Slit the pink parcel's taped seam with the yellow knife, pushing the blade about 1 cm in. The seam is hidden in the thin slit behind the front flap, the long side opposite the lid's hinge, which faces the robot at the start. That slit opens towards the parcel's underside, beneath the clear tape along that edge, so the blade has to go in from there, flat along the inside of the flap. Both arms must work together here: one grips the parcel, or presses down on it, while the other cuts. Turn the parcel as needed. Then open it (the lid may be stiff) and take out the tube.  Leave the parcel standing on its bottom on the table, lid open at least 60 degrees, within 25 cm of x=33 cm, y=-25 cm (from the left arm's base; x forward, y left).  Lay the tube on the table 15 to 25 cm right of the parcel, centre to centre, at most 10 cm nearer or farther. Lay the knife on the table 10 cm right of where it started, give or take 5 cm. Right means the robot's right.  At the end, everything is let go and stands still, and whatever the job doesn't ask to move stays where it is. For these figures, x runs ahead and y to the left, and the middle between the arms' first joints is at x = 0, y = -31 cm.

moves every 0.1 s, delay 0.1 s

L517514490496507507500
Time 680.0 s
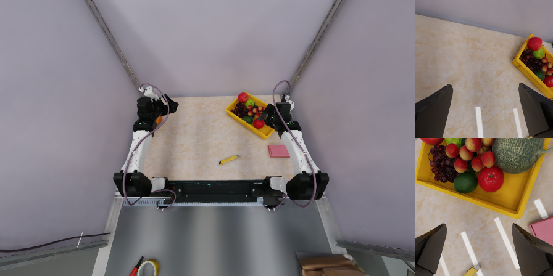C561 R582686380514564576586530459088 L442662394525529592589455490088

L535528479491514513500
L550540470487520519492
L554546464485522523493
L550548463485522525491
L546550464485521527500
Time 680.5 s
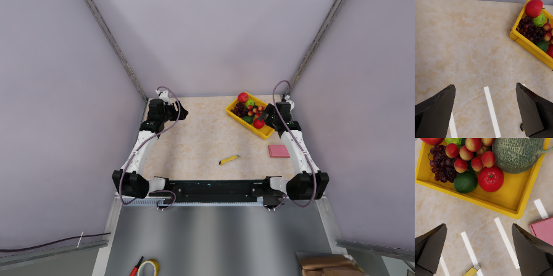C561 R582686380514564576586530459088 L458672385538544581591466476080

L545552465485521527493
L544550466485521527500
L544544467487522526493
L544538469488522525500
L545533471490522524493
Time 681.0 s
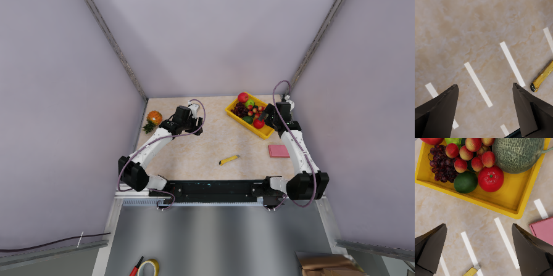C561 R582686380514564576586530459088 L479693370542572555587485453071

L545533470490522524500
L545534470489522524493
L544535469488522524500
L544536468488522524494
L543536467488522524500
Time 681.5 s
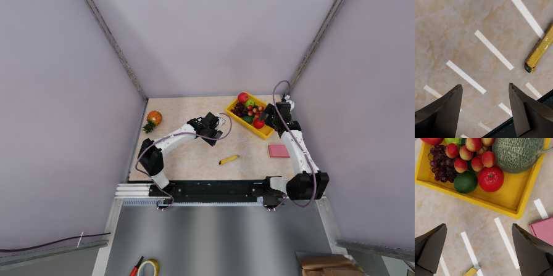C561 R582686380514564576586530459088 L500709358532590529571498430061

L542536466487522524493
L542535465487523524495
L540535464486523525493
L538535462485524526500
L519521471489517520500
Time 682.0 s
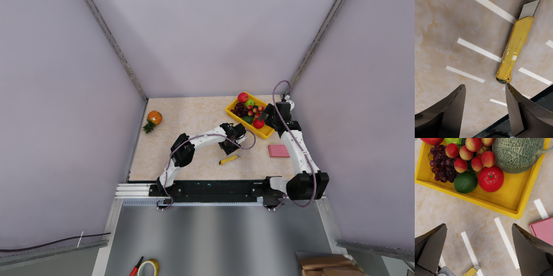C561 R582686380514564576586530459088 L523726347512599508549501413052

L499508479492510514500
L480494487494505510500
L484486495497502505500
L490486498498502503500
L492487499
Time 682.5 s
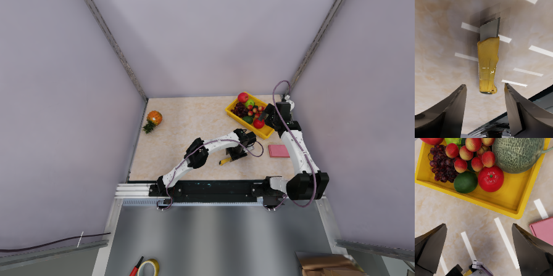C561 R582686380514564576586530459088 L528733341499600501538501407050

L494487500
L497490501
L499493501
L501494501
L503494501
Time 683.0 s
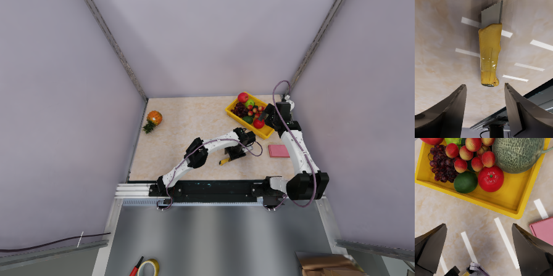C561 R582686380514564576586530459088 L525732340496600499537500407050

L503495500
L503496500
L502497500
hold
hold
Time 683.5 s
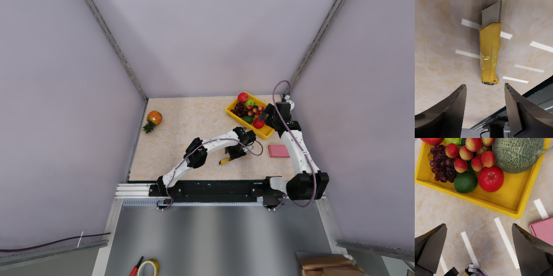C561 R582686380514564576586530459088 L526730341497600499537500407050

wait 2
L502510498500501500492
L503517496500502500492
L504522495500503500494
L502521495500503500500
L501521497
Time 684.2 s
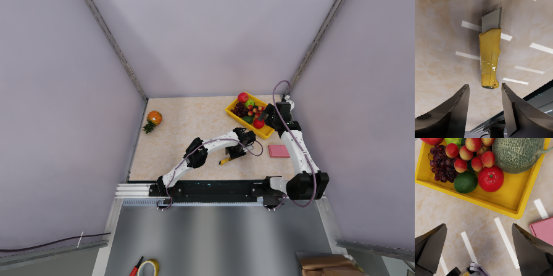C561 R582686380514564576586530459088 L526732341498600500536500407043

L501520497
L501518496
L501515496
L501514496
L500515496
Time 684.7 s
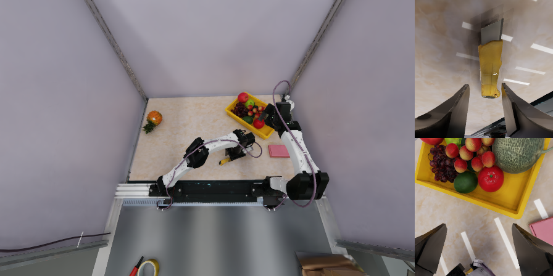C561 R582686380514564576586530459088 L527736341499600500536500407043

L499518495
L498518495
L499515495
L499513495
L498512495
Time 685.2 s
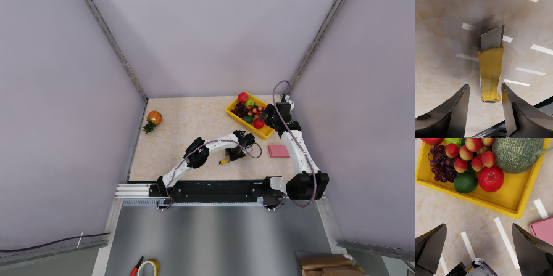C561 R582686380514564576586530459088 L527738341499600500536500407043

L497512495499502503500
L497512494499502503500
L497511495499501503500
L498510495
L499508496
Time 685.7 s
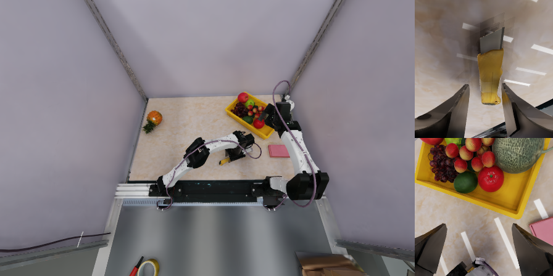C561 R582686380514564576586530459088 L527739341499600500535500406043

L499507497
L499506498
L498506500
L498505500
L499505501
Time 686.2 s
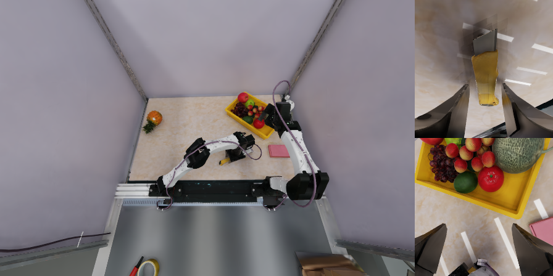C561 R582686380514564576586530459088 L527740340499600500534500406043

L499504501
L499502501
L499502501
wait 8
L500502500500500500460
L500501500500500500460
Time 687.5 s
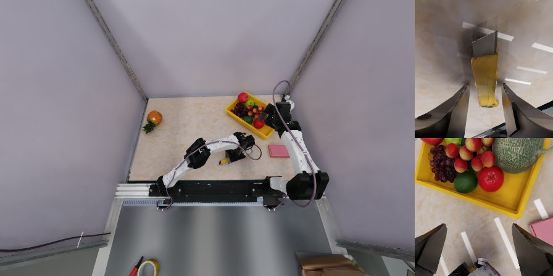C561 R582686380514564576586530459088 L527741340498600499535500406035

L500501501500500500472
L500501502500500500477
L500501502500500500477
L500501502501500500477
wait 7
L499501501
hold
hold
L499501501
hold
hold
L499496501
L499491501
L499484501
L500477502
L500478502501514499490
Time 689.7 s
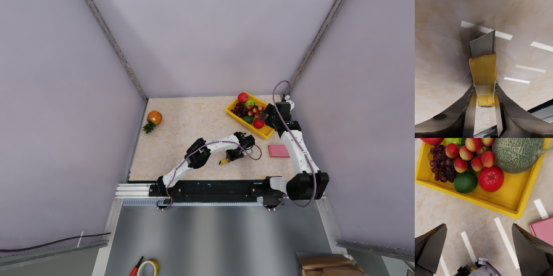C561 R582686380514564576586530459088 L527741339497600498535499406024

L500478501501528499490
L500480501500541498490
L501480499500548498490
L502481497500551498490
L501481496500553498490
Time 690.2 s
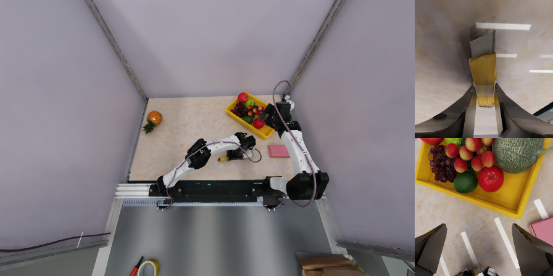C561 R582686380514564576586530459088 L526740341496600498503498400024

L501479497500553497490
L503478499500554495490
L505478499499554494490
L507478499499554494490
L508479499500540494490
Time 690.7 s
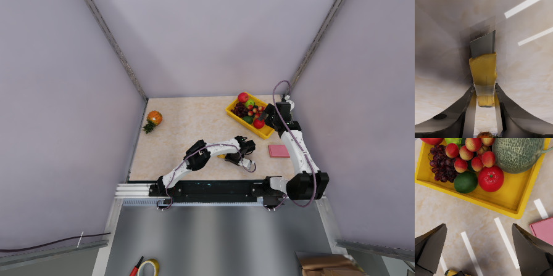C561 R582686380514564576586530459088 L525740340492600499451495413024

L510479498500527493490
L510479497501515493490
L511479497501509492490
L510479496501506492490
L510479496501505492490
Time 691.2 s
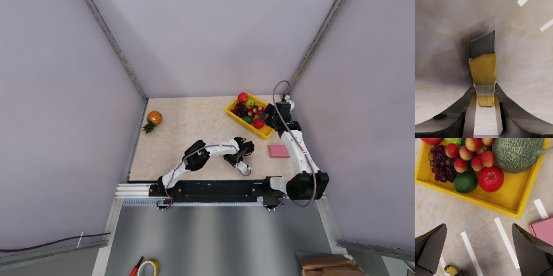C561 R582686380514564576586530459088 L524740341491600499427493432023

L509479496500503493490
L506480496500502495490
L502484498499500497490
L499491499
L498497499
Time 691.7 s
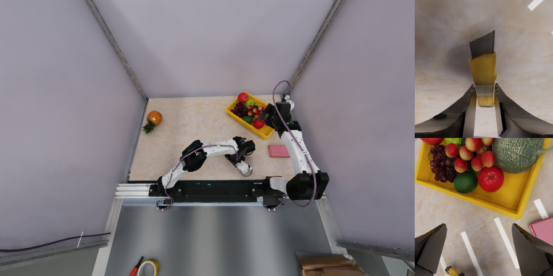C561 R582686380514564576586530459088 L527736340499600500423499436023

L497500500
L497500500
hold
hold
L501500502
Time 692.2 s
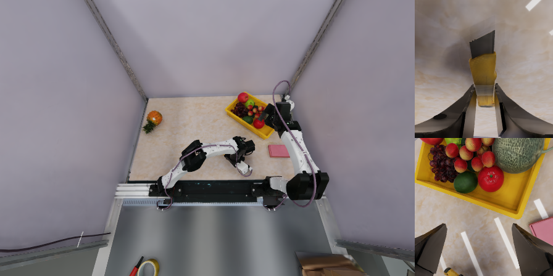C561 R582686380514564576586530459088 L526735340498600499423498436023

L501501502
L501502501
L499503501
L499503501
L499509501
L499515501
L500518501
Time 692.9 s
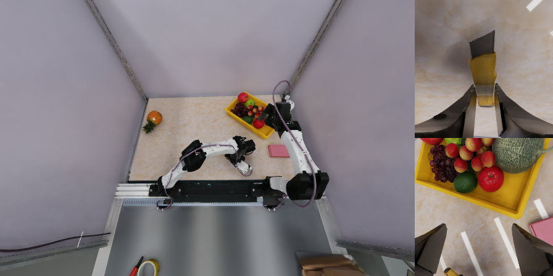C561 R582686380514564576586530459088 L527734340498600499423498436023

L499522500
L496523499
L495524498
L495521498
L495519498
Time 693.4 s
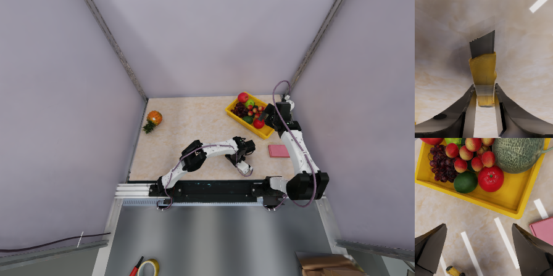C561 R582686380514564576586530459088 L528736340501600500423501436023

L494519498499499503527
L493519498499499504527
L493518498499499504526
L494517498499500504500
L494516498499500503500
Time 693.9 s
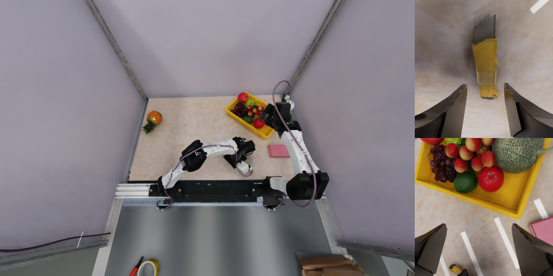C561 R582686380514564576586530459088 L528737340501600500423501436050

L496511499
L498504500
L500491500
L500481500
L500466500
L500452500
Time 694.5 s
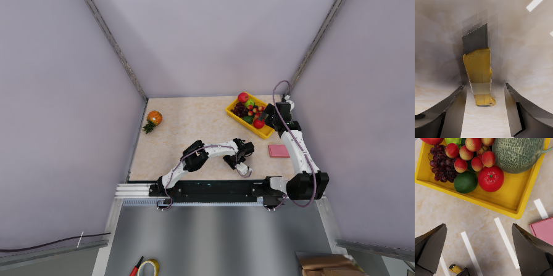C561 R582686380514564576586530459088 L526740339497600499423497436050

L502455501
L501465501
L497476500
L498479500
L501479501
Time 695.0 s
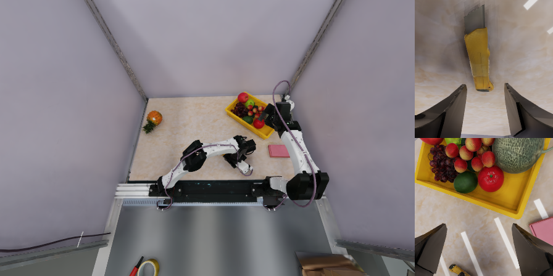C561 R582686380514564576586530459088 L526734340496600498424496436050

L503479501502500497500
L504480502502500497500
L503483502502500497500
L502487502
L500492501
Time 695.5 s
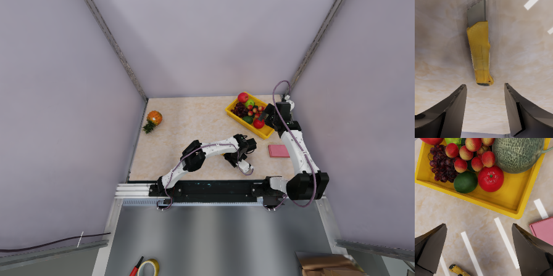C561 R582686380514564576586530459088 L527730340497600499424497436050

L500497501
hold
L500503501
L500503501
L500503500
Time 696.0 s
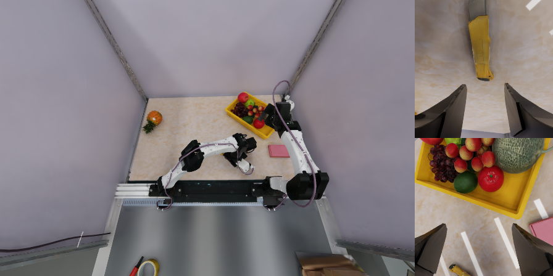C561 R582686380514564576586530459088 L527728340498600500424498435050

L500503500
L501503500
L501503500
L501503500
L501503500
L501502500499485500500
L501502500499470500500
L501503500499457500500
L498508498498450502500
L493514496496447504500
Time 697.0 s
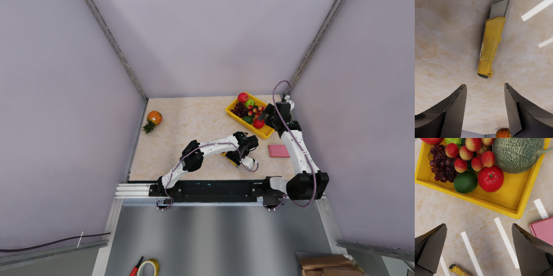C561 R582686380514564576586530459088 L529725340502600502437503422050

L491514497496445505500
L491512498496444504500
L493510498497444504500
R505509495496489495500 L493510497497444504500
R511517490492478491500 L495510497497444504500
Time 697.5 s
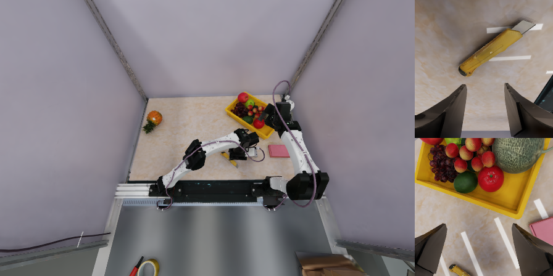C561 R582686380514564576586530459088 L529725340502600502494502400050

R515526485488468486500 L495511497496443503500
R515532482486462484500 L495511498497443503500
R510535480484457483500 L496511499497443503500
R508535479484454483500 L497512498497444503500
R509534478484454483500 L497513497497444503500
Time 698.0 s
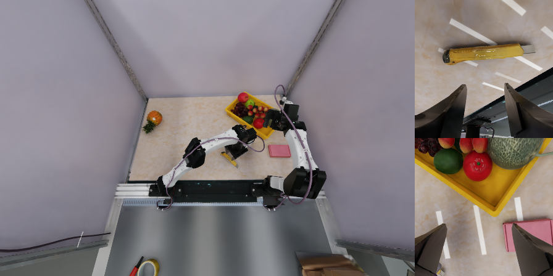C561 R589692377502571570597515482088 L528725340501600502556501417050

R509532478485453484500 L496513497497444503500
R510529478486453484500 L498509498498444501500
R511526479487454485500 L501503501500443499500
R512523481488454485500 L503496502501443497500
R514521482488454485500 L504494503502443497500
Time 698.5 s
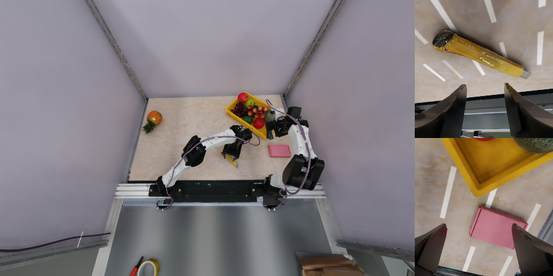C561 R595708368486587547594496535088 L526731338495600498597504475050

R515519483488454485500 L504495503502443497500
R516519483488455485500 L504498503501444498500
R517519482488455484500 L503500503500443498500
R520520481487456483500 L502500503500443498500
R521522479486457483500 L501499504500458498500
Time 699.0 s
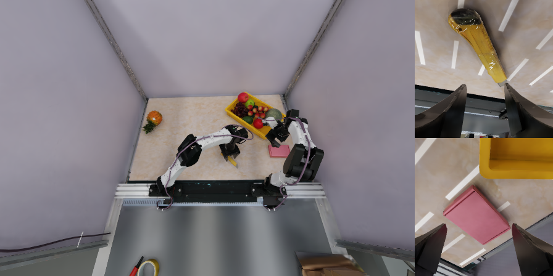C561 R601717362483595525563491577088 L527731338497600499592503538050

R522525476484457483500 L502498504500473498500
R521529473483457484500 L502498504500486498500
R521531471481457484500 L499499502500492499500
R515521478486469488500 L497499501499495500500
R510511485491480493500 L495499501
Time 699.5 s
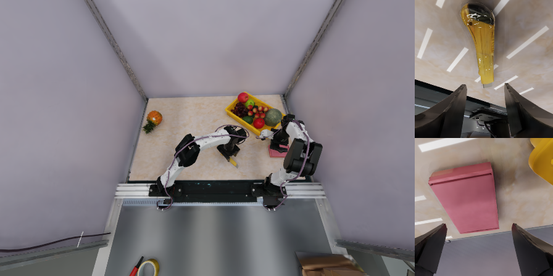C561 R608727356495600504517496598088 L528730339498600500578501563050

R505503492495489496500 L495499500
R502502493496494498500 L496499500
R500502492496497499500 L498499499
R499502491496498500500
R499502492496499501500
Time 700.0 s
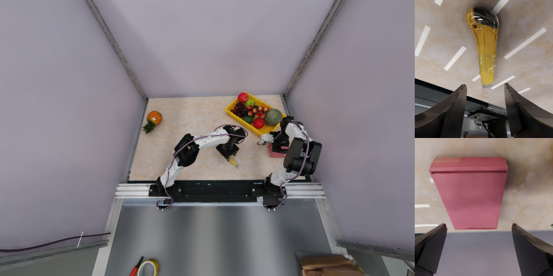C561 R610728356500600502505498600088 L527730339498600499576502565050

R499502493497499501500
R498501494
R498501495
R499501496
R499500498
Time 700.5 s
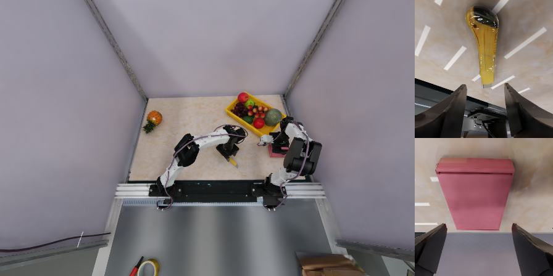C561 R610728354500600499503501600088 L527730339499600499576502565050

hold
hold
hold
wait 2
R499507500 L500508502500501500494
R498513500 L501516504500501500494
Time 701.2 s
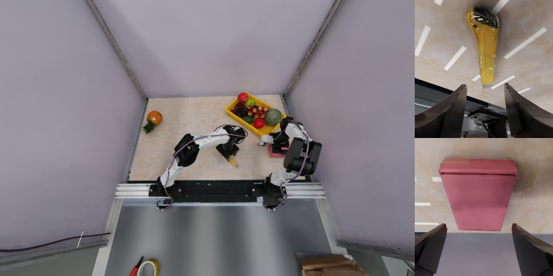C561 R610729354500600498503502600088 L527730339498600499576502565049

R498513500 L501516503
R499513504 L503519505
R501511507 L504521506
R501509507503500499500 L504520506
R500511506 L503522505
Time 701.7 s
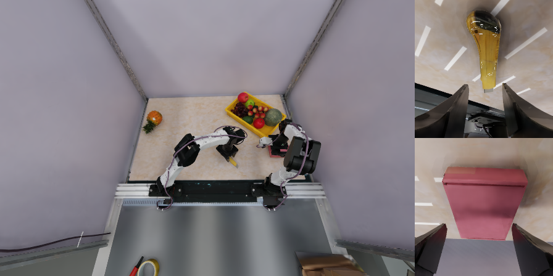C561 R609733352499600496503504600088 L527733339499600499576502565045

R501510506 L502523505
R501510506 L501524504
R500512505 L501524504
R500514503 L501524504
R499516501 L500526504
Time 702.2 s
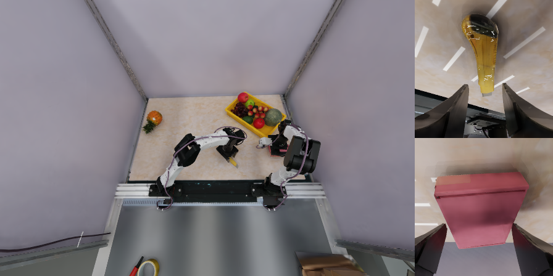C561 R610735354500600499503501600088 L528735339500600500576500565045

R498516499 L500525504
R499509503 L500523503
R501502507 L500521503
R501501506 L499520503
R500501505 L499520503
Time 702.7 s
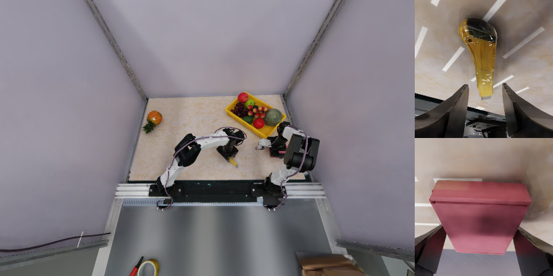C561 R609739352499600497503503600088 L528736340501600500576499565045

R500501505 L499520502
R500500504 L498518502
R500500503 L499511501
L500503501
L500503500
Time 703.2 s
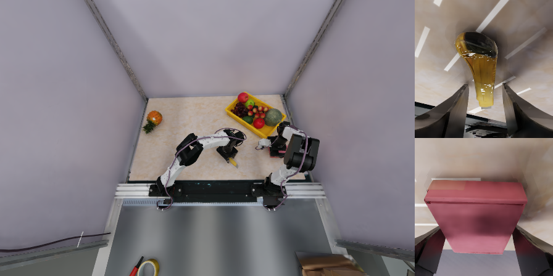C561 R609739353500600498504502600088 L528740340499600499577501564045

L500503500
L500503500
L500503500
L500503500
L500503500
L500503500
L499503500
L499503500
R500500500500500500480 L499503500500499501460
R500500500500500500480 L499503500500499501460
R500500500500500500486 L496502498499500502469
R500500500500500500487 L494502496499500503477
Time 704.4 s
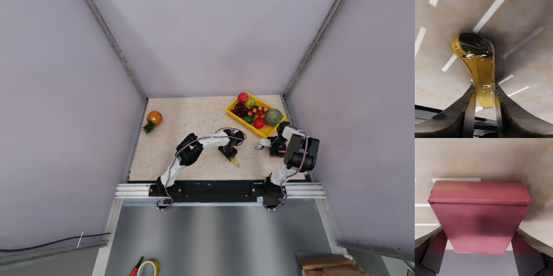C561 R609739353500600498504502600082 L529741341502600500577499564024

R500500500500500500487 L494502496499500503477
R500500500500500500487 L494502496499500503477
L494502496499500503490
L494502496499500503490
L494502496499500503490
L494502496499500503490
L494502496499500503490
L494502496499500503490
L494502496499500503490
L494502496499500503490
L494502496499500503490
L494502496499500503490
L494502496499500503490
L494502496499500503490
L494502497499500503490
R500492500 L494495497499500503490
R500483499 L494488496499500503490
R500467496 L493475497499500503490
R500451494 L492462497499500503490
R497439495 L481451503500497501490
R493435493 L473442511502495498490
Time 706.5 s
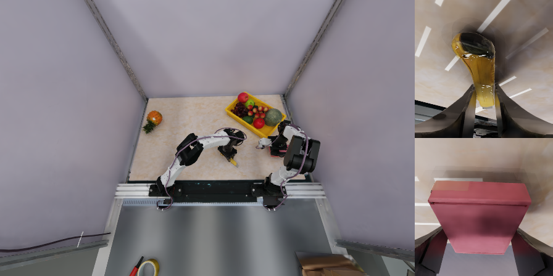C561 R609733352499600498504502600082 L527739340498600498577503564024

R474446491496507508490 L456438519504492495490
R457456490490514517490 L444431525506490493490
R439468492486521525490 L438430527507490492490
R427478492483525530490 L441434527508491491490
R418484491481528533490 L441441524508492492490
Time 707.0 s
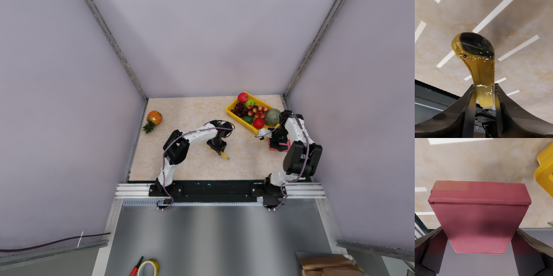C561 R599716354489599495512506599082 L509726348499600498568502574024

R415483493481529534490 L439446521507493493490
R414480497482531534490 L439446520507493493490
R414477499483531534490 L439445519507493493490
R413476502483532535490 L441444518509489492490
R413474505483532535490 L442445516510486491490
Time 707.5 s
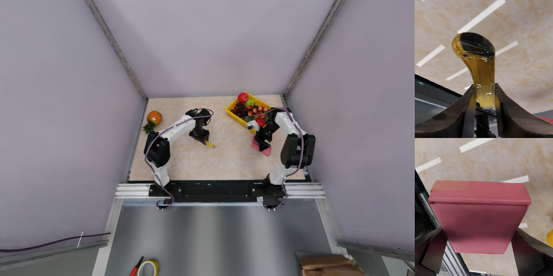C561 R570714353453587484534535587082 L485713360504600505555494583024

R412474509484532536490 L443445516512482491490
R412476509483531537490 L444445517513480490490
R413476509483531537490 L463456509510486492490
R413471514485531538490 L483467500507494494490
R414463518489531539490 L500475493505500495490
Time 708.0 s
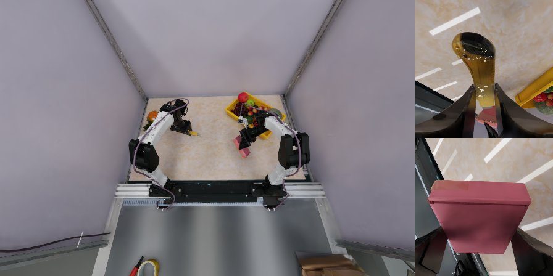C561 R540713352424564489546565560082 L463701370506599516531483593024

R414458523491530540490 L506477492505502496490
R414455526491530541490 L506477493505502496490
R409453527491531543490 L505477493506502496490
R402450524490532545490 L505478494506502496490
R396447524490535548490 L504481497506501497490
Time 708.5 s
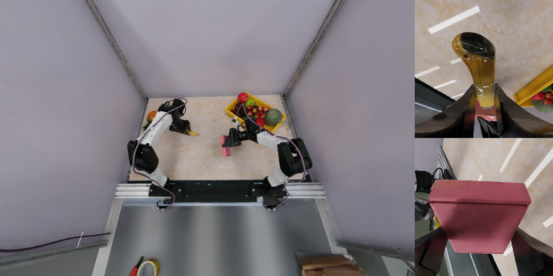C561 R517712354409542507541584535082 L463699368508598517531482593024

R414451522492531542490 L502489499503501498490
R433453519494527537490 L501497501
R455451517498522532490 L501501503
R475450518502517527490 L500500504
R492453521506512520490 L500501504
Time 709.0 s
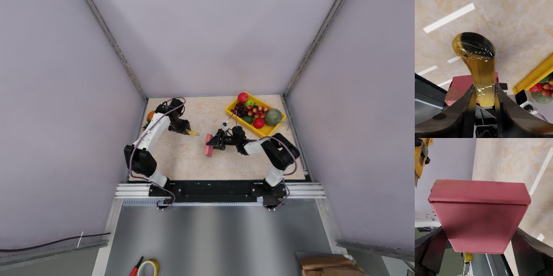C561 R494711355405523523527595515082 L463695367511598520531478592024

R500463518508508514490 L500502504
R501474511507504509490 L500503503
R501480508507503506490 L499504502
R502483508507503505490 L499503501
R502485507506502504490
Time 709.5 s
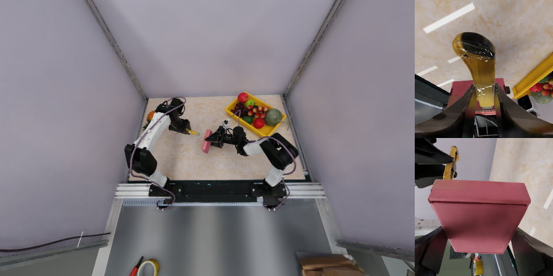C561 R492704358406512530517597514082 L464695367510598519532478592024

R502487505505501504490
R501490503504501502490
R501493502503501501490
R501496502
R501496501
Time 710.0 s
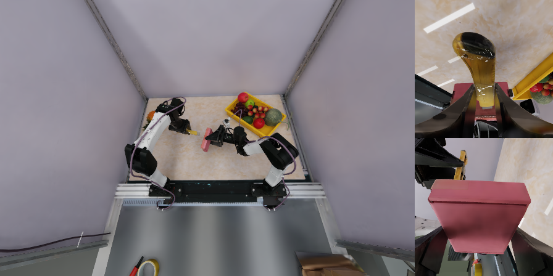C561 R492701359406508532514597518082 L464695367510598519532478592024

R501496501
R500497500
R500497500
R500498500
hold
hold
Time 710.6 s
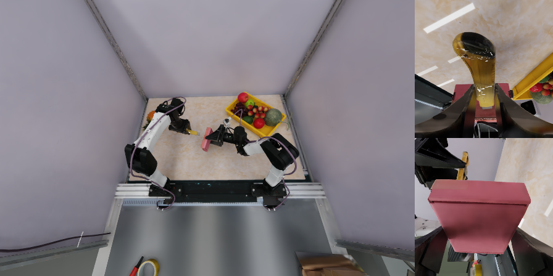C561 R493700359406507533514597519082 L464695367510598519532478592024

hold
hold
L504499497
L507498495
L509497494
L511496493
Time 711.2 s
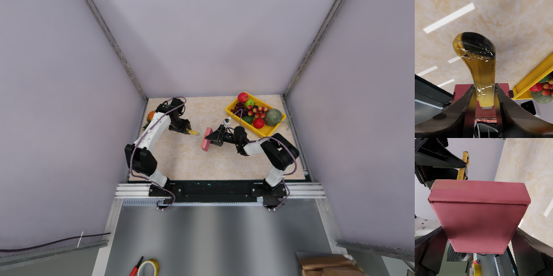C561 R493700359406507533514597519082 L464695367511597520532478592024

L509495493
L507495494
L507495494
L508495494
L505495495
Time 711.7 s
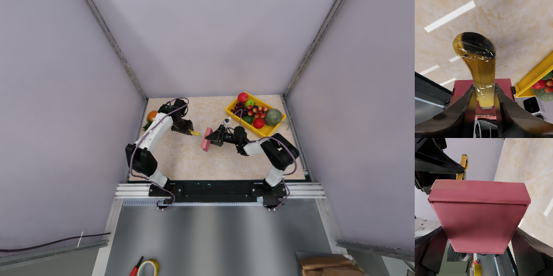C561 R493701359406508532515597519082 L468695366512597519534478592024

L502495496500497501490
L499495498501497501490
L499495498501497501490
L499495498
L499495498
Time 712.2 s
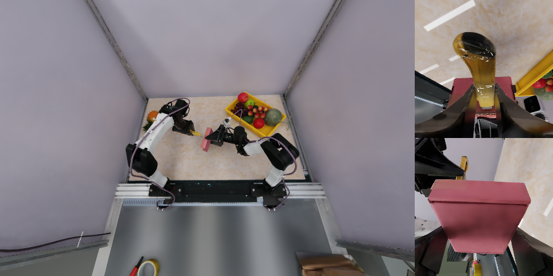C561 R493701359406508532515597519082 L469695365512597519533478592024

L499495498
L499495498
L499495499
L499495500
L500497500
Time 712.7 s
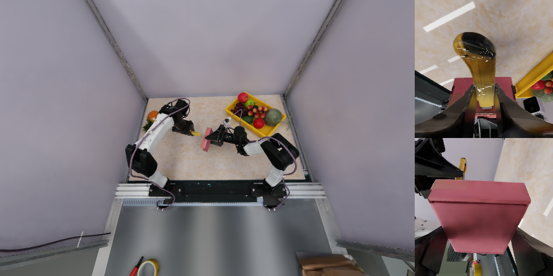C561 R493701359406508532515597519082 L469695365510598519531478592024

L500498501
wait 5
L502501500
L504501499
L506501499
L507501498
L505501499
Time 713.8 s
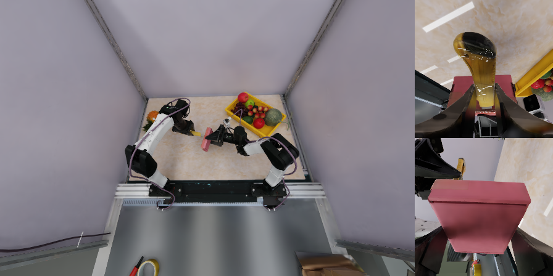C561 R493701359406508532515597519082 L470694364511597520532478592024

L503501500
L501501501
hold
hold
hold
hold
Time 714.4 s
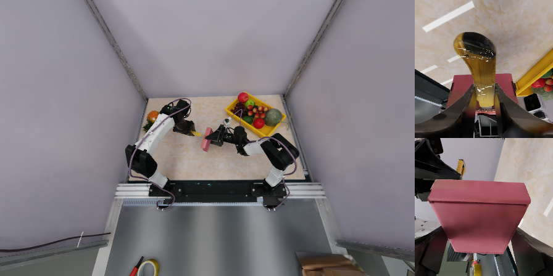C561 R493701359406508532515597519082 L470694364511597520532478592024

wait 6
L503502501499501498490
L505504500498501496490
L507505500497502493490
L509507500496503491490
L511508499495503489490
L514510496494505487490
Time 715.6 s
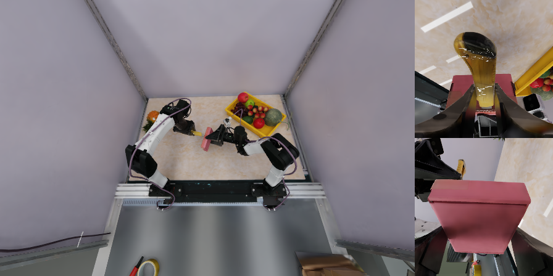C561 R493700360406508533514597519082 L471694365511597521531477592024

L517510494494505486490
L519509493494505487490
R499501498 L518508493495505488490
R499500498 L517506493495505489490
R499500498 L517506492495505490490
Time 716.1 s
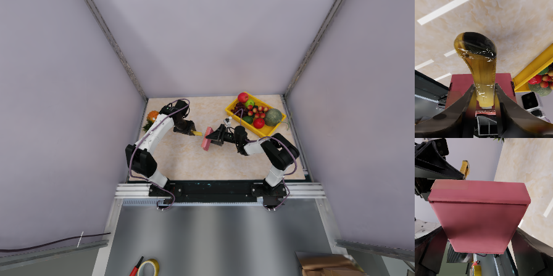C561 R493700360406508533515597519082 L471695365517597519530476592024

R499500498 L516504492495505491490
R499499498 L515504492495505491490
R499500498 L515504492495505491490
R499499498 L515504492495505491490
R499499498 L515504492495504491490
R499499498 L515503492495504491490
R499498498 L514501492495504492490
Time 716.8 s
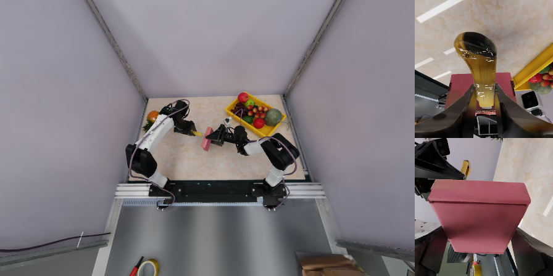C561 R493701360406509533516597518082 L472696365519596519530476592024

R499497499 L514500492496504492490
R499497499 L514500492496504492490
R499497498 L514500492495504493490
R499496499 L514499492495503493490
R499496499 L514499492495503493490
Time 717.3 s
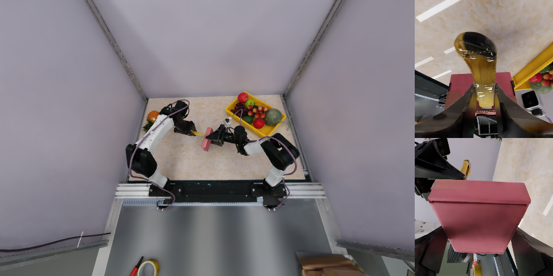C561 R493701360406509533516597518082 L472697365519596519530476592024

R499496499 L514499492495503493490
R499496499 L514499492496503493490
R499496499 L514499492496503493490
R499496499 L514499492496503493490
R496498500 L514499492496503493490
R493500502 L513499492495503493490
R490501503 L513499492496503493490
R487503505 L514499492496503493490
R485504505 L514499492496503493490
R484504507 L515498492496503493490
R485503506 L516497492496504492490
R484503506 L518496491496504492490
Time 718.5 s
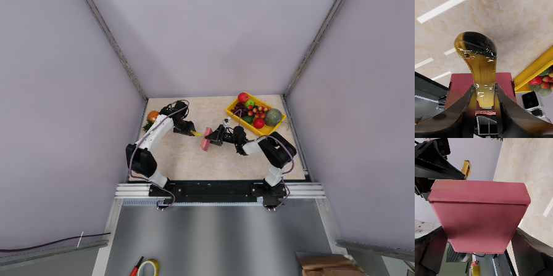C561 R492702361406508533515597519082 L470698366518597519530477593024

R484504506 L520496490495505491490
R484504506 L521496490495505491490
R485503506 L522495489495505490490
R487502505 L524494488495505489490
R488501504 L525493488496505489490
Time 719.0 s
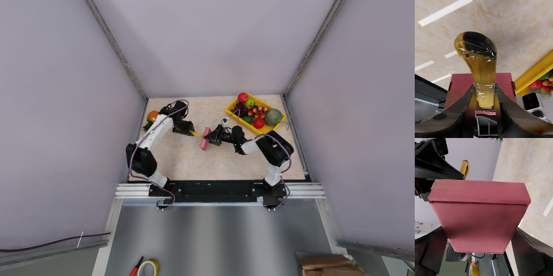C561 R490704361406508532514597519082 L469698366515597519529477593024

R488500504 L525493488495505488490
R488500504 L525493488495505488490
R489500504 L525493488496505488490
R489500504 L525493488496505488490
R489500504 L525493488496505488490
R489500504 L525493488496506488490
R490500504 L525492488496506488490
R490499505 L525492488496505488490
R490499504 L525492489496505488490
R490499504 L525492489496505488490
R490500504 L525492488496505488490
R490500504 L526492488496505488490
R488500505 L525492489496505488490
R485502506 L525492489496505488490
R483503508 L525492488496506488490
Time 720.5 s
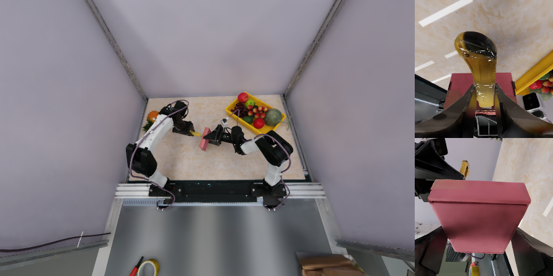C561 R489704361406508532515597519082 L469698366515597519529478593024

R481503508 L526492488496506488490
R483503507 L528492487495506488490
R485502505 L530491486495506487490
R487501505 L531491486495507486490
R487501505 L531491486495507486490
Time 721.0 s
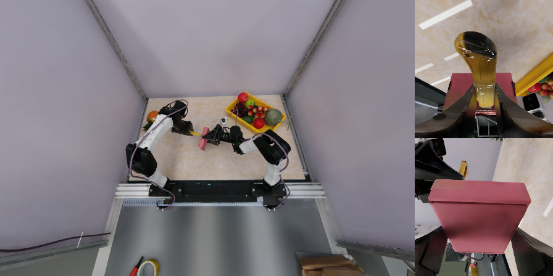C561 R488705362405507532514597520082 L467699367513597519529478593024

R487501505 L531491486495507486490
R487501505 L531491486495507486490
R488501505 L531491486495507486490
R488501505 L531491486495507486490
R488501505 L532491486495507486490
R488501505 L531491486495507486490
R488501505 L531491486495507486490
R488501505 L531491486495507486490
R488501504 L531491486495507486490
R486501505 L532491486495507486490
R484502506 L531491486495507486490
R482502507 L531491486495507486490
R481503508 L532491486495507486490
R482502507 L533491486495507485490
R484502506 L535490485495508485490
R485501505 L536490484495508484490
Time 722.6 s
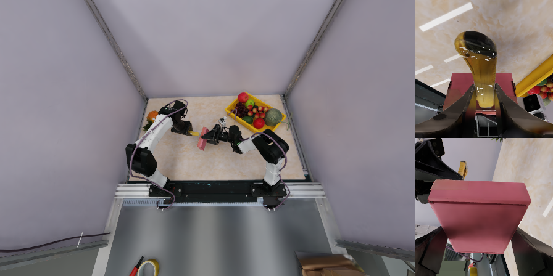C561 R486705363405507531514597521082 L466699367511597520528478593024

R485501505 L536490484495508484490
R485501505 L536490484495508484490
R486501505 L536490484495508484490
R486501505 L536490484495508484490
R486501505 L536490484495508484490
R486501505 L536490484495508484490
R486501505 L536490484495508484490
R486501505 L536490484495508484490
R486501505 L536490484495508484490
R486501505 L536490484495508484490
R494501502499501500490 L522494490497505490490
R502500499500500500490 L508497497499502496490
R502500499 L499499500499501498490
R502500499 L490501503500500500490
R502500499 L480502507
R502501499 L470503510
R507509498494501488490 L464508512
R514519499488502476490 L457513516501499504490
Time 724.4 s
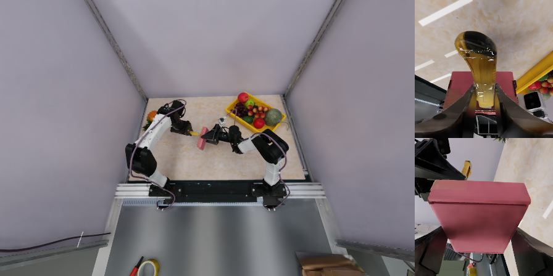C561 R486704363405506531513597522082 L466699367517597518530478593024

R522529500483503464490 L458514515501497508490
R527539498479503456490 L458514514502496513490
R532550496475503452490 L459516513501494518490
R536556494473504449490 L467516508499495517490
R539557491473504447490 L475516504497496515490
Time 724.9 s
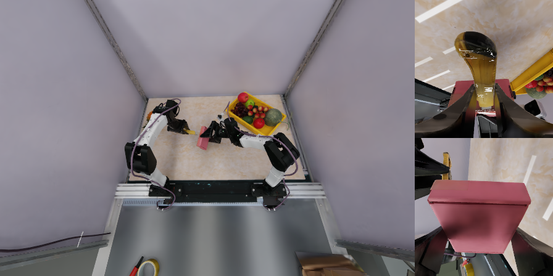C561 R488706364414541531546588510082 L460701371519596518529476593024

R542557488473504446490 L477515503497496515490
R543561483472504445490 L478513502498495514490
R545563477471503444490 L480513502498495514490
R546558475471503444490 L482513501498495514490
R546549476472503445490 L483515501497495514490
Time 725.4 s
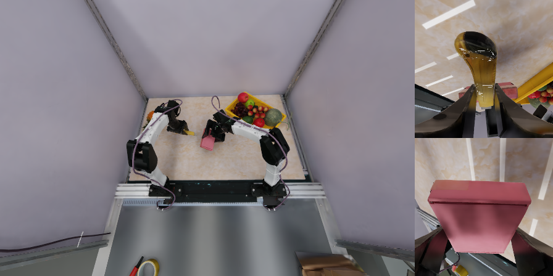C561 R494718367451585521585552490082 L458705371513598517530480593024

R546545476476502454490 L483516501497494514490
R546543475479502461490 L482517502497493514490
R543542474483502472490 L483516501497493514490
R533538480488501481490 L483517501497493514490
R523530485492501488490 L482517500497494514490
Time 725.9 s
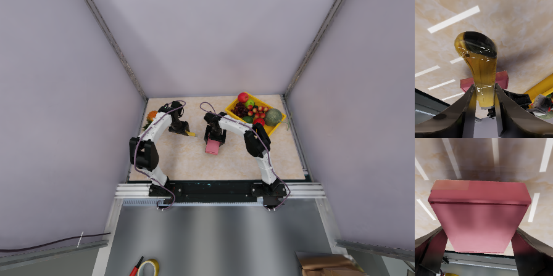C561 R502732365489599504598512483082 L459708372508599514530484594024

R520527486493501490490 L482517500497494514490
R519525486493501491490 L481516501497494515490
R518522486492501491490 L482516501497494515490
R518520486492501491514 L482516500497494515490
R518518485492501491500 L481514501497493515490
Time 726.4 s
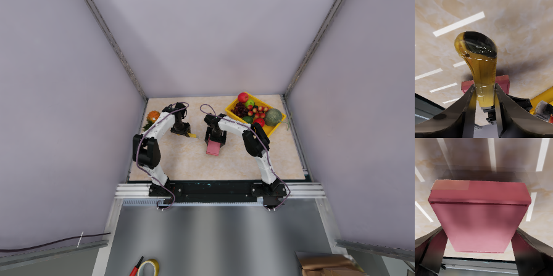C561 R503735365491599504598510482082 L460713372502599511530489595024

R518517486492501491505 L481513501498493514490
R518516486492501492500 L481513501498494515490
R517515486493501492500 L481513501498494515490
R515511488494501493500 L481513501498494515490
R512501492496501495500 L481513502498494515490
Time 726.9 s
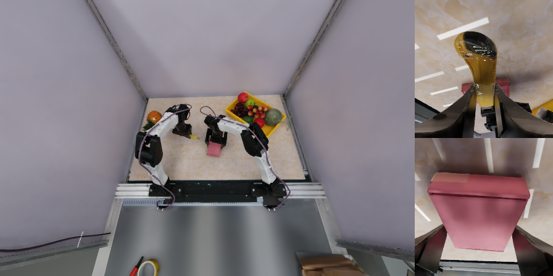C561 R505738363495600501598505482086 L461717372497600508528493596024

R507492497498501497500 L480512502498494515490
R504481499 L481511503499495515490
R502471502 L481510503499495515490
R499461504 L481509504499495515490
R496453507503500503500 L481509504499495515490
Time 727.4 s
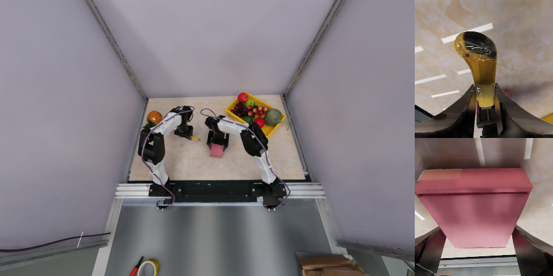C561 R508738359501600495598498482086 L462722372491599505527498596024

R496458508504500504500 L482508505500495515490
R497464507504500504500 L482506505500495515490
R507475503505501508500 L486505505501495514490
R515480502506501512500 L488506504501495514490
R523486500508501516500 L493506502502496513490
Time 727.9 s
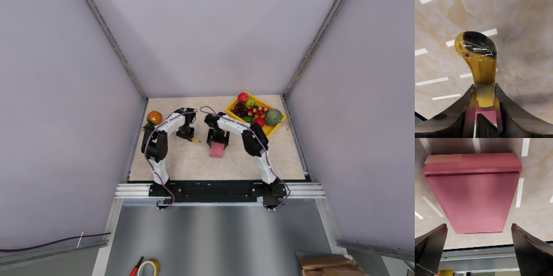C561 R510733358503600494598496482086 L463727371486599501525503597024

R524489504509501520500 L498507501502496512490
R511496510510500519500 L500507500503496511490
R498501513510499517500 L501509499503496511490
R487498516509498514500 L500510498503496511490
R485493513508497512500 L500512497502496511490
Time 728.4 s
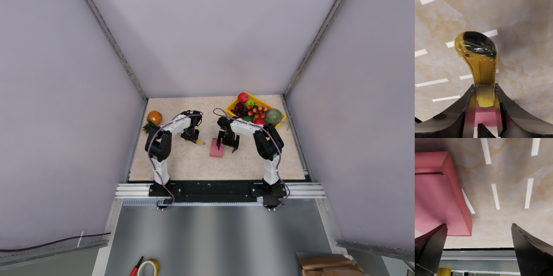C561 R523735355495600495597504477086 L469730369485599501525503597024

R486491512507497510500 L499514496501496511490
R489490510506498508500 L498516495501496511490
R490490509506498507500 L491511497501496511490
R491490509505499507500 L485507499501496511490
R492489508505499506500 L480504502501496511490
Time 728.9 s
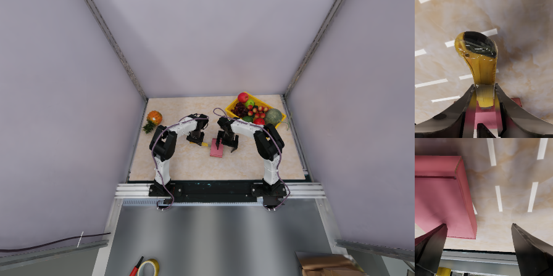C561 R520736357489599498597510479086 L478734367484599502525502597024

R494490506504499505500 L478503502501496511490
R497492503502499503500 L478503502501496511490
R499496501 L478502502501497511490
L479502501501497510490
R501501498 L481502500500498509490
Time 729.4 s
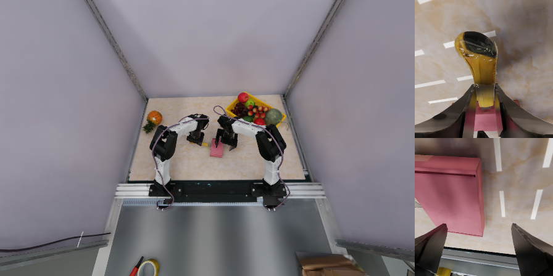C561 R518733359484599502597517481086 L477735367482598502523502597024

R501501498 L486500500500499507490
R501501499 L490500500500500505490
R502501499 L494500500
R501501499 L497499501
hold
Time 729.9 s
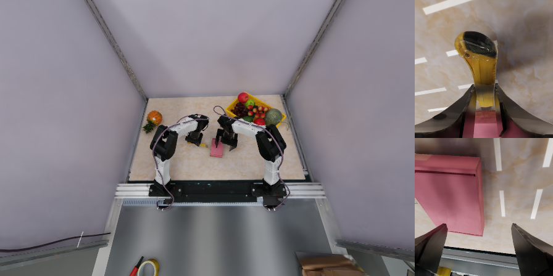C561 R518733358484599502597516481086 L473735367475597502523504597024

hold
hold
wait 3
R500504503
R501507505500498500500
R502509506500497500500 L505504500500497500490
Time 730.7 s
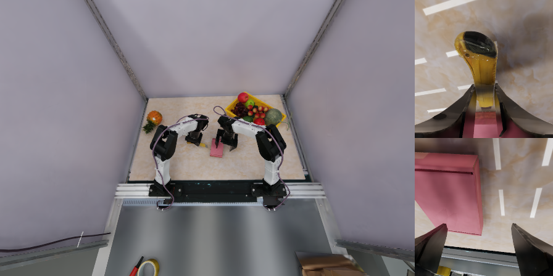C561 R519733358484599501597516481086 L473735367474597502522504597024

R502512508500496500500 L508509500500494501490
R502511510501496500500 L511511500499493501490
R500510511502496501500 L513511499499493501490
R498507510502497502500 L513505501500495500490
R497505509503498502500 L516501501501497499490
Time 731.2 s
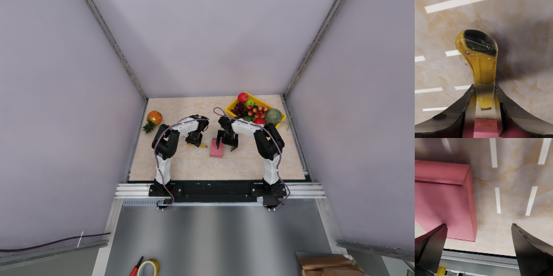C561 R520736358485599498598514484086 L472738366472596499516506599024

R497504508503499501500 L519501501
R497504508 L519500501
R498504507 L519500501
R498504506 L519500500
R498504506 L518499499
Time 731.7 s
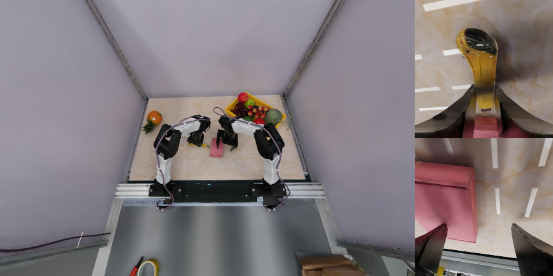C561 R520736359484599499598516485086 L475738367472596499514505599024

R498504506 L515499499
R498504505 L513499499
R499504504 L511499500
R500503504 L511499500
R500503504 L511499500
R500503503 L511499500
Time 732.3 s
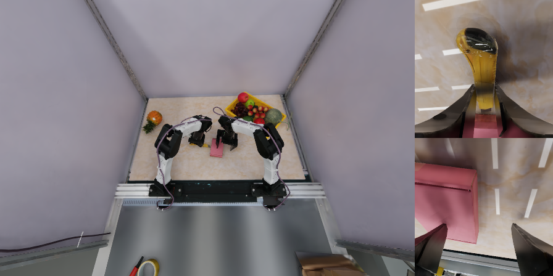C561 R520736360484599499598516486086 L477738366472596499514505599024

R500503503 L510499500
R500503503 L506499499
R500503503 L503499499
R500503503
R500503503
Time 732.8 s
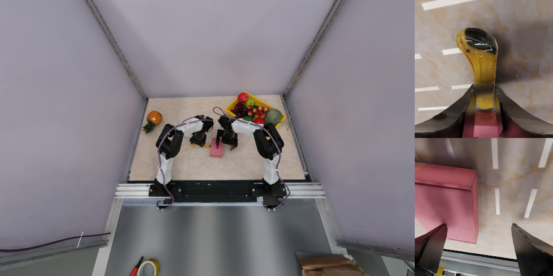C561 R520736360484599499598516486086 L479739366472596499514505599024

R500503503
R500503503
R500503503
R500503503
R500503503
R500503503 L500498501500501496490
R500503503 L500497501500501492490
R500503503 L499496501499501490490
R500503503 L498495501499501487490
R500503503 L499494500499501487490
R500503503 L498493500500501488490
R500503503 L498491501501501491490
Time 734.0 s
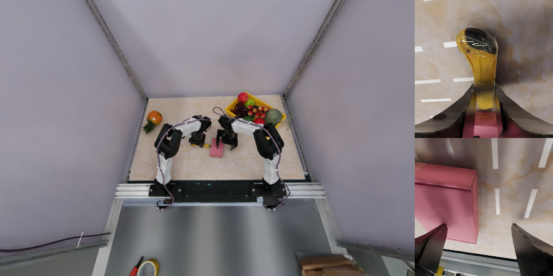C561 R519736360483599499598516486086 L479740366479598496514507599024

R501503502 L499491500502501493490
R501503502 L499491500502501494490
R501503502 L498491500502501494490
R501503502 L495491501501501493490
R502503502 L493492501501501493490
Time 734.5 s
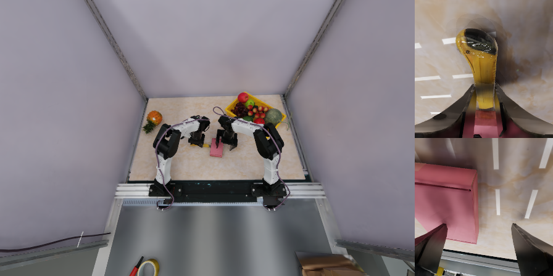C561 R519736360483598500598517487086 L478740366483598497514506599024

R503503501 L491491501501502495490
R504503500 L490490501501502496490
R504503499 L491490501501502497490
R504503499 L494490500501501497490
R504503498 L496490499501501497490
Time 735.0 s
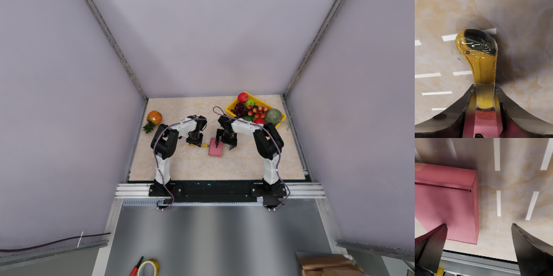C561 R518737361482598501597518487086 L475740367485599496514506599024

R505503498 L498490499501501497490
R504502498 L499490499501501497490
R504502498 L499491499
R504502498 L497494500
R504502498 L494500500
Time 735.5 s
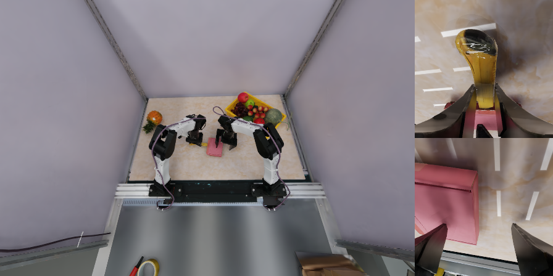C561 R518737361482598501597518487086 L477737367490599497516504599024

R505502498 L493504499
R505502498 L494503500
R505502497 L496503500
R505502497 L497502500
R505502498 L498502500
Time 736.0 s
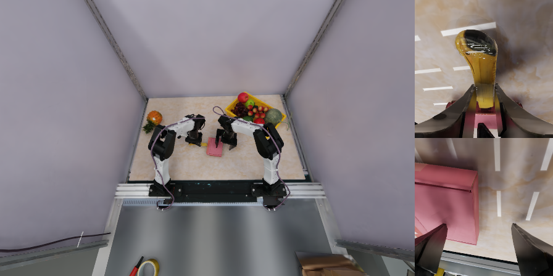C561 R518737361482598501597518487086 L476737367490599497516505599024

R505502498 L498502500
R505502498 L498502500
R504502498 L498502500
R504502498 L498502500
R504502498
R504502498
R504502498
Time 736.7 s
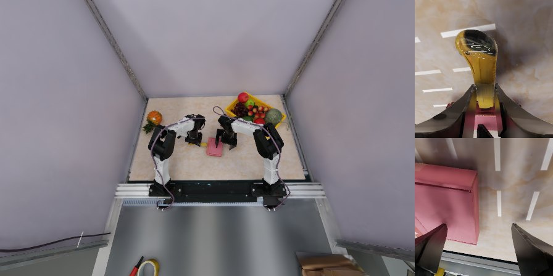C561 R518737361482598501597518486086 L475737367489599497516504599024

R504502498
R504502498 L498498501498499501490
R504502498 L496495504497499502490
R504502498 L497490504497499502490
R504502498 L500487508
R504502498 L502487507
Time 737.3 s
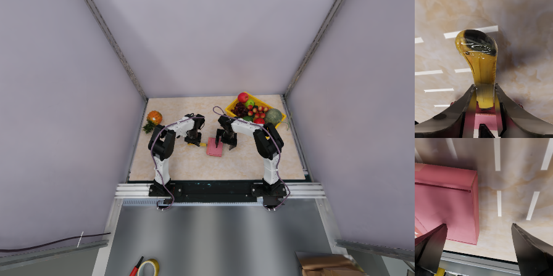C561 R518737361482598501597518486086 L474735366487599495515507599024

R504502498 L504488505
R504502498 L504492505
R504502498 L504494505
R504502498 L504496506
R504502498 L505497506
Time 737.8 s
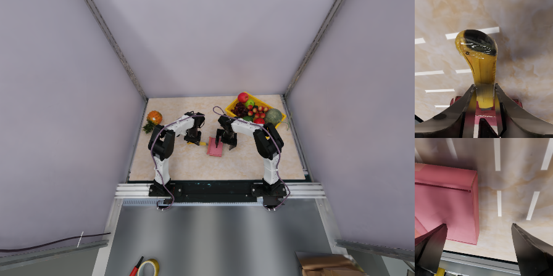C561 R518737361482598501597518486086 L474733366486599494515508599024

R504502498 L505497507
R504502498 L505497507
R504502498 L505498507
R504502498 L504500504
R504502498 L502502501
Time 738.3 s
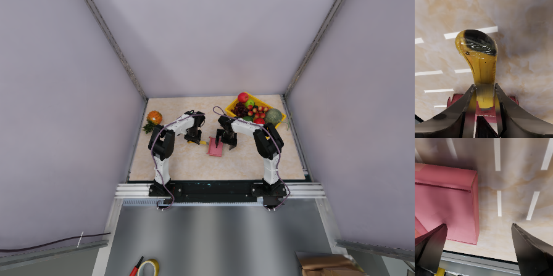C561 R518737361482598501597518486086 L474731368486599495515507599024

R504502498 L502502500
R504502498
R504502498
R504502498
R504502498
R504502498
R504502498
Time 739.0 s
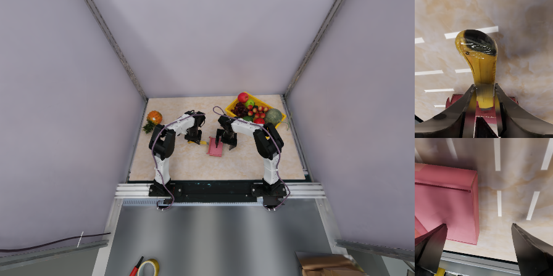C561 R518737361482598501597518486086 L475732368487599494515508599024

R504502498
R504502498 L501498501499501500490
R504502498 L502497501
R504502498 L502497501
R504502498 L501497501
R505493498 L495495502
R506483498 L489493503
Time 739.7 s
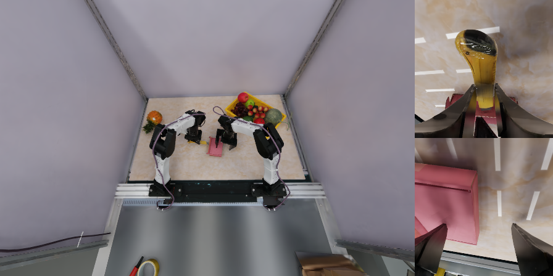C561 R518737361482598501597518486086 L475732368486599493515509598024

R516465498 L486483503
R525448499 L484473503
R529438497 L494468499500504499490
R525429495500497506500 L505466493501507498490
R517429493501495509500 L511469488501508498490
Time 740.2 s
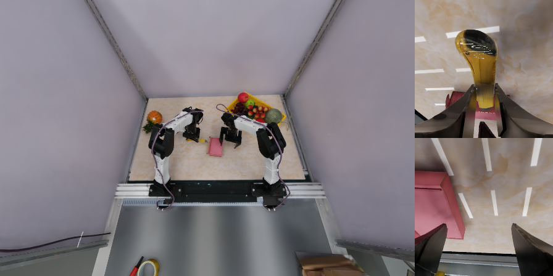C561 R528731363492600501598508481086 L472728370487599493515509598024

R519438489500496509494 L521475482501512497490
R525449485498499508494 L533479478501516496490
R530455483498501507500 L540483477501518495490
R533460483499502507492 L541484478502519495490
R534464481499502507492 L539487480502518495490
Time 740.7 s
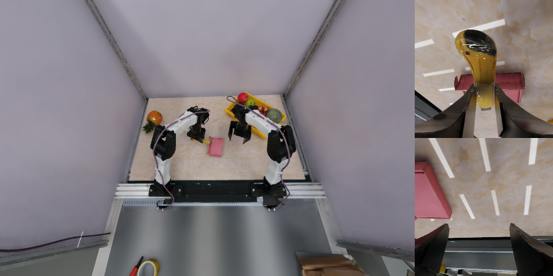C561 R541718364493600502597507476080 L482723366490599495529508595024

R535470478498503506495 L538490480501518495490
R523476479498501506500 L528493484500513497490
R523478479498501506492 L528496485500514497490
R524477480499501507492 L530499484499514498490
R531476479499503507494 L535500481499517498490
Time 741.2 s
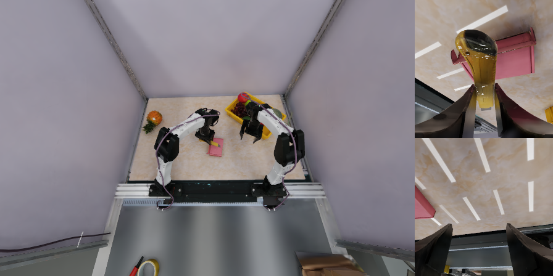C561 R557714362497600501594503467069 L496719361495600499546503589024

R523477482500502507500 L529500483499514498490
R522477482500501506492 L529501482499514498490
R522478481500500506492 L528502482500513499490
R528478480499502506494 L535503482501514498490
R522479482500502506500 L529504483500512499490
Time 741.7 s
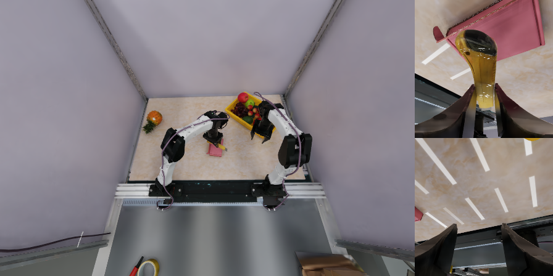C561 R572711360500600499590500457059 L508719356499600499559501580024

R521479482501501506492 L529506483500512499490
R520478483502501506492 L530507486501511499490
R526477484502502506494 L534509484501512499490
R520478486503502506500 L528508484501510500490
R519477488503501506492 L528508483501510500490
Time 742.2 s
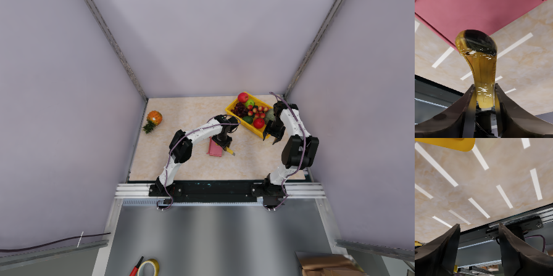C561 R588709357503600496585496448051 L522722351501600500570499572024

R520475491504501505492 L529508484501510500490
R526473492505502505494 L534508484502511499490
R520475495505502505500 L527508485501510500490
R505480497505498506500 L527509482501510501490
R491484499504495507500 L529509483501511501490
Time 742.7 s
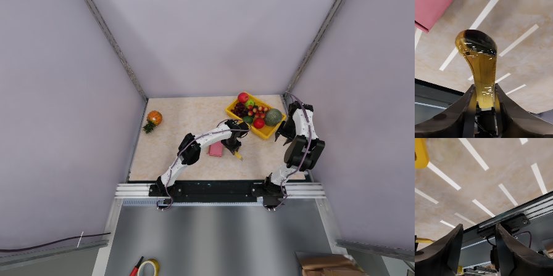C561 R602706354505600495579492440044 L534725345503600501577497564024

R485486501505494508500 L534510483502512500490
R484486501505495508500 L533517480502512501490
R485486502505496508500 L529522479501512503490
R484486502505496508500 L516529485500509505490
R485487503505496507500 L506533491500506506490
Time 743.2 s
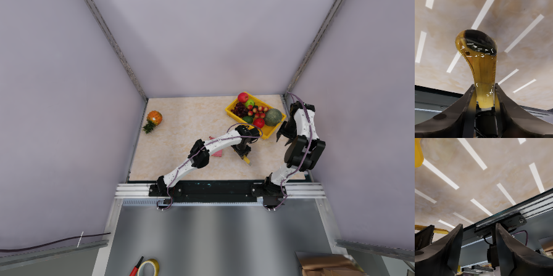C561 R603705353505600494580492441044 L549730340507600503584493554024

R486490503505497507500 L493529494499503507490
R488492502505498505500 L493521498500502505490
R490494502504499504500 L495518499501502503490
R494496502503500502500 L498515500502502502490
R497499502 L499510501502502501508
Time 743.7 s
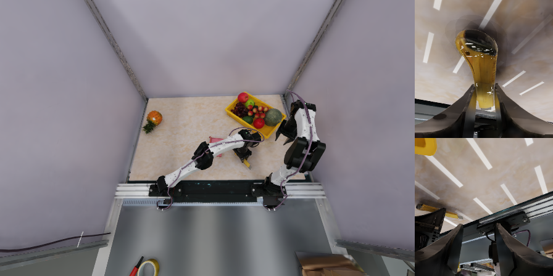C561 R600703353500600497582498443044 L549738338502600500585499553024

L500503502503502500500
R501502501 L500503501503502500500
R501502501 L499503501502502500500
R501502501 L499503501502502501500
R501501501 L499501501502502501500
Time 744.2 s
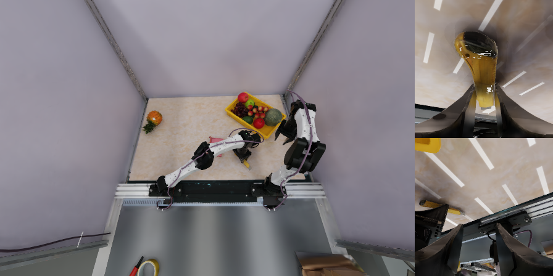C561 R599702353499600499583500444044 L549740338501600500585499552024

R502501501 L498501501502502501532
R502501501 L499501501502502501532
R501501500 L499501501502501501524
R501501500 L496502498
L496502498
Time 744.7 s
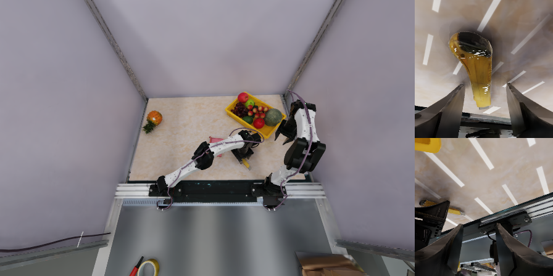C561 R599702353499600499583500444044 L550740339503600501586497551055

L496502498
L496502498
L496502498
L496502498
L496500498
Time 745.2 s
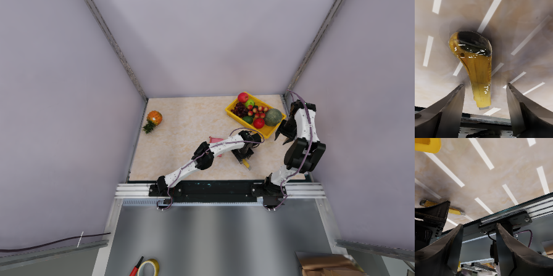C561 R599702353499600499582500443044 L550740339502600503586497551055

L496497498
L496489498
L498481499499500500500
L504480500499499497500
L507480501499499495500
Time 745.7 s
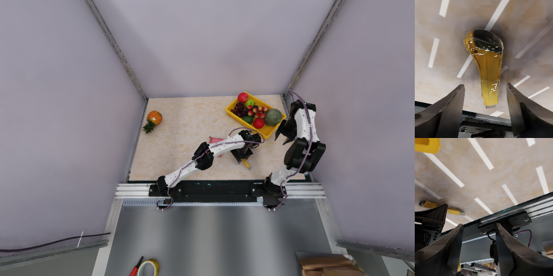C561 R599702353499600498582500443044 L547739338497600503586501550055

L507482500499499495500
L509480501500499494500
L511480502500499493500
L511481502500499493500
L511482501499499493500
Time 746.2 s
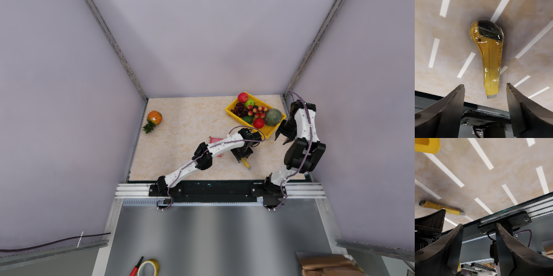C561 R599702353499600498582500443044 L547734338497600503587501550055

L510485501499499494500
L509487500499499494500
L508492500499499495500
L508495500498499495500
L509495500498499495500
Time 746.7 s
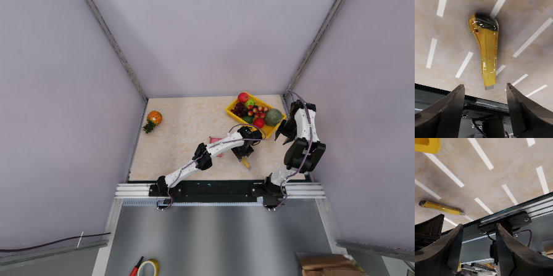C561 R599702353499600498582500443044 L547729338500600504586498550055

L509495500498499495500
L509495500499499495500
L510495501499499494500
L510496501499499495500
L509497500499499495500
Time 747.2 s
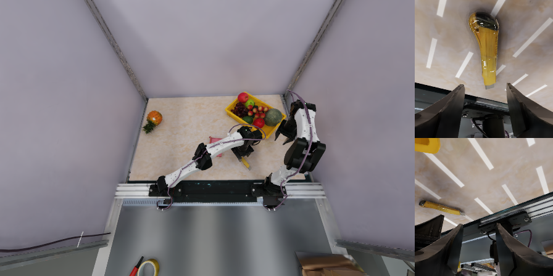C561 R599702353499600498582500443044 L547729338500600504586498550055

L507497500499499496500
L505499500
L502499500
hold
hold
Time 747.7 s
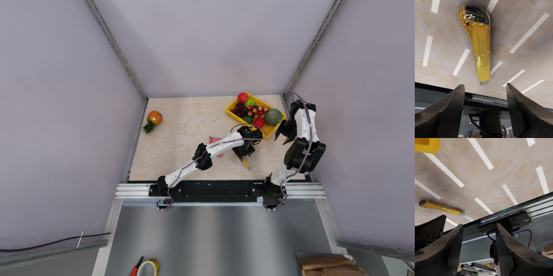C561 R599702353499600498582500443044 L550728338504600504586495550055

L498500501
L498499501
L499497501
L499496501
L500495502
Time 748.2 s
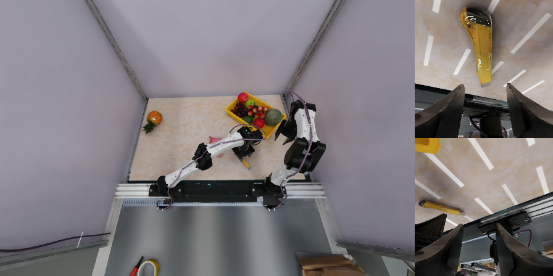C561 R599702353499600498582500443044 L549729338503600503586496550055

L500495501
L500495501
L500495502
L484487497
L468479492
L457476492509504501505
L468470501521509497505
L473483511532514500510
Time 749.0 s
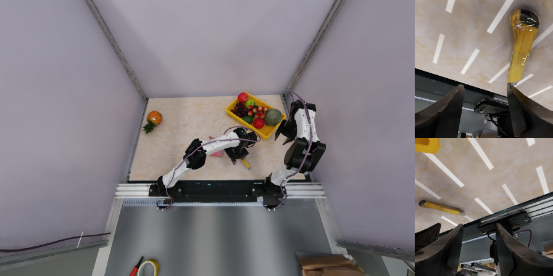C561 R599702353499600498582500443044 L536725333497600502586502550058

L467500513537518507507
L464508511540520512511
L463506513543521513507
R480503502500495500500 L463499518545520512511
R460505505500491500500 L464494521546520511507
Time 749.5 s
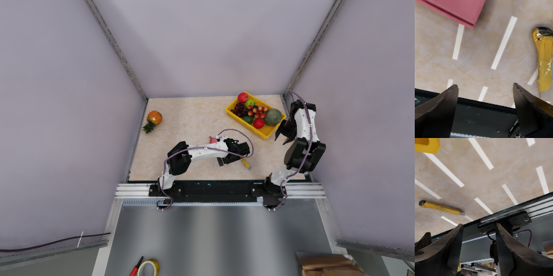C561 R599702353499600498582500443044 L520724332492591540595495531073

R442506507500487500500 L465493522546519511511
R436504509502487500500 L466494522547519512507
R439502509503490500506 L477501521538515509507
R440503509503491500506 L487505520530510507500
R440504509502491500506 L500512520520506503500
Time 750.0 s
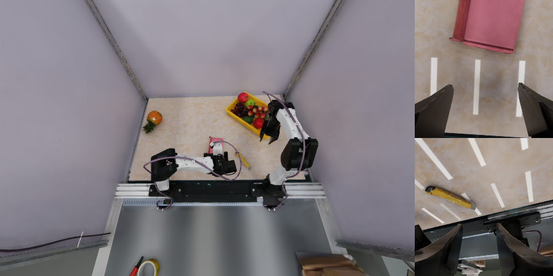C561 R577705355499600496592499462047 L503726335494565576600501506086

R439505510502491500500 L504519518514503501500
R438505513502491500500 L504528514510502501500
R438501517504491500500 L502535513508501503500
R437498519506491501505 L500530510507501504500
R437498518505490501505 L498519509506500504500
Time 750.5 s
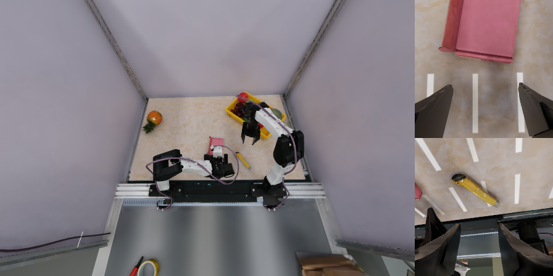C561 R552709356501600493598497479051 L505733338499557582600499502087

R437499517505490501506 L497508509506500503500
R437499516504490501500 L496505509505499504500
R437500513503489501500 L494506508505499505500
R438499511502489501500 L492506507505499506500
R440500509502489500500 L493506506504499505500
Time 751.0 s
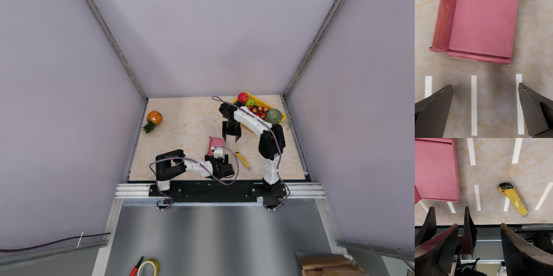C561 R529712361501600497600499495057 L506735339501555583600498501087

R442501508501488500500 L494505504503500504500
R454506506501492499500 L496503502501500503500
R465509505500495499500 L498501501
R477514504
R481515507
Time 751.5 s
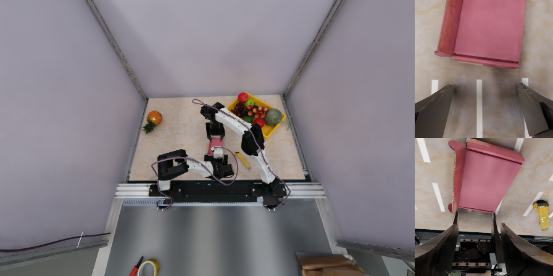C561 R505718364501600498599500510057 L504737340498552585600502501087

R480517508
R478518508
R482510507
R488502505503500502500
R493494504503501502500
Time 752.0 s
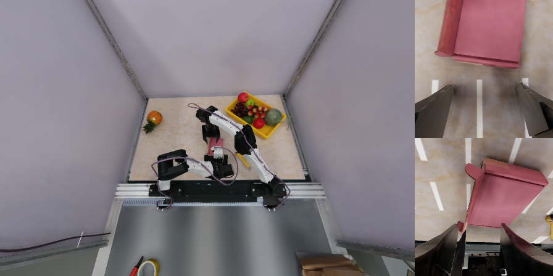C561 R499727366503600495599497510057 L504737340497552585600503501087

R494490505504501503500
R495490505504501503500
R495490505504500503500
R495490504503500502500
R496490503503500502500
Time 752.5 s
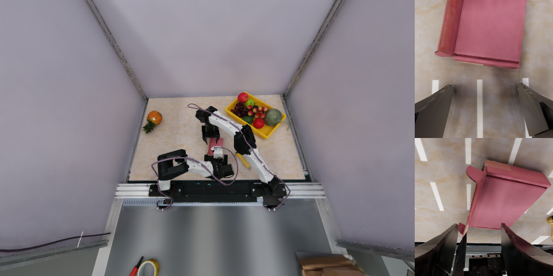C561 R499727366503600496600497510057 L504737340497552585600503501087

R497492502
R500497499
R501498498
R501498499
R501498499
R501498499
R501498499
R501498499
R501498499
R501498499
R501498499
R501499499 L503500506
L505499512500499499500
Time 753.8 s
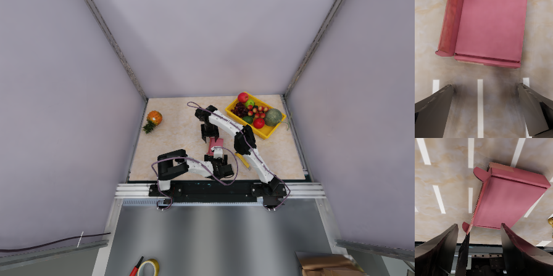C561 R497725367501600499600499510057 L504737340497552585600503501087

L505499512
R501501499 L507499512
R501502499 L507499510
R501502499 L507499509
R501502499 L506498508
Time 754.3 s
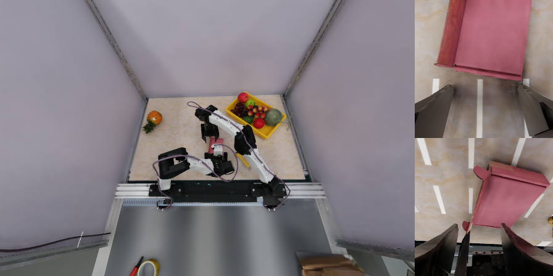C561 R497725367501600499600499509057 L504737344495553585600503504087

R501502499 L506498506
L506498504
L506498502
L504498502
L502498502
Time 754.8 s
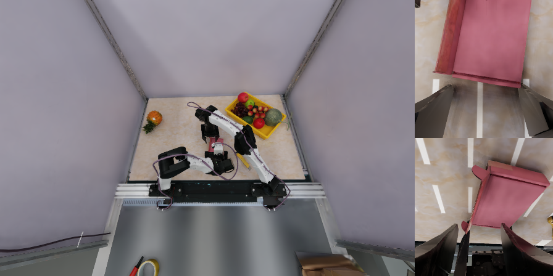C561 R498725367501600498600499510057 L504737346495553585600503503087

L499499502
L496499502
L494499501
L494499500
L495499499
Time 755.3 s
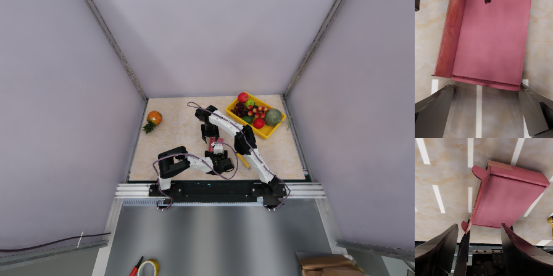C561 R498725367501600498600499510057 L504737347496553585600502503087

L495498498
L495498498
L495498498
L495498498
L497498499
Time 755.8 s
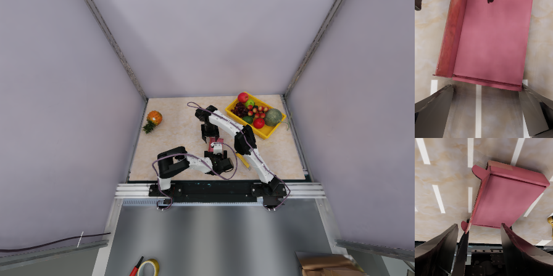C561 R498725367501600498600499510057 L503737347496553585600502503087

L499498500
hold
hold
hold
R498504500500501499500
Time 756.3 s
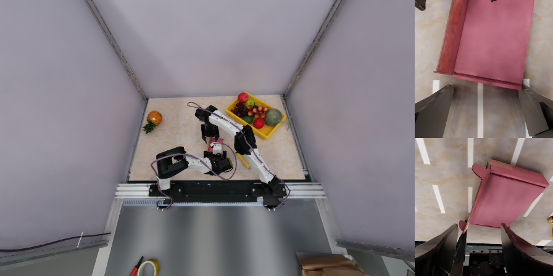C561 R498725367501600498600499510057 L503737347497553585600503502087

R496509499499501497500
R495514499499502495500
R493518499499502494500
R495524499498502493500
R499528498497502493500
R501527498497502494500
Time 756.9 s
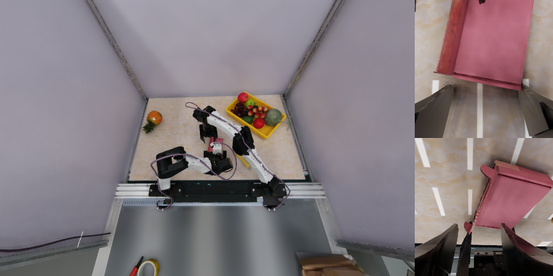C561 R495726367503600500600497509057 L503737347497553585600503502087

R502524500498502495500
R502525500498502496500 L501500501500503500500
R502528499497501496500 L501500502500507500500
R501529499497501496500 L501500503500511500500
R500527500498501497500 L503499504500513500500
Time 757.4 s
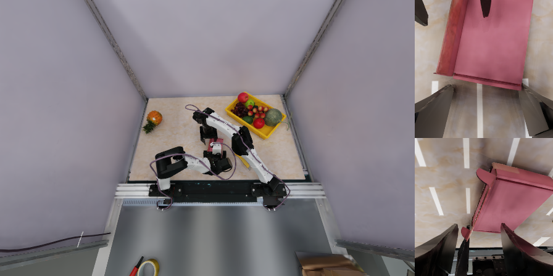C561 R496729366506600498600494508057 L502737347499553585600502500087

R500525500498501497500 L506499505501514500500
R501524499498501497500 L508499505501515500500
R500519500498501497500 L508499503501512500500
R501518500498501497500 L508499502500509500500
R501517500498501497500 L509499502500506500500
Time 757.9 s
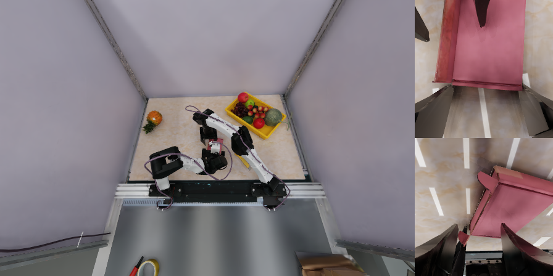C561 R496732366506600498600494508057 L501737348510553584599503486087

R500517500498501498500 L509499503500504499500
R500516500498501498500 L507500503
R501512500 L506500502
R501507500 L505500501
R501502500 L505501501
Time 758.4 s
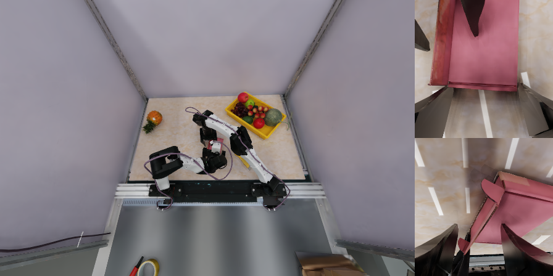C561 R496735366507600497599493507057 L503737349513553584599502483087

R501502500 L505500501
R501502500 L505500501500502500473
R501502500 L505500501500501499473
L505500501500501499480
L505500501500501499481
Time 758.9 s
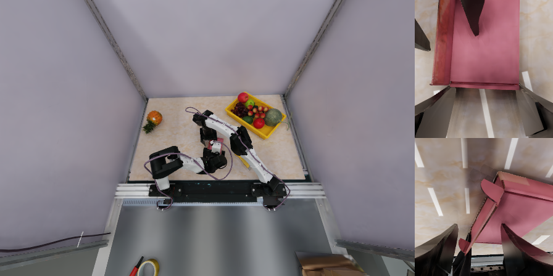C561 R496735366508600498599492507057 L503737349513553584598503482080

L505500501500501499481
L505500501
L505500500
R499502499 L504500500
R499502499 L504500500
L504500500
L504500500
L504500500
L504500500
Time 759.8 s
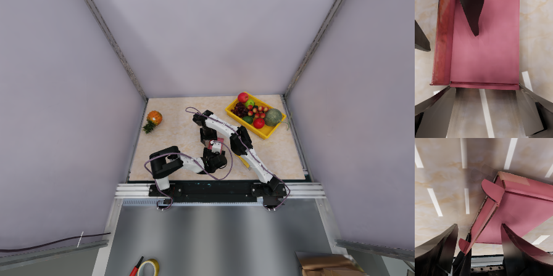C561 R496735367508600498599492507057 L503737349514553584598503482080

L503500500
L503500500
L503500500
L503500500
L503500500
R500498500499502500494 L503500500
R500494500499503500494 L503500500
R500494500500503500460 L503500500
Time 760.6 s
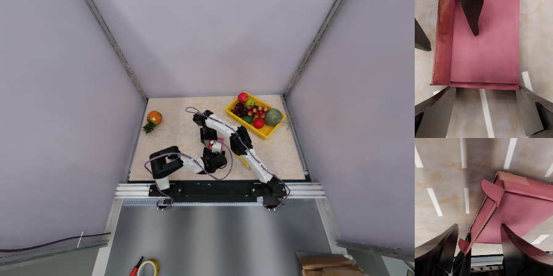C561 R497735367509600497599491507054 L503737349514553584598503482080

R499495500500503501460 L503500500
R496495501501502502460 L503500500
R497496501501499502479
R499497501501498501487
R500496501501498501487
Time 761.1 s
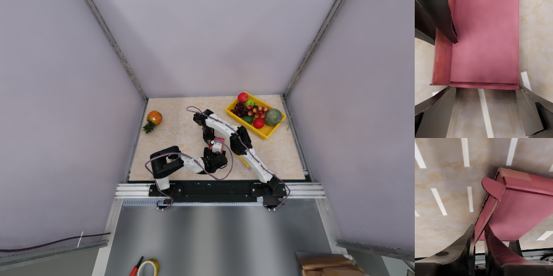C561 R497735366509599496600491502013 L504737350515553584598502481080

R500496501501498501487
R500497501
R500497501
R500497501
R500497501
R499497501
R500497501
R500497501
R499497501
R499497501
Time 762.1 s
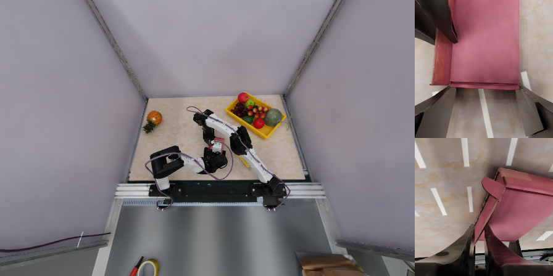C561 R497735366509600496600491502013 L504737350515553584598502481080

R499497501
R500497501
R500497501
R500497501
R501494500
R502490499
R503487498
R504483497
R505480497
R506476496
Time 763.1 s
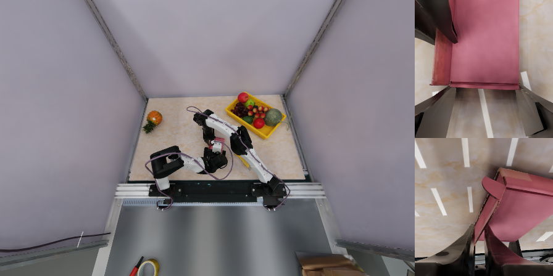C561 R497735366509600496600492503013 L504737350514553584598502481080

R505477497
R505477497
R505477497
R505477497
R505477497
R505477497
R505478497
R505480496 L498501498
R504484495 L497504497
R504488494 L497507496
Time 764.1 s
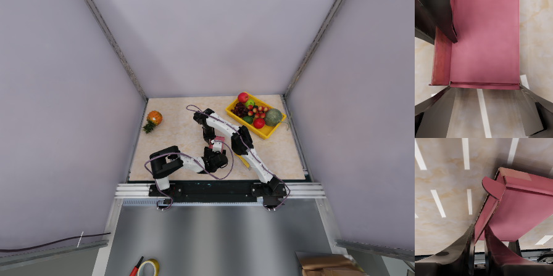C561 R497732367508600499600492504013 L504735351514551585598502483080

R503492494 L496509496498500502490
R503495494 L495510496497501502490
R502498495497501499490 L495510496498500502490
R501501496 L494509497498500503490
R499503497 L494508497499500503490
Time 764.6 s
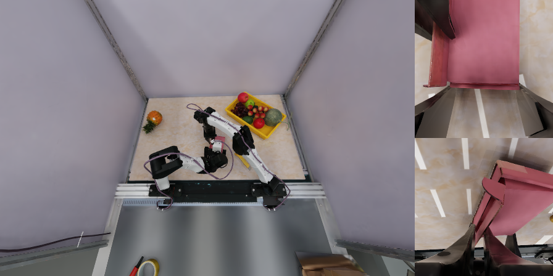C561 R498728366508600498600492504010 L505735350516551584598499482080

R498504499 L494506499500500504490
R498505500 L495505500500500505490
R499505501 L496503500501501504490
R499507501 L497502501500501504490
R499508502
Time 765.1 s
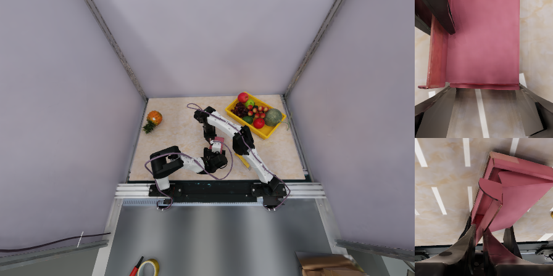C561 R498727365507600497600493504009 L504737350514552584599500484080

R499508503 L500498501
R499509503 L500498500
R499510503 L500498500
R499510503 L500498501
R499510503 L500498501
R498510502 L501498501
R498510502 L502497501
R498509502 L502497501
R502502501 L501498501
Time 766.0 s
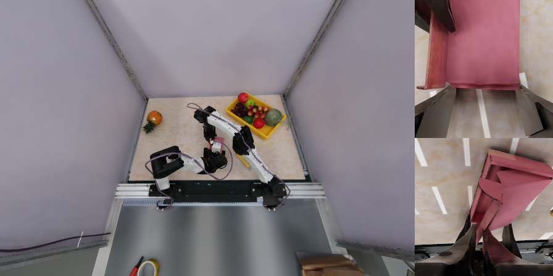C561 R498726365507600496600493503009 L504737350514553584599501483080

R506494500 L501498501
R512486498 L501498501
R517478496 L501498500
R526470494 L501498500
R535463491
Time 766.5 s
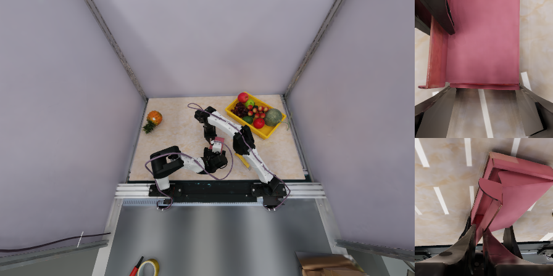C561 R498727365506600496600494502009 L504737350514553584598503482080

R544459488501498497492
R550457486501497496492 L499499500501498498490
R556460485501496495492 L496500501501497498490
R560465484500495494492 L494500503501496499490
R560480485499494493492 L494500503502496499490
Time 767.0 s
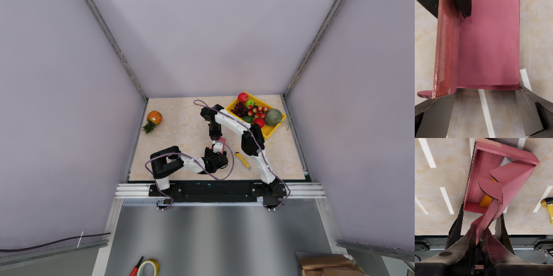C561 R507718363502600497600498499009 L506737349517554582598502478080

R557493487499494493492 L494500503502496499490
R550503490500495494492 L494499503502496499490
R540509493501496495492 L494499503502497500490
R527510496501496498492 L495499503502498501490
R513504500502497502492 L495499503
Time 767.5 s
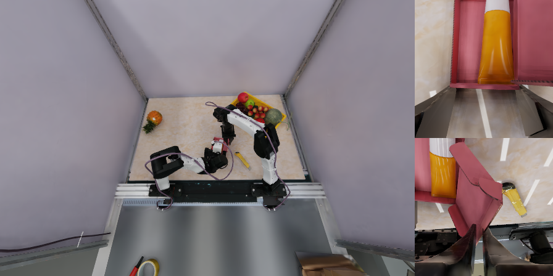C561 R527717358511599494599489501009 L505737349516554583598501481080

R506500501503497504492 L497499502
R504497500504498505492
R505496498503499505492 L502500500
R506495498503499505492 L503500500
R506493497502499504492 L504500499
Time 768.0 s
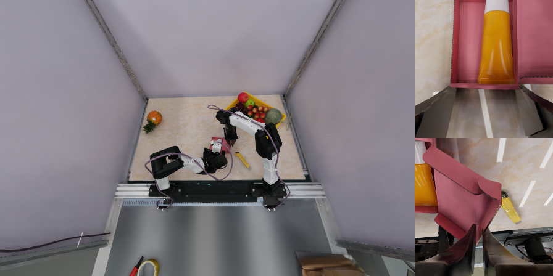C561 R531722358512599495599488503008 L503737349513552584598503483080

R506493497502499504492 L504500499
R507493497502499504492 L504500499
R506492497502499504492 L504500499
R505489497502498503492 L504500499
R503487498502498503492 L504500499
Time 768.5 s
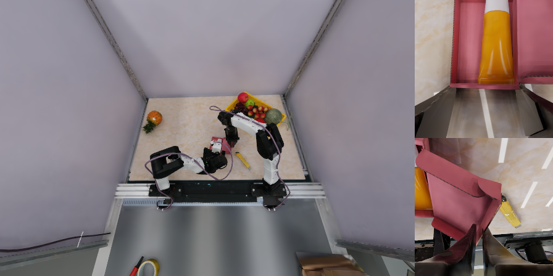C561 R532725358510599495599490502008 L503737350513552584598504483080

R503487498502498503492 L504500499
R503487497502498503492 L504500499
R503487498502498502492 L504500499
R503488497 L503500499
R504491497 L503500500
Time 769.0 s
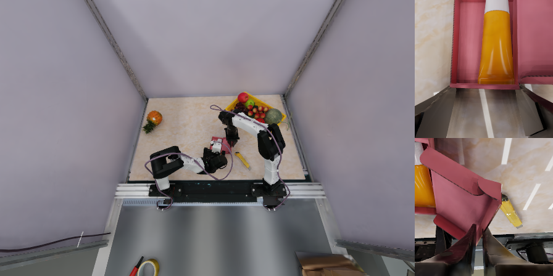C561 R532723358507600497600494502008 L503737350513552584598503482080

R506496497 L502500499
R507498497499498497492
R507499497499498497492
R507499497499498497492
R506499497499498497492
R506499497499499497492
R506499497499499497492
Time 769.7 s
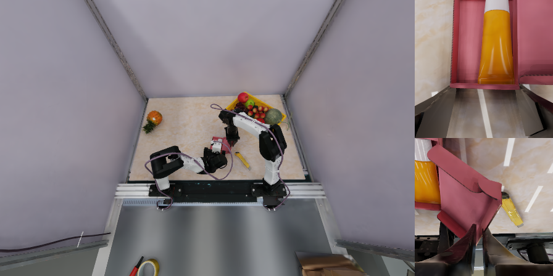C561 R531721358505600498600495502008 L504737350515553584598502482080

R505499498
R504500498
R503500498
R503500498
R502500498 L498500501
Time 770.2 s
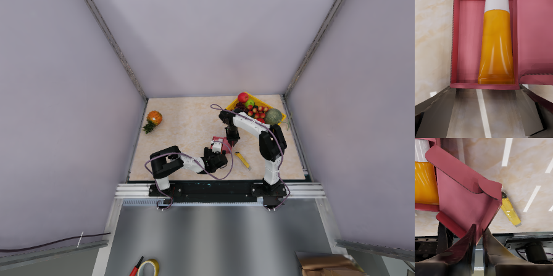C561 R532721358507600498600493502008 L504737350515552584598501482080

R502500498 L498500501
R502500498 L498500500
R502500498
R502500498 L498501500
R501500498 L498501501
R501500498 L498501501
R501500498 L498501500
R501500498
R501500498 L498501500
R501500498 L498501500
R501500498499499500515 L498501500
R501500498499499500515 L498501500
R500500499499501500513 L498501500
R488503510505508505500
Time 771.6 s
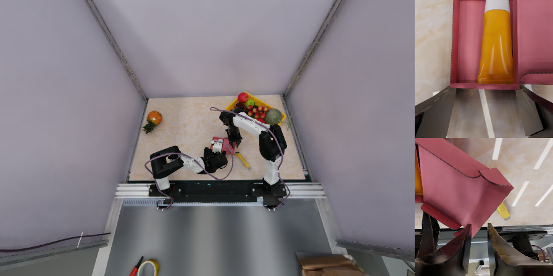C561 R537720353513599491598488513021 L504737349515553583598503480080

R481506518509511507500 L500499501500498498490
R479506520510512508500 L500499501500498498490
R480506520510511508500
R481506519509511508500
R483505516508509507500
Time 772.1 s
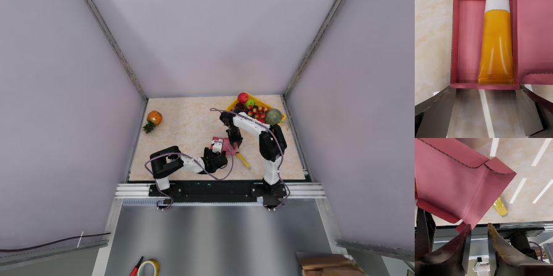C561 R537720353513599491599488512022 L504737349515553583598503480080

R487504513506507505500
R490503509505505504500
R495502506503503502500
R497493503
R499484500
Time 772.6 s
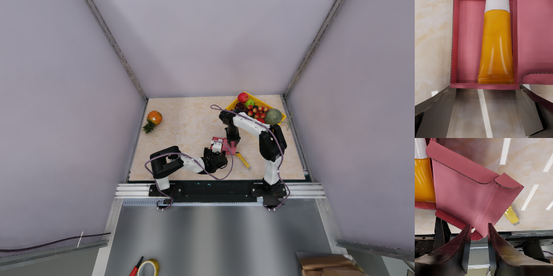C561 R533721357507600497600493504022 L504737349515553583598502482080

R498474500
R497465502
R485466509501505502510
R475473512500511502510
R478485508498511501507
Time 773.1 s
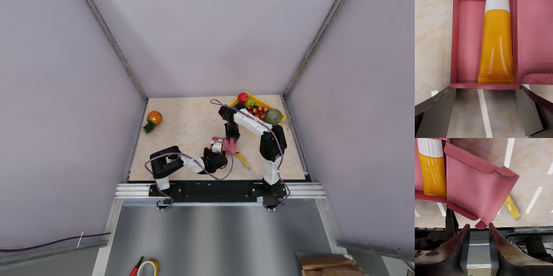C561 R530712360504600501600496499028 L504737349515553583598502482080

R473496508495513500508
R470501506494514500508
R473500506495512500505
R474506505496509500500
R478512501496506498500
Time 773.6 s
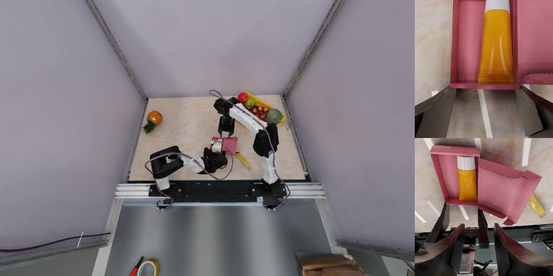C561 R520708367499600502598501481039 L504737349514553584598502482080

R479515501496504498500
R481519500497502498500
R485518499497500498500
R488516500
R489516500498498498500
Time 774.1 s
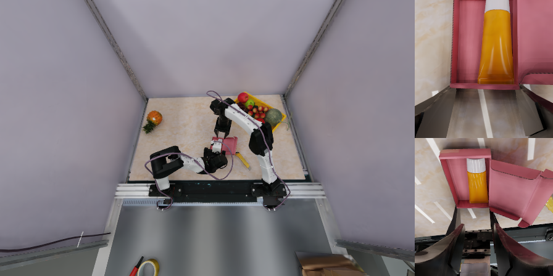C561 R515711367500600499597500474039 L504737349514553584598502482080

R488517500499497498500
R488516500499497499500
R488516500499497499500
R490517500499497498500
R492516499498497498500
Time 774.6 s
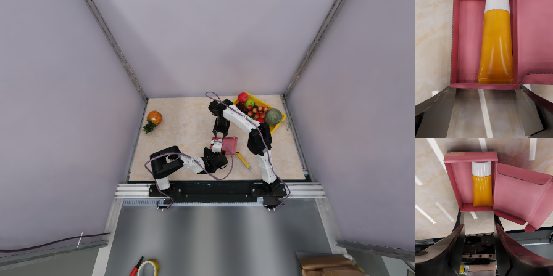C561 R512714368499600500597501474039 L504737349514553584598502482080

R493515498498497497500
R495512497498497497500
R496511497498497498500
R496510497498497498500
R496510497498497498500
R497510497498497498500
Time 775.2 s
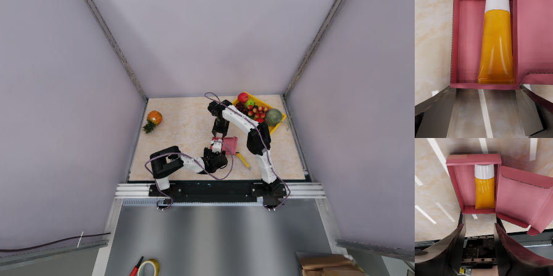C561 R511716368499600499597501474039 L504737349514553584598502482080

R498506498498498498500
hold
R500497502
R500496502
R501497501
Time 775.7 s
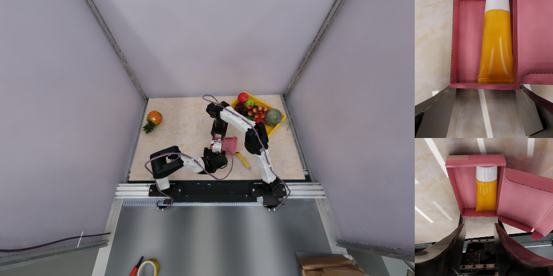C561 R510718368500600498597499475039 L504737349514553584598502482080

R502498500
R502499499
R502499499
hold
hold
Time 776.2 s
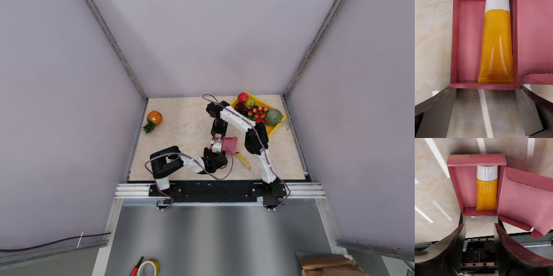C561 R510718368500600498597499476039 L504737349514553584598502482080

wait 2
R502511501501499500500
R503523502
R505533502501497500500
R505537503
R503525506502498501500
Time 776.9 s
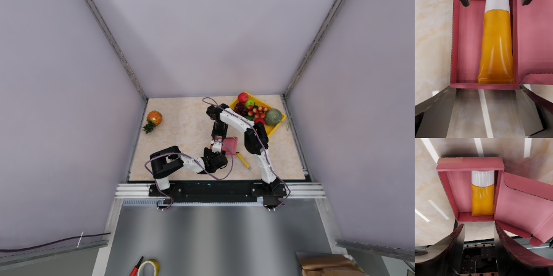C561 R511724366503600495597497478039 L504737349514553584598502482080

R502522508503499502500
R502522508503499502500
R504522504
R504521503
R503519504
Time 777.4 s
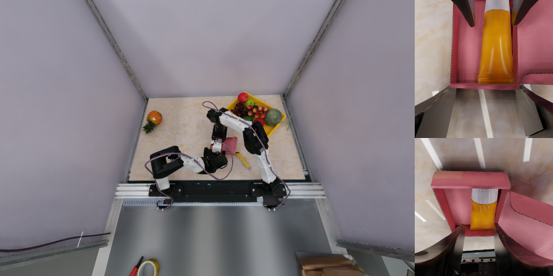C561 R511731367501600497598498481039 L504737349514553584598502482080

R503520504
R504520502
R505520501
R506520501
R505520501
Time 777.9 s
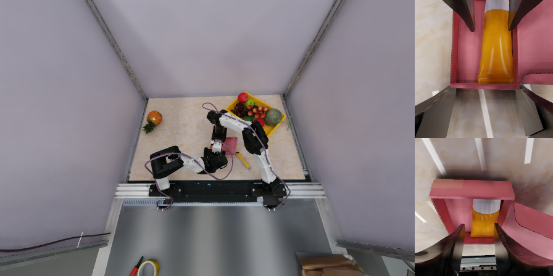C561 R510734367500600498598500481039 L504737349514553584598502482080

R505520501
R506518501
R506516501
R506515501
R506514501
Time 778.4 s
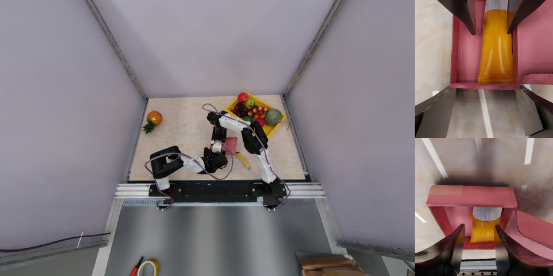C561 R510737367500600499598500481039 L504737349514553584598502482080

R506514501
R505512501
R502507501
R502501500
R502501499
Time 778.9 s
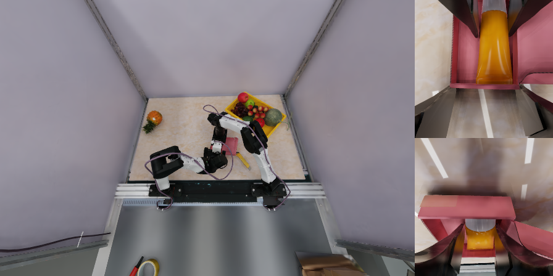C561 R511740368500600498598499480039 L504737349514553583598502482080

R502500499
R502500499
R502500500
R502499500
R502499500
R502499500
R502500500
hold
R501500500500501499486
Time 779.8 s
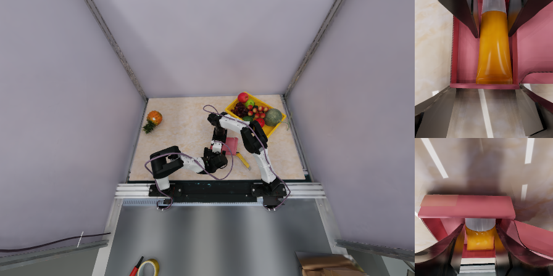C561 R511740368500600498598499480039 L504737349514553583598502482080

R501500500500501499486
R502500500500501499489
R502500500500500499491
R502500500500500499491
R501500500500500499491
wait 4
R501492500
R501485500
R501479500
R498472500
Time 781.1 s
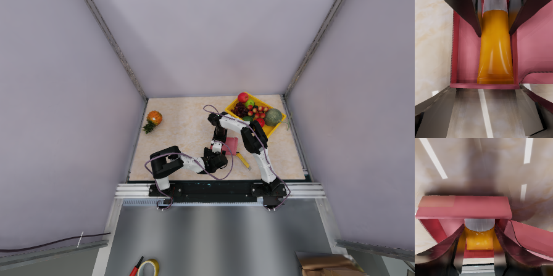C561 R512740368502600498598498480035 L504737349515553583598502482080

R497459503501500503490
R495448506502499504490
R494448507503499505490 L498500501
R493442509504499507490 L498500501501499500514
R493440508504499508490 L499500500501500500509
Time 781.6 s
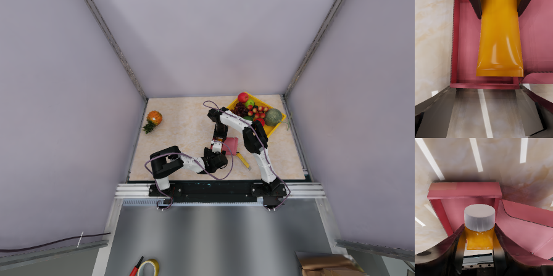C561 R513731370505600499598495479035 L504737349515553583598502481080

R493440507504498508490 L499500500501500500508
R500440506504495508490
R508444503503492508490
R522453499501485506490 L497500494
R531459497501478506490 L496501487
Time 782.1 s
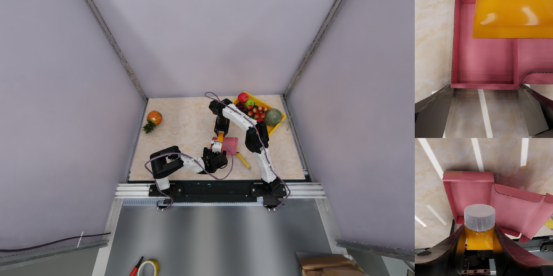C561 R516718374504600501598497480035 L504737349514553584598502482087

R536464495502473507490 L494498483
R538468493502471507490 L494495479
R528474492502474507490 L494493482
R525479495502474507490 L493483485
R526483495502473507490 L492475487
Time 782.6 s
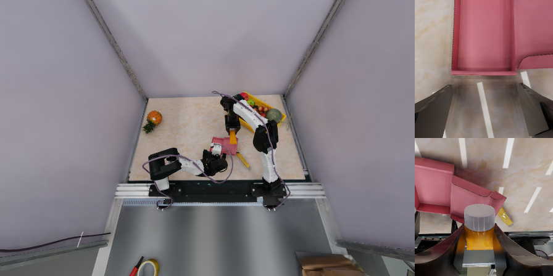C561 R534712374505600498600495504035 L503735345515552584598503481087

R522484496502476508490 L493475489
R525484498503475508490 L495469489
R527484500504473509490 L498464489
R519485500504477509490 L500469491
R517492500504476508490 L501477493
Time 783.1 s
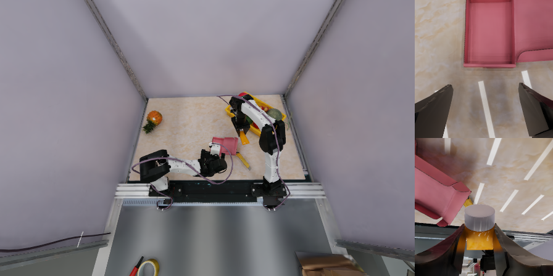C561 R548712371507600493596495529035 L501726342514552584598503481087

R515499502505475508490 L498489495
R512513501505479508490 L498496496
R508521504506485508490 L501495496
R500528509508491509490 L503494497
R492531513509494509490 L503494497
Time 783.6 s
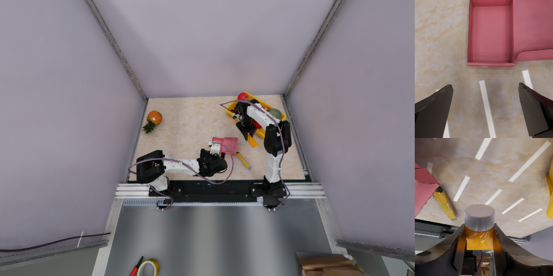C561 R558719368508599490588498547035 L500723341513553584598504482087

R487524515510495509490 L504494498
R485522516510496509490 L503494499
R485521515509497509490 L502495500
R485522512507498508490 L501497501
R486520511506498507490
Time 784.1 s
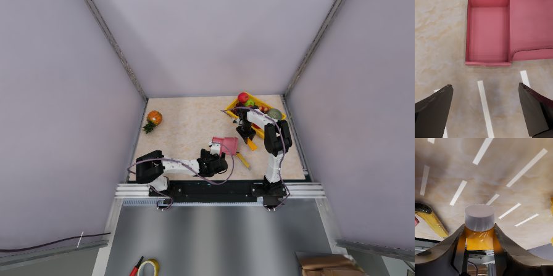C561 R559731368507600493587498550035 L501722340514552584598502482087

R486517511505498507490
R486514509504498507490
R487511508504498507490
R487510507504498507490
R487508507503498507490
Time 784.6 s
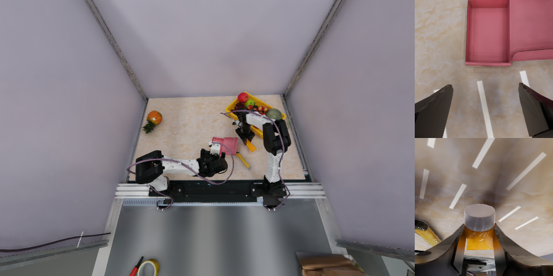C561 R559737369506600495587497549035 L501722340514552584598502482087

R487508507503498507490
R487509506503498507490
R488508506503498507490
R488506505503498506490
R487503506502498506490
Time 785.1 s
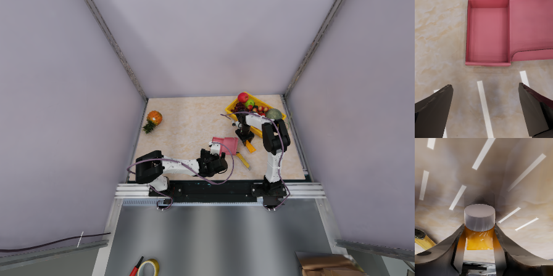C561 R559740369506600496587497549035 L501722340514552584598502482087

R488501506502498506490
R488500506502498506490
R487500506502498507490
R487500506503498507490
R488500505502498506490
R489500506502498506490
R490500506502499505490
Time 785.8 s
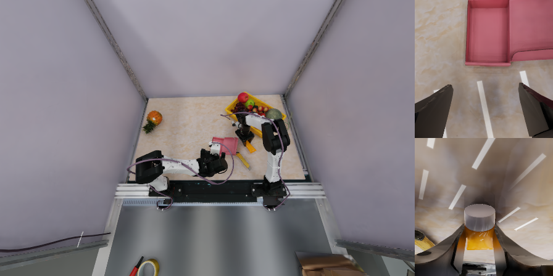C561 R559741369506600496586497550035 L501722340514552584598502482087

R490500506502499505490
R491500506503500505490
R491500506503500505490
R491500506503500505490
R491500506503500504490
R491500506503500504490
R491500506503500504490
R491499506503500504490
R491500506502500504490
R491500506503500504490
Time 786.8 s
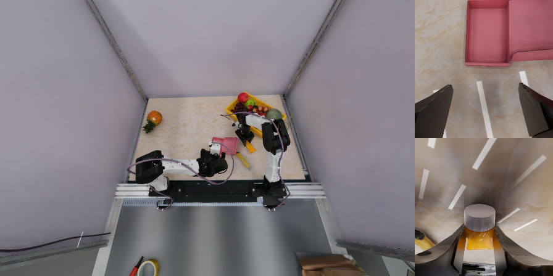C561 R559741369505600495586498551035 L501722340514552584598502482087

R496499503501500502490
R502499498499500499490
R504499498499500498517
R504499498499500498517
R504499498499500498514
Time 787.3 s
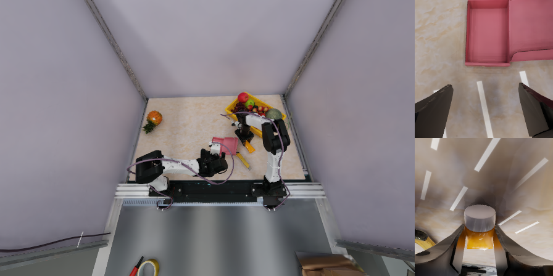C561 R558741370502600496586500551036 L501722340514552584598502482087

R507499499500500496500
R507499500500500496500
R507499500500500496500
R507499500500500496500
R507500499500500496500
R507500499500500496500
R505499497499500497500
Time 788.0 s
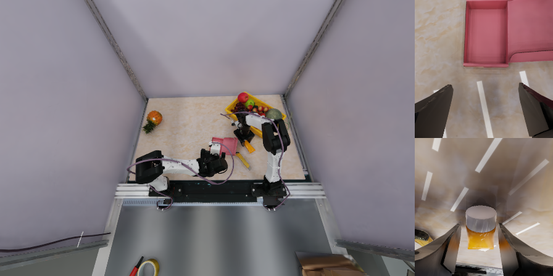C561 R558741370502600497586500551049 L501722340514552584598502482087

R503499496
R502499495
R501494496
R500488496
R500480496
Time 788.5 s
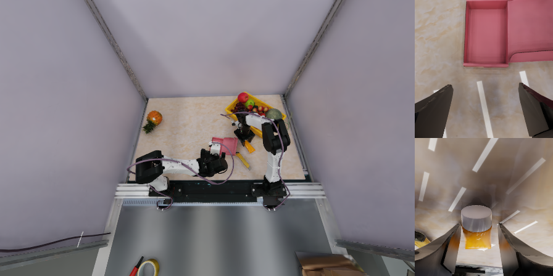C561 R559741370504600497586498551049 L501722340514552584598502482087

R499472499
R498455502
R497441504
R498430502503500502500
R499425499
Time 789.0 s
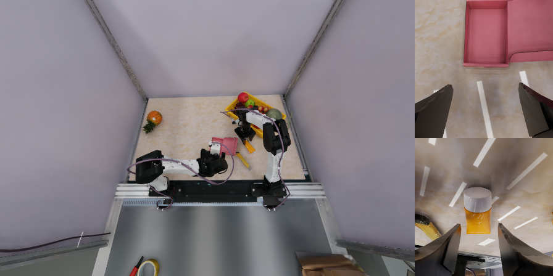C561 R559732370505600494586499551049 L501722340514552584598502482087

R500443495
R501464492
R501481490
R501487492
R499487496
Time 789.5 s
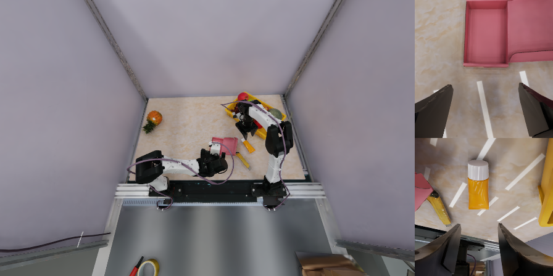C561 R559719371504600495586499551049 L501722340514552584598502482087

R499488498
R498488500
R498489501
R498492502
R498497501
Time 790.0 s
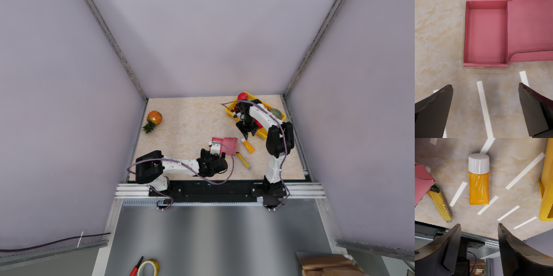C561 R559716370504600495586499551049 L501722340514552584598502482087

R498500501
R498502500
R498502500
R499502500
R499502500
R499502500
R499502501
R499502501
R499502501
R499502500
R499502501
R499502501
hold
R500502501
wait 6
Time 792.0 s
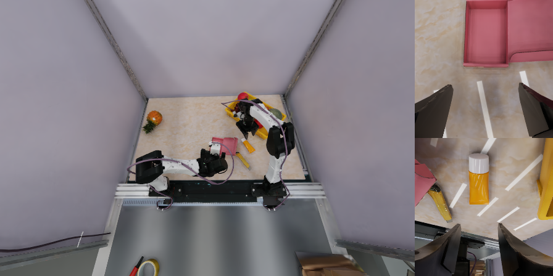C561 R559716370504600496586499551049 L501722340514552584598502482087

done
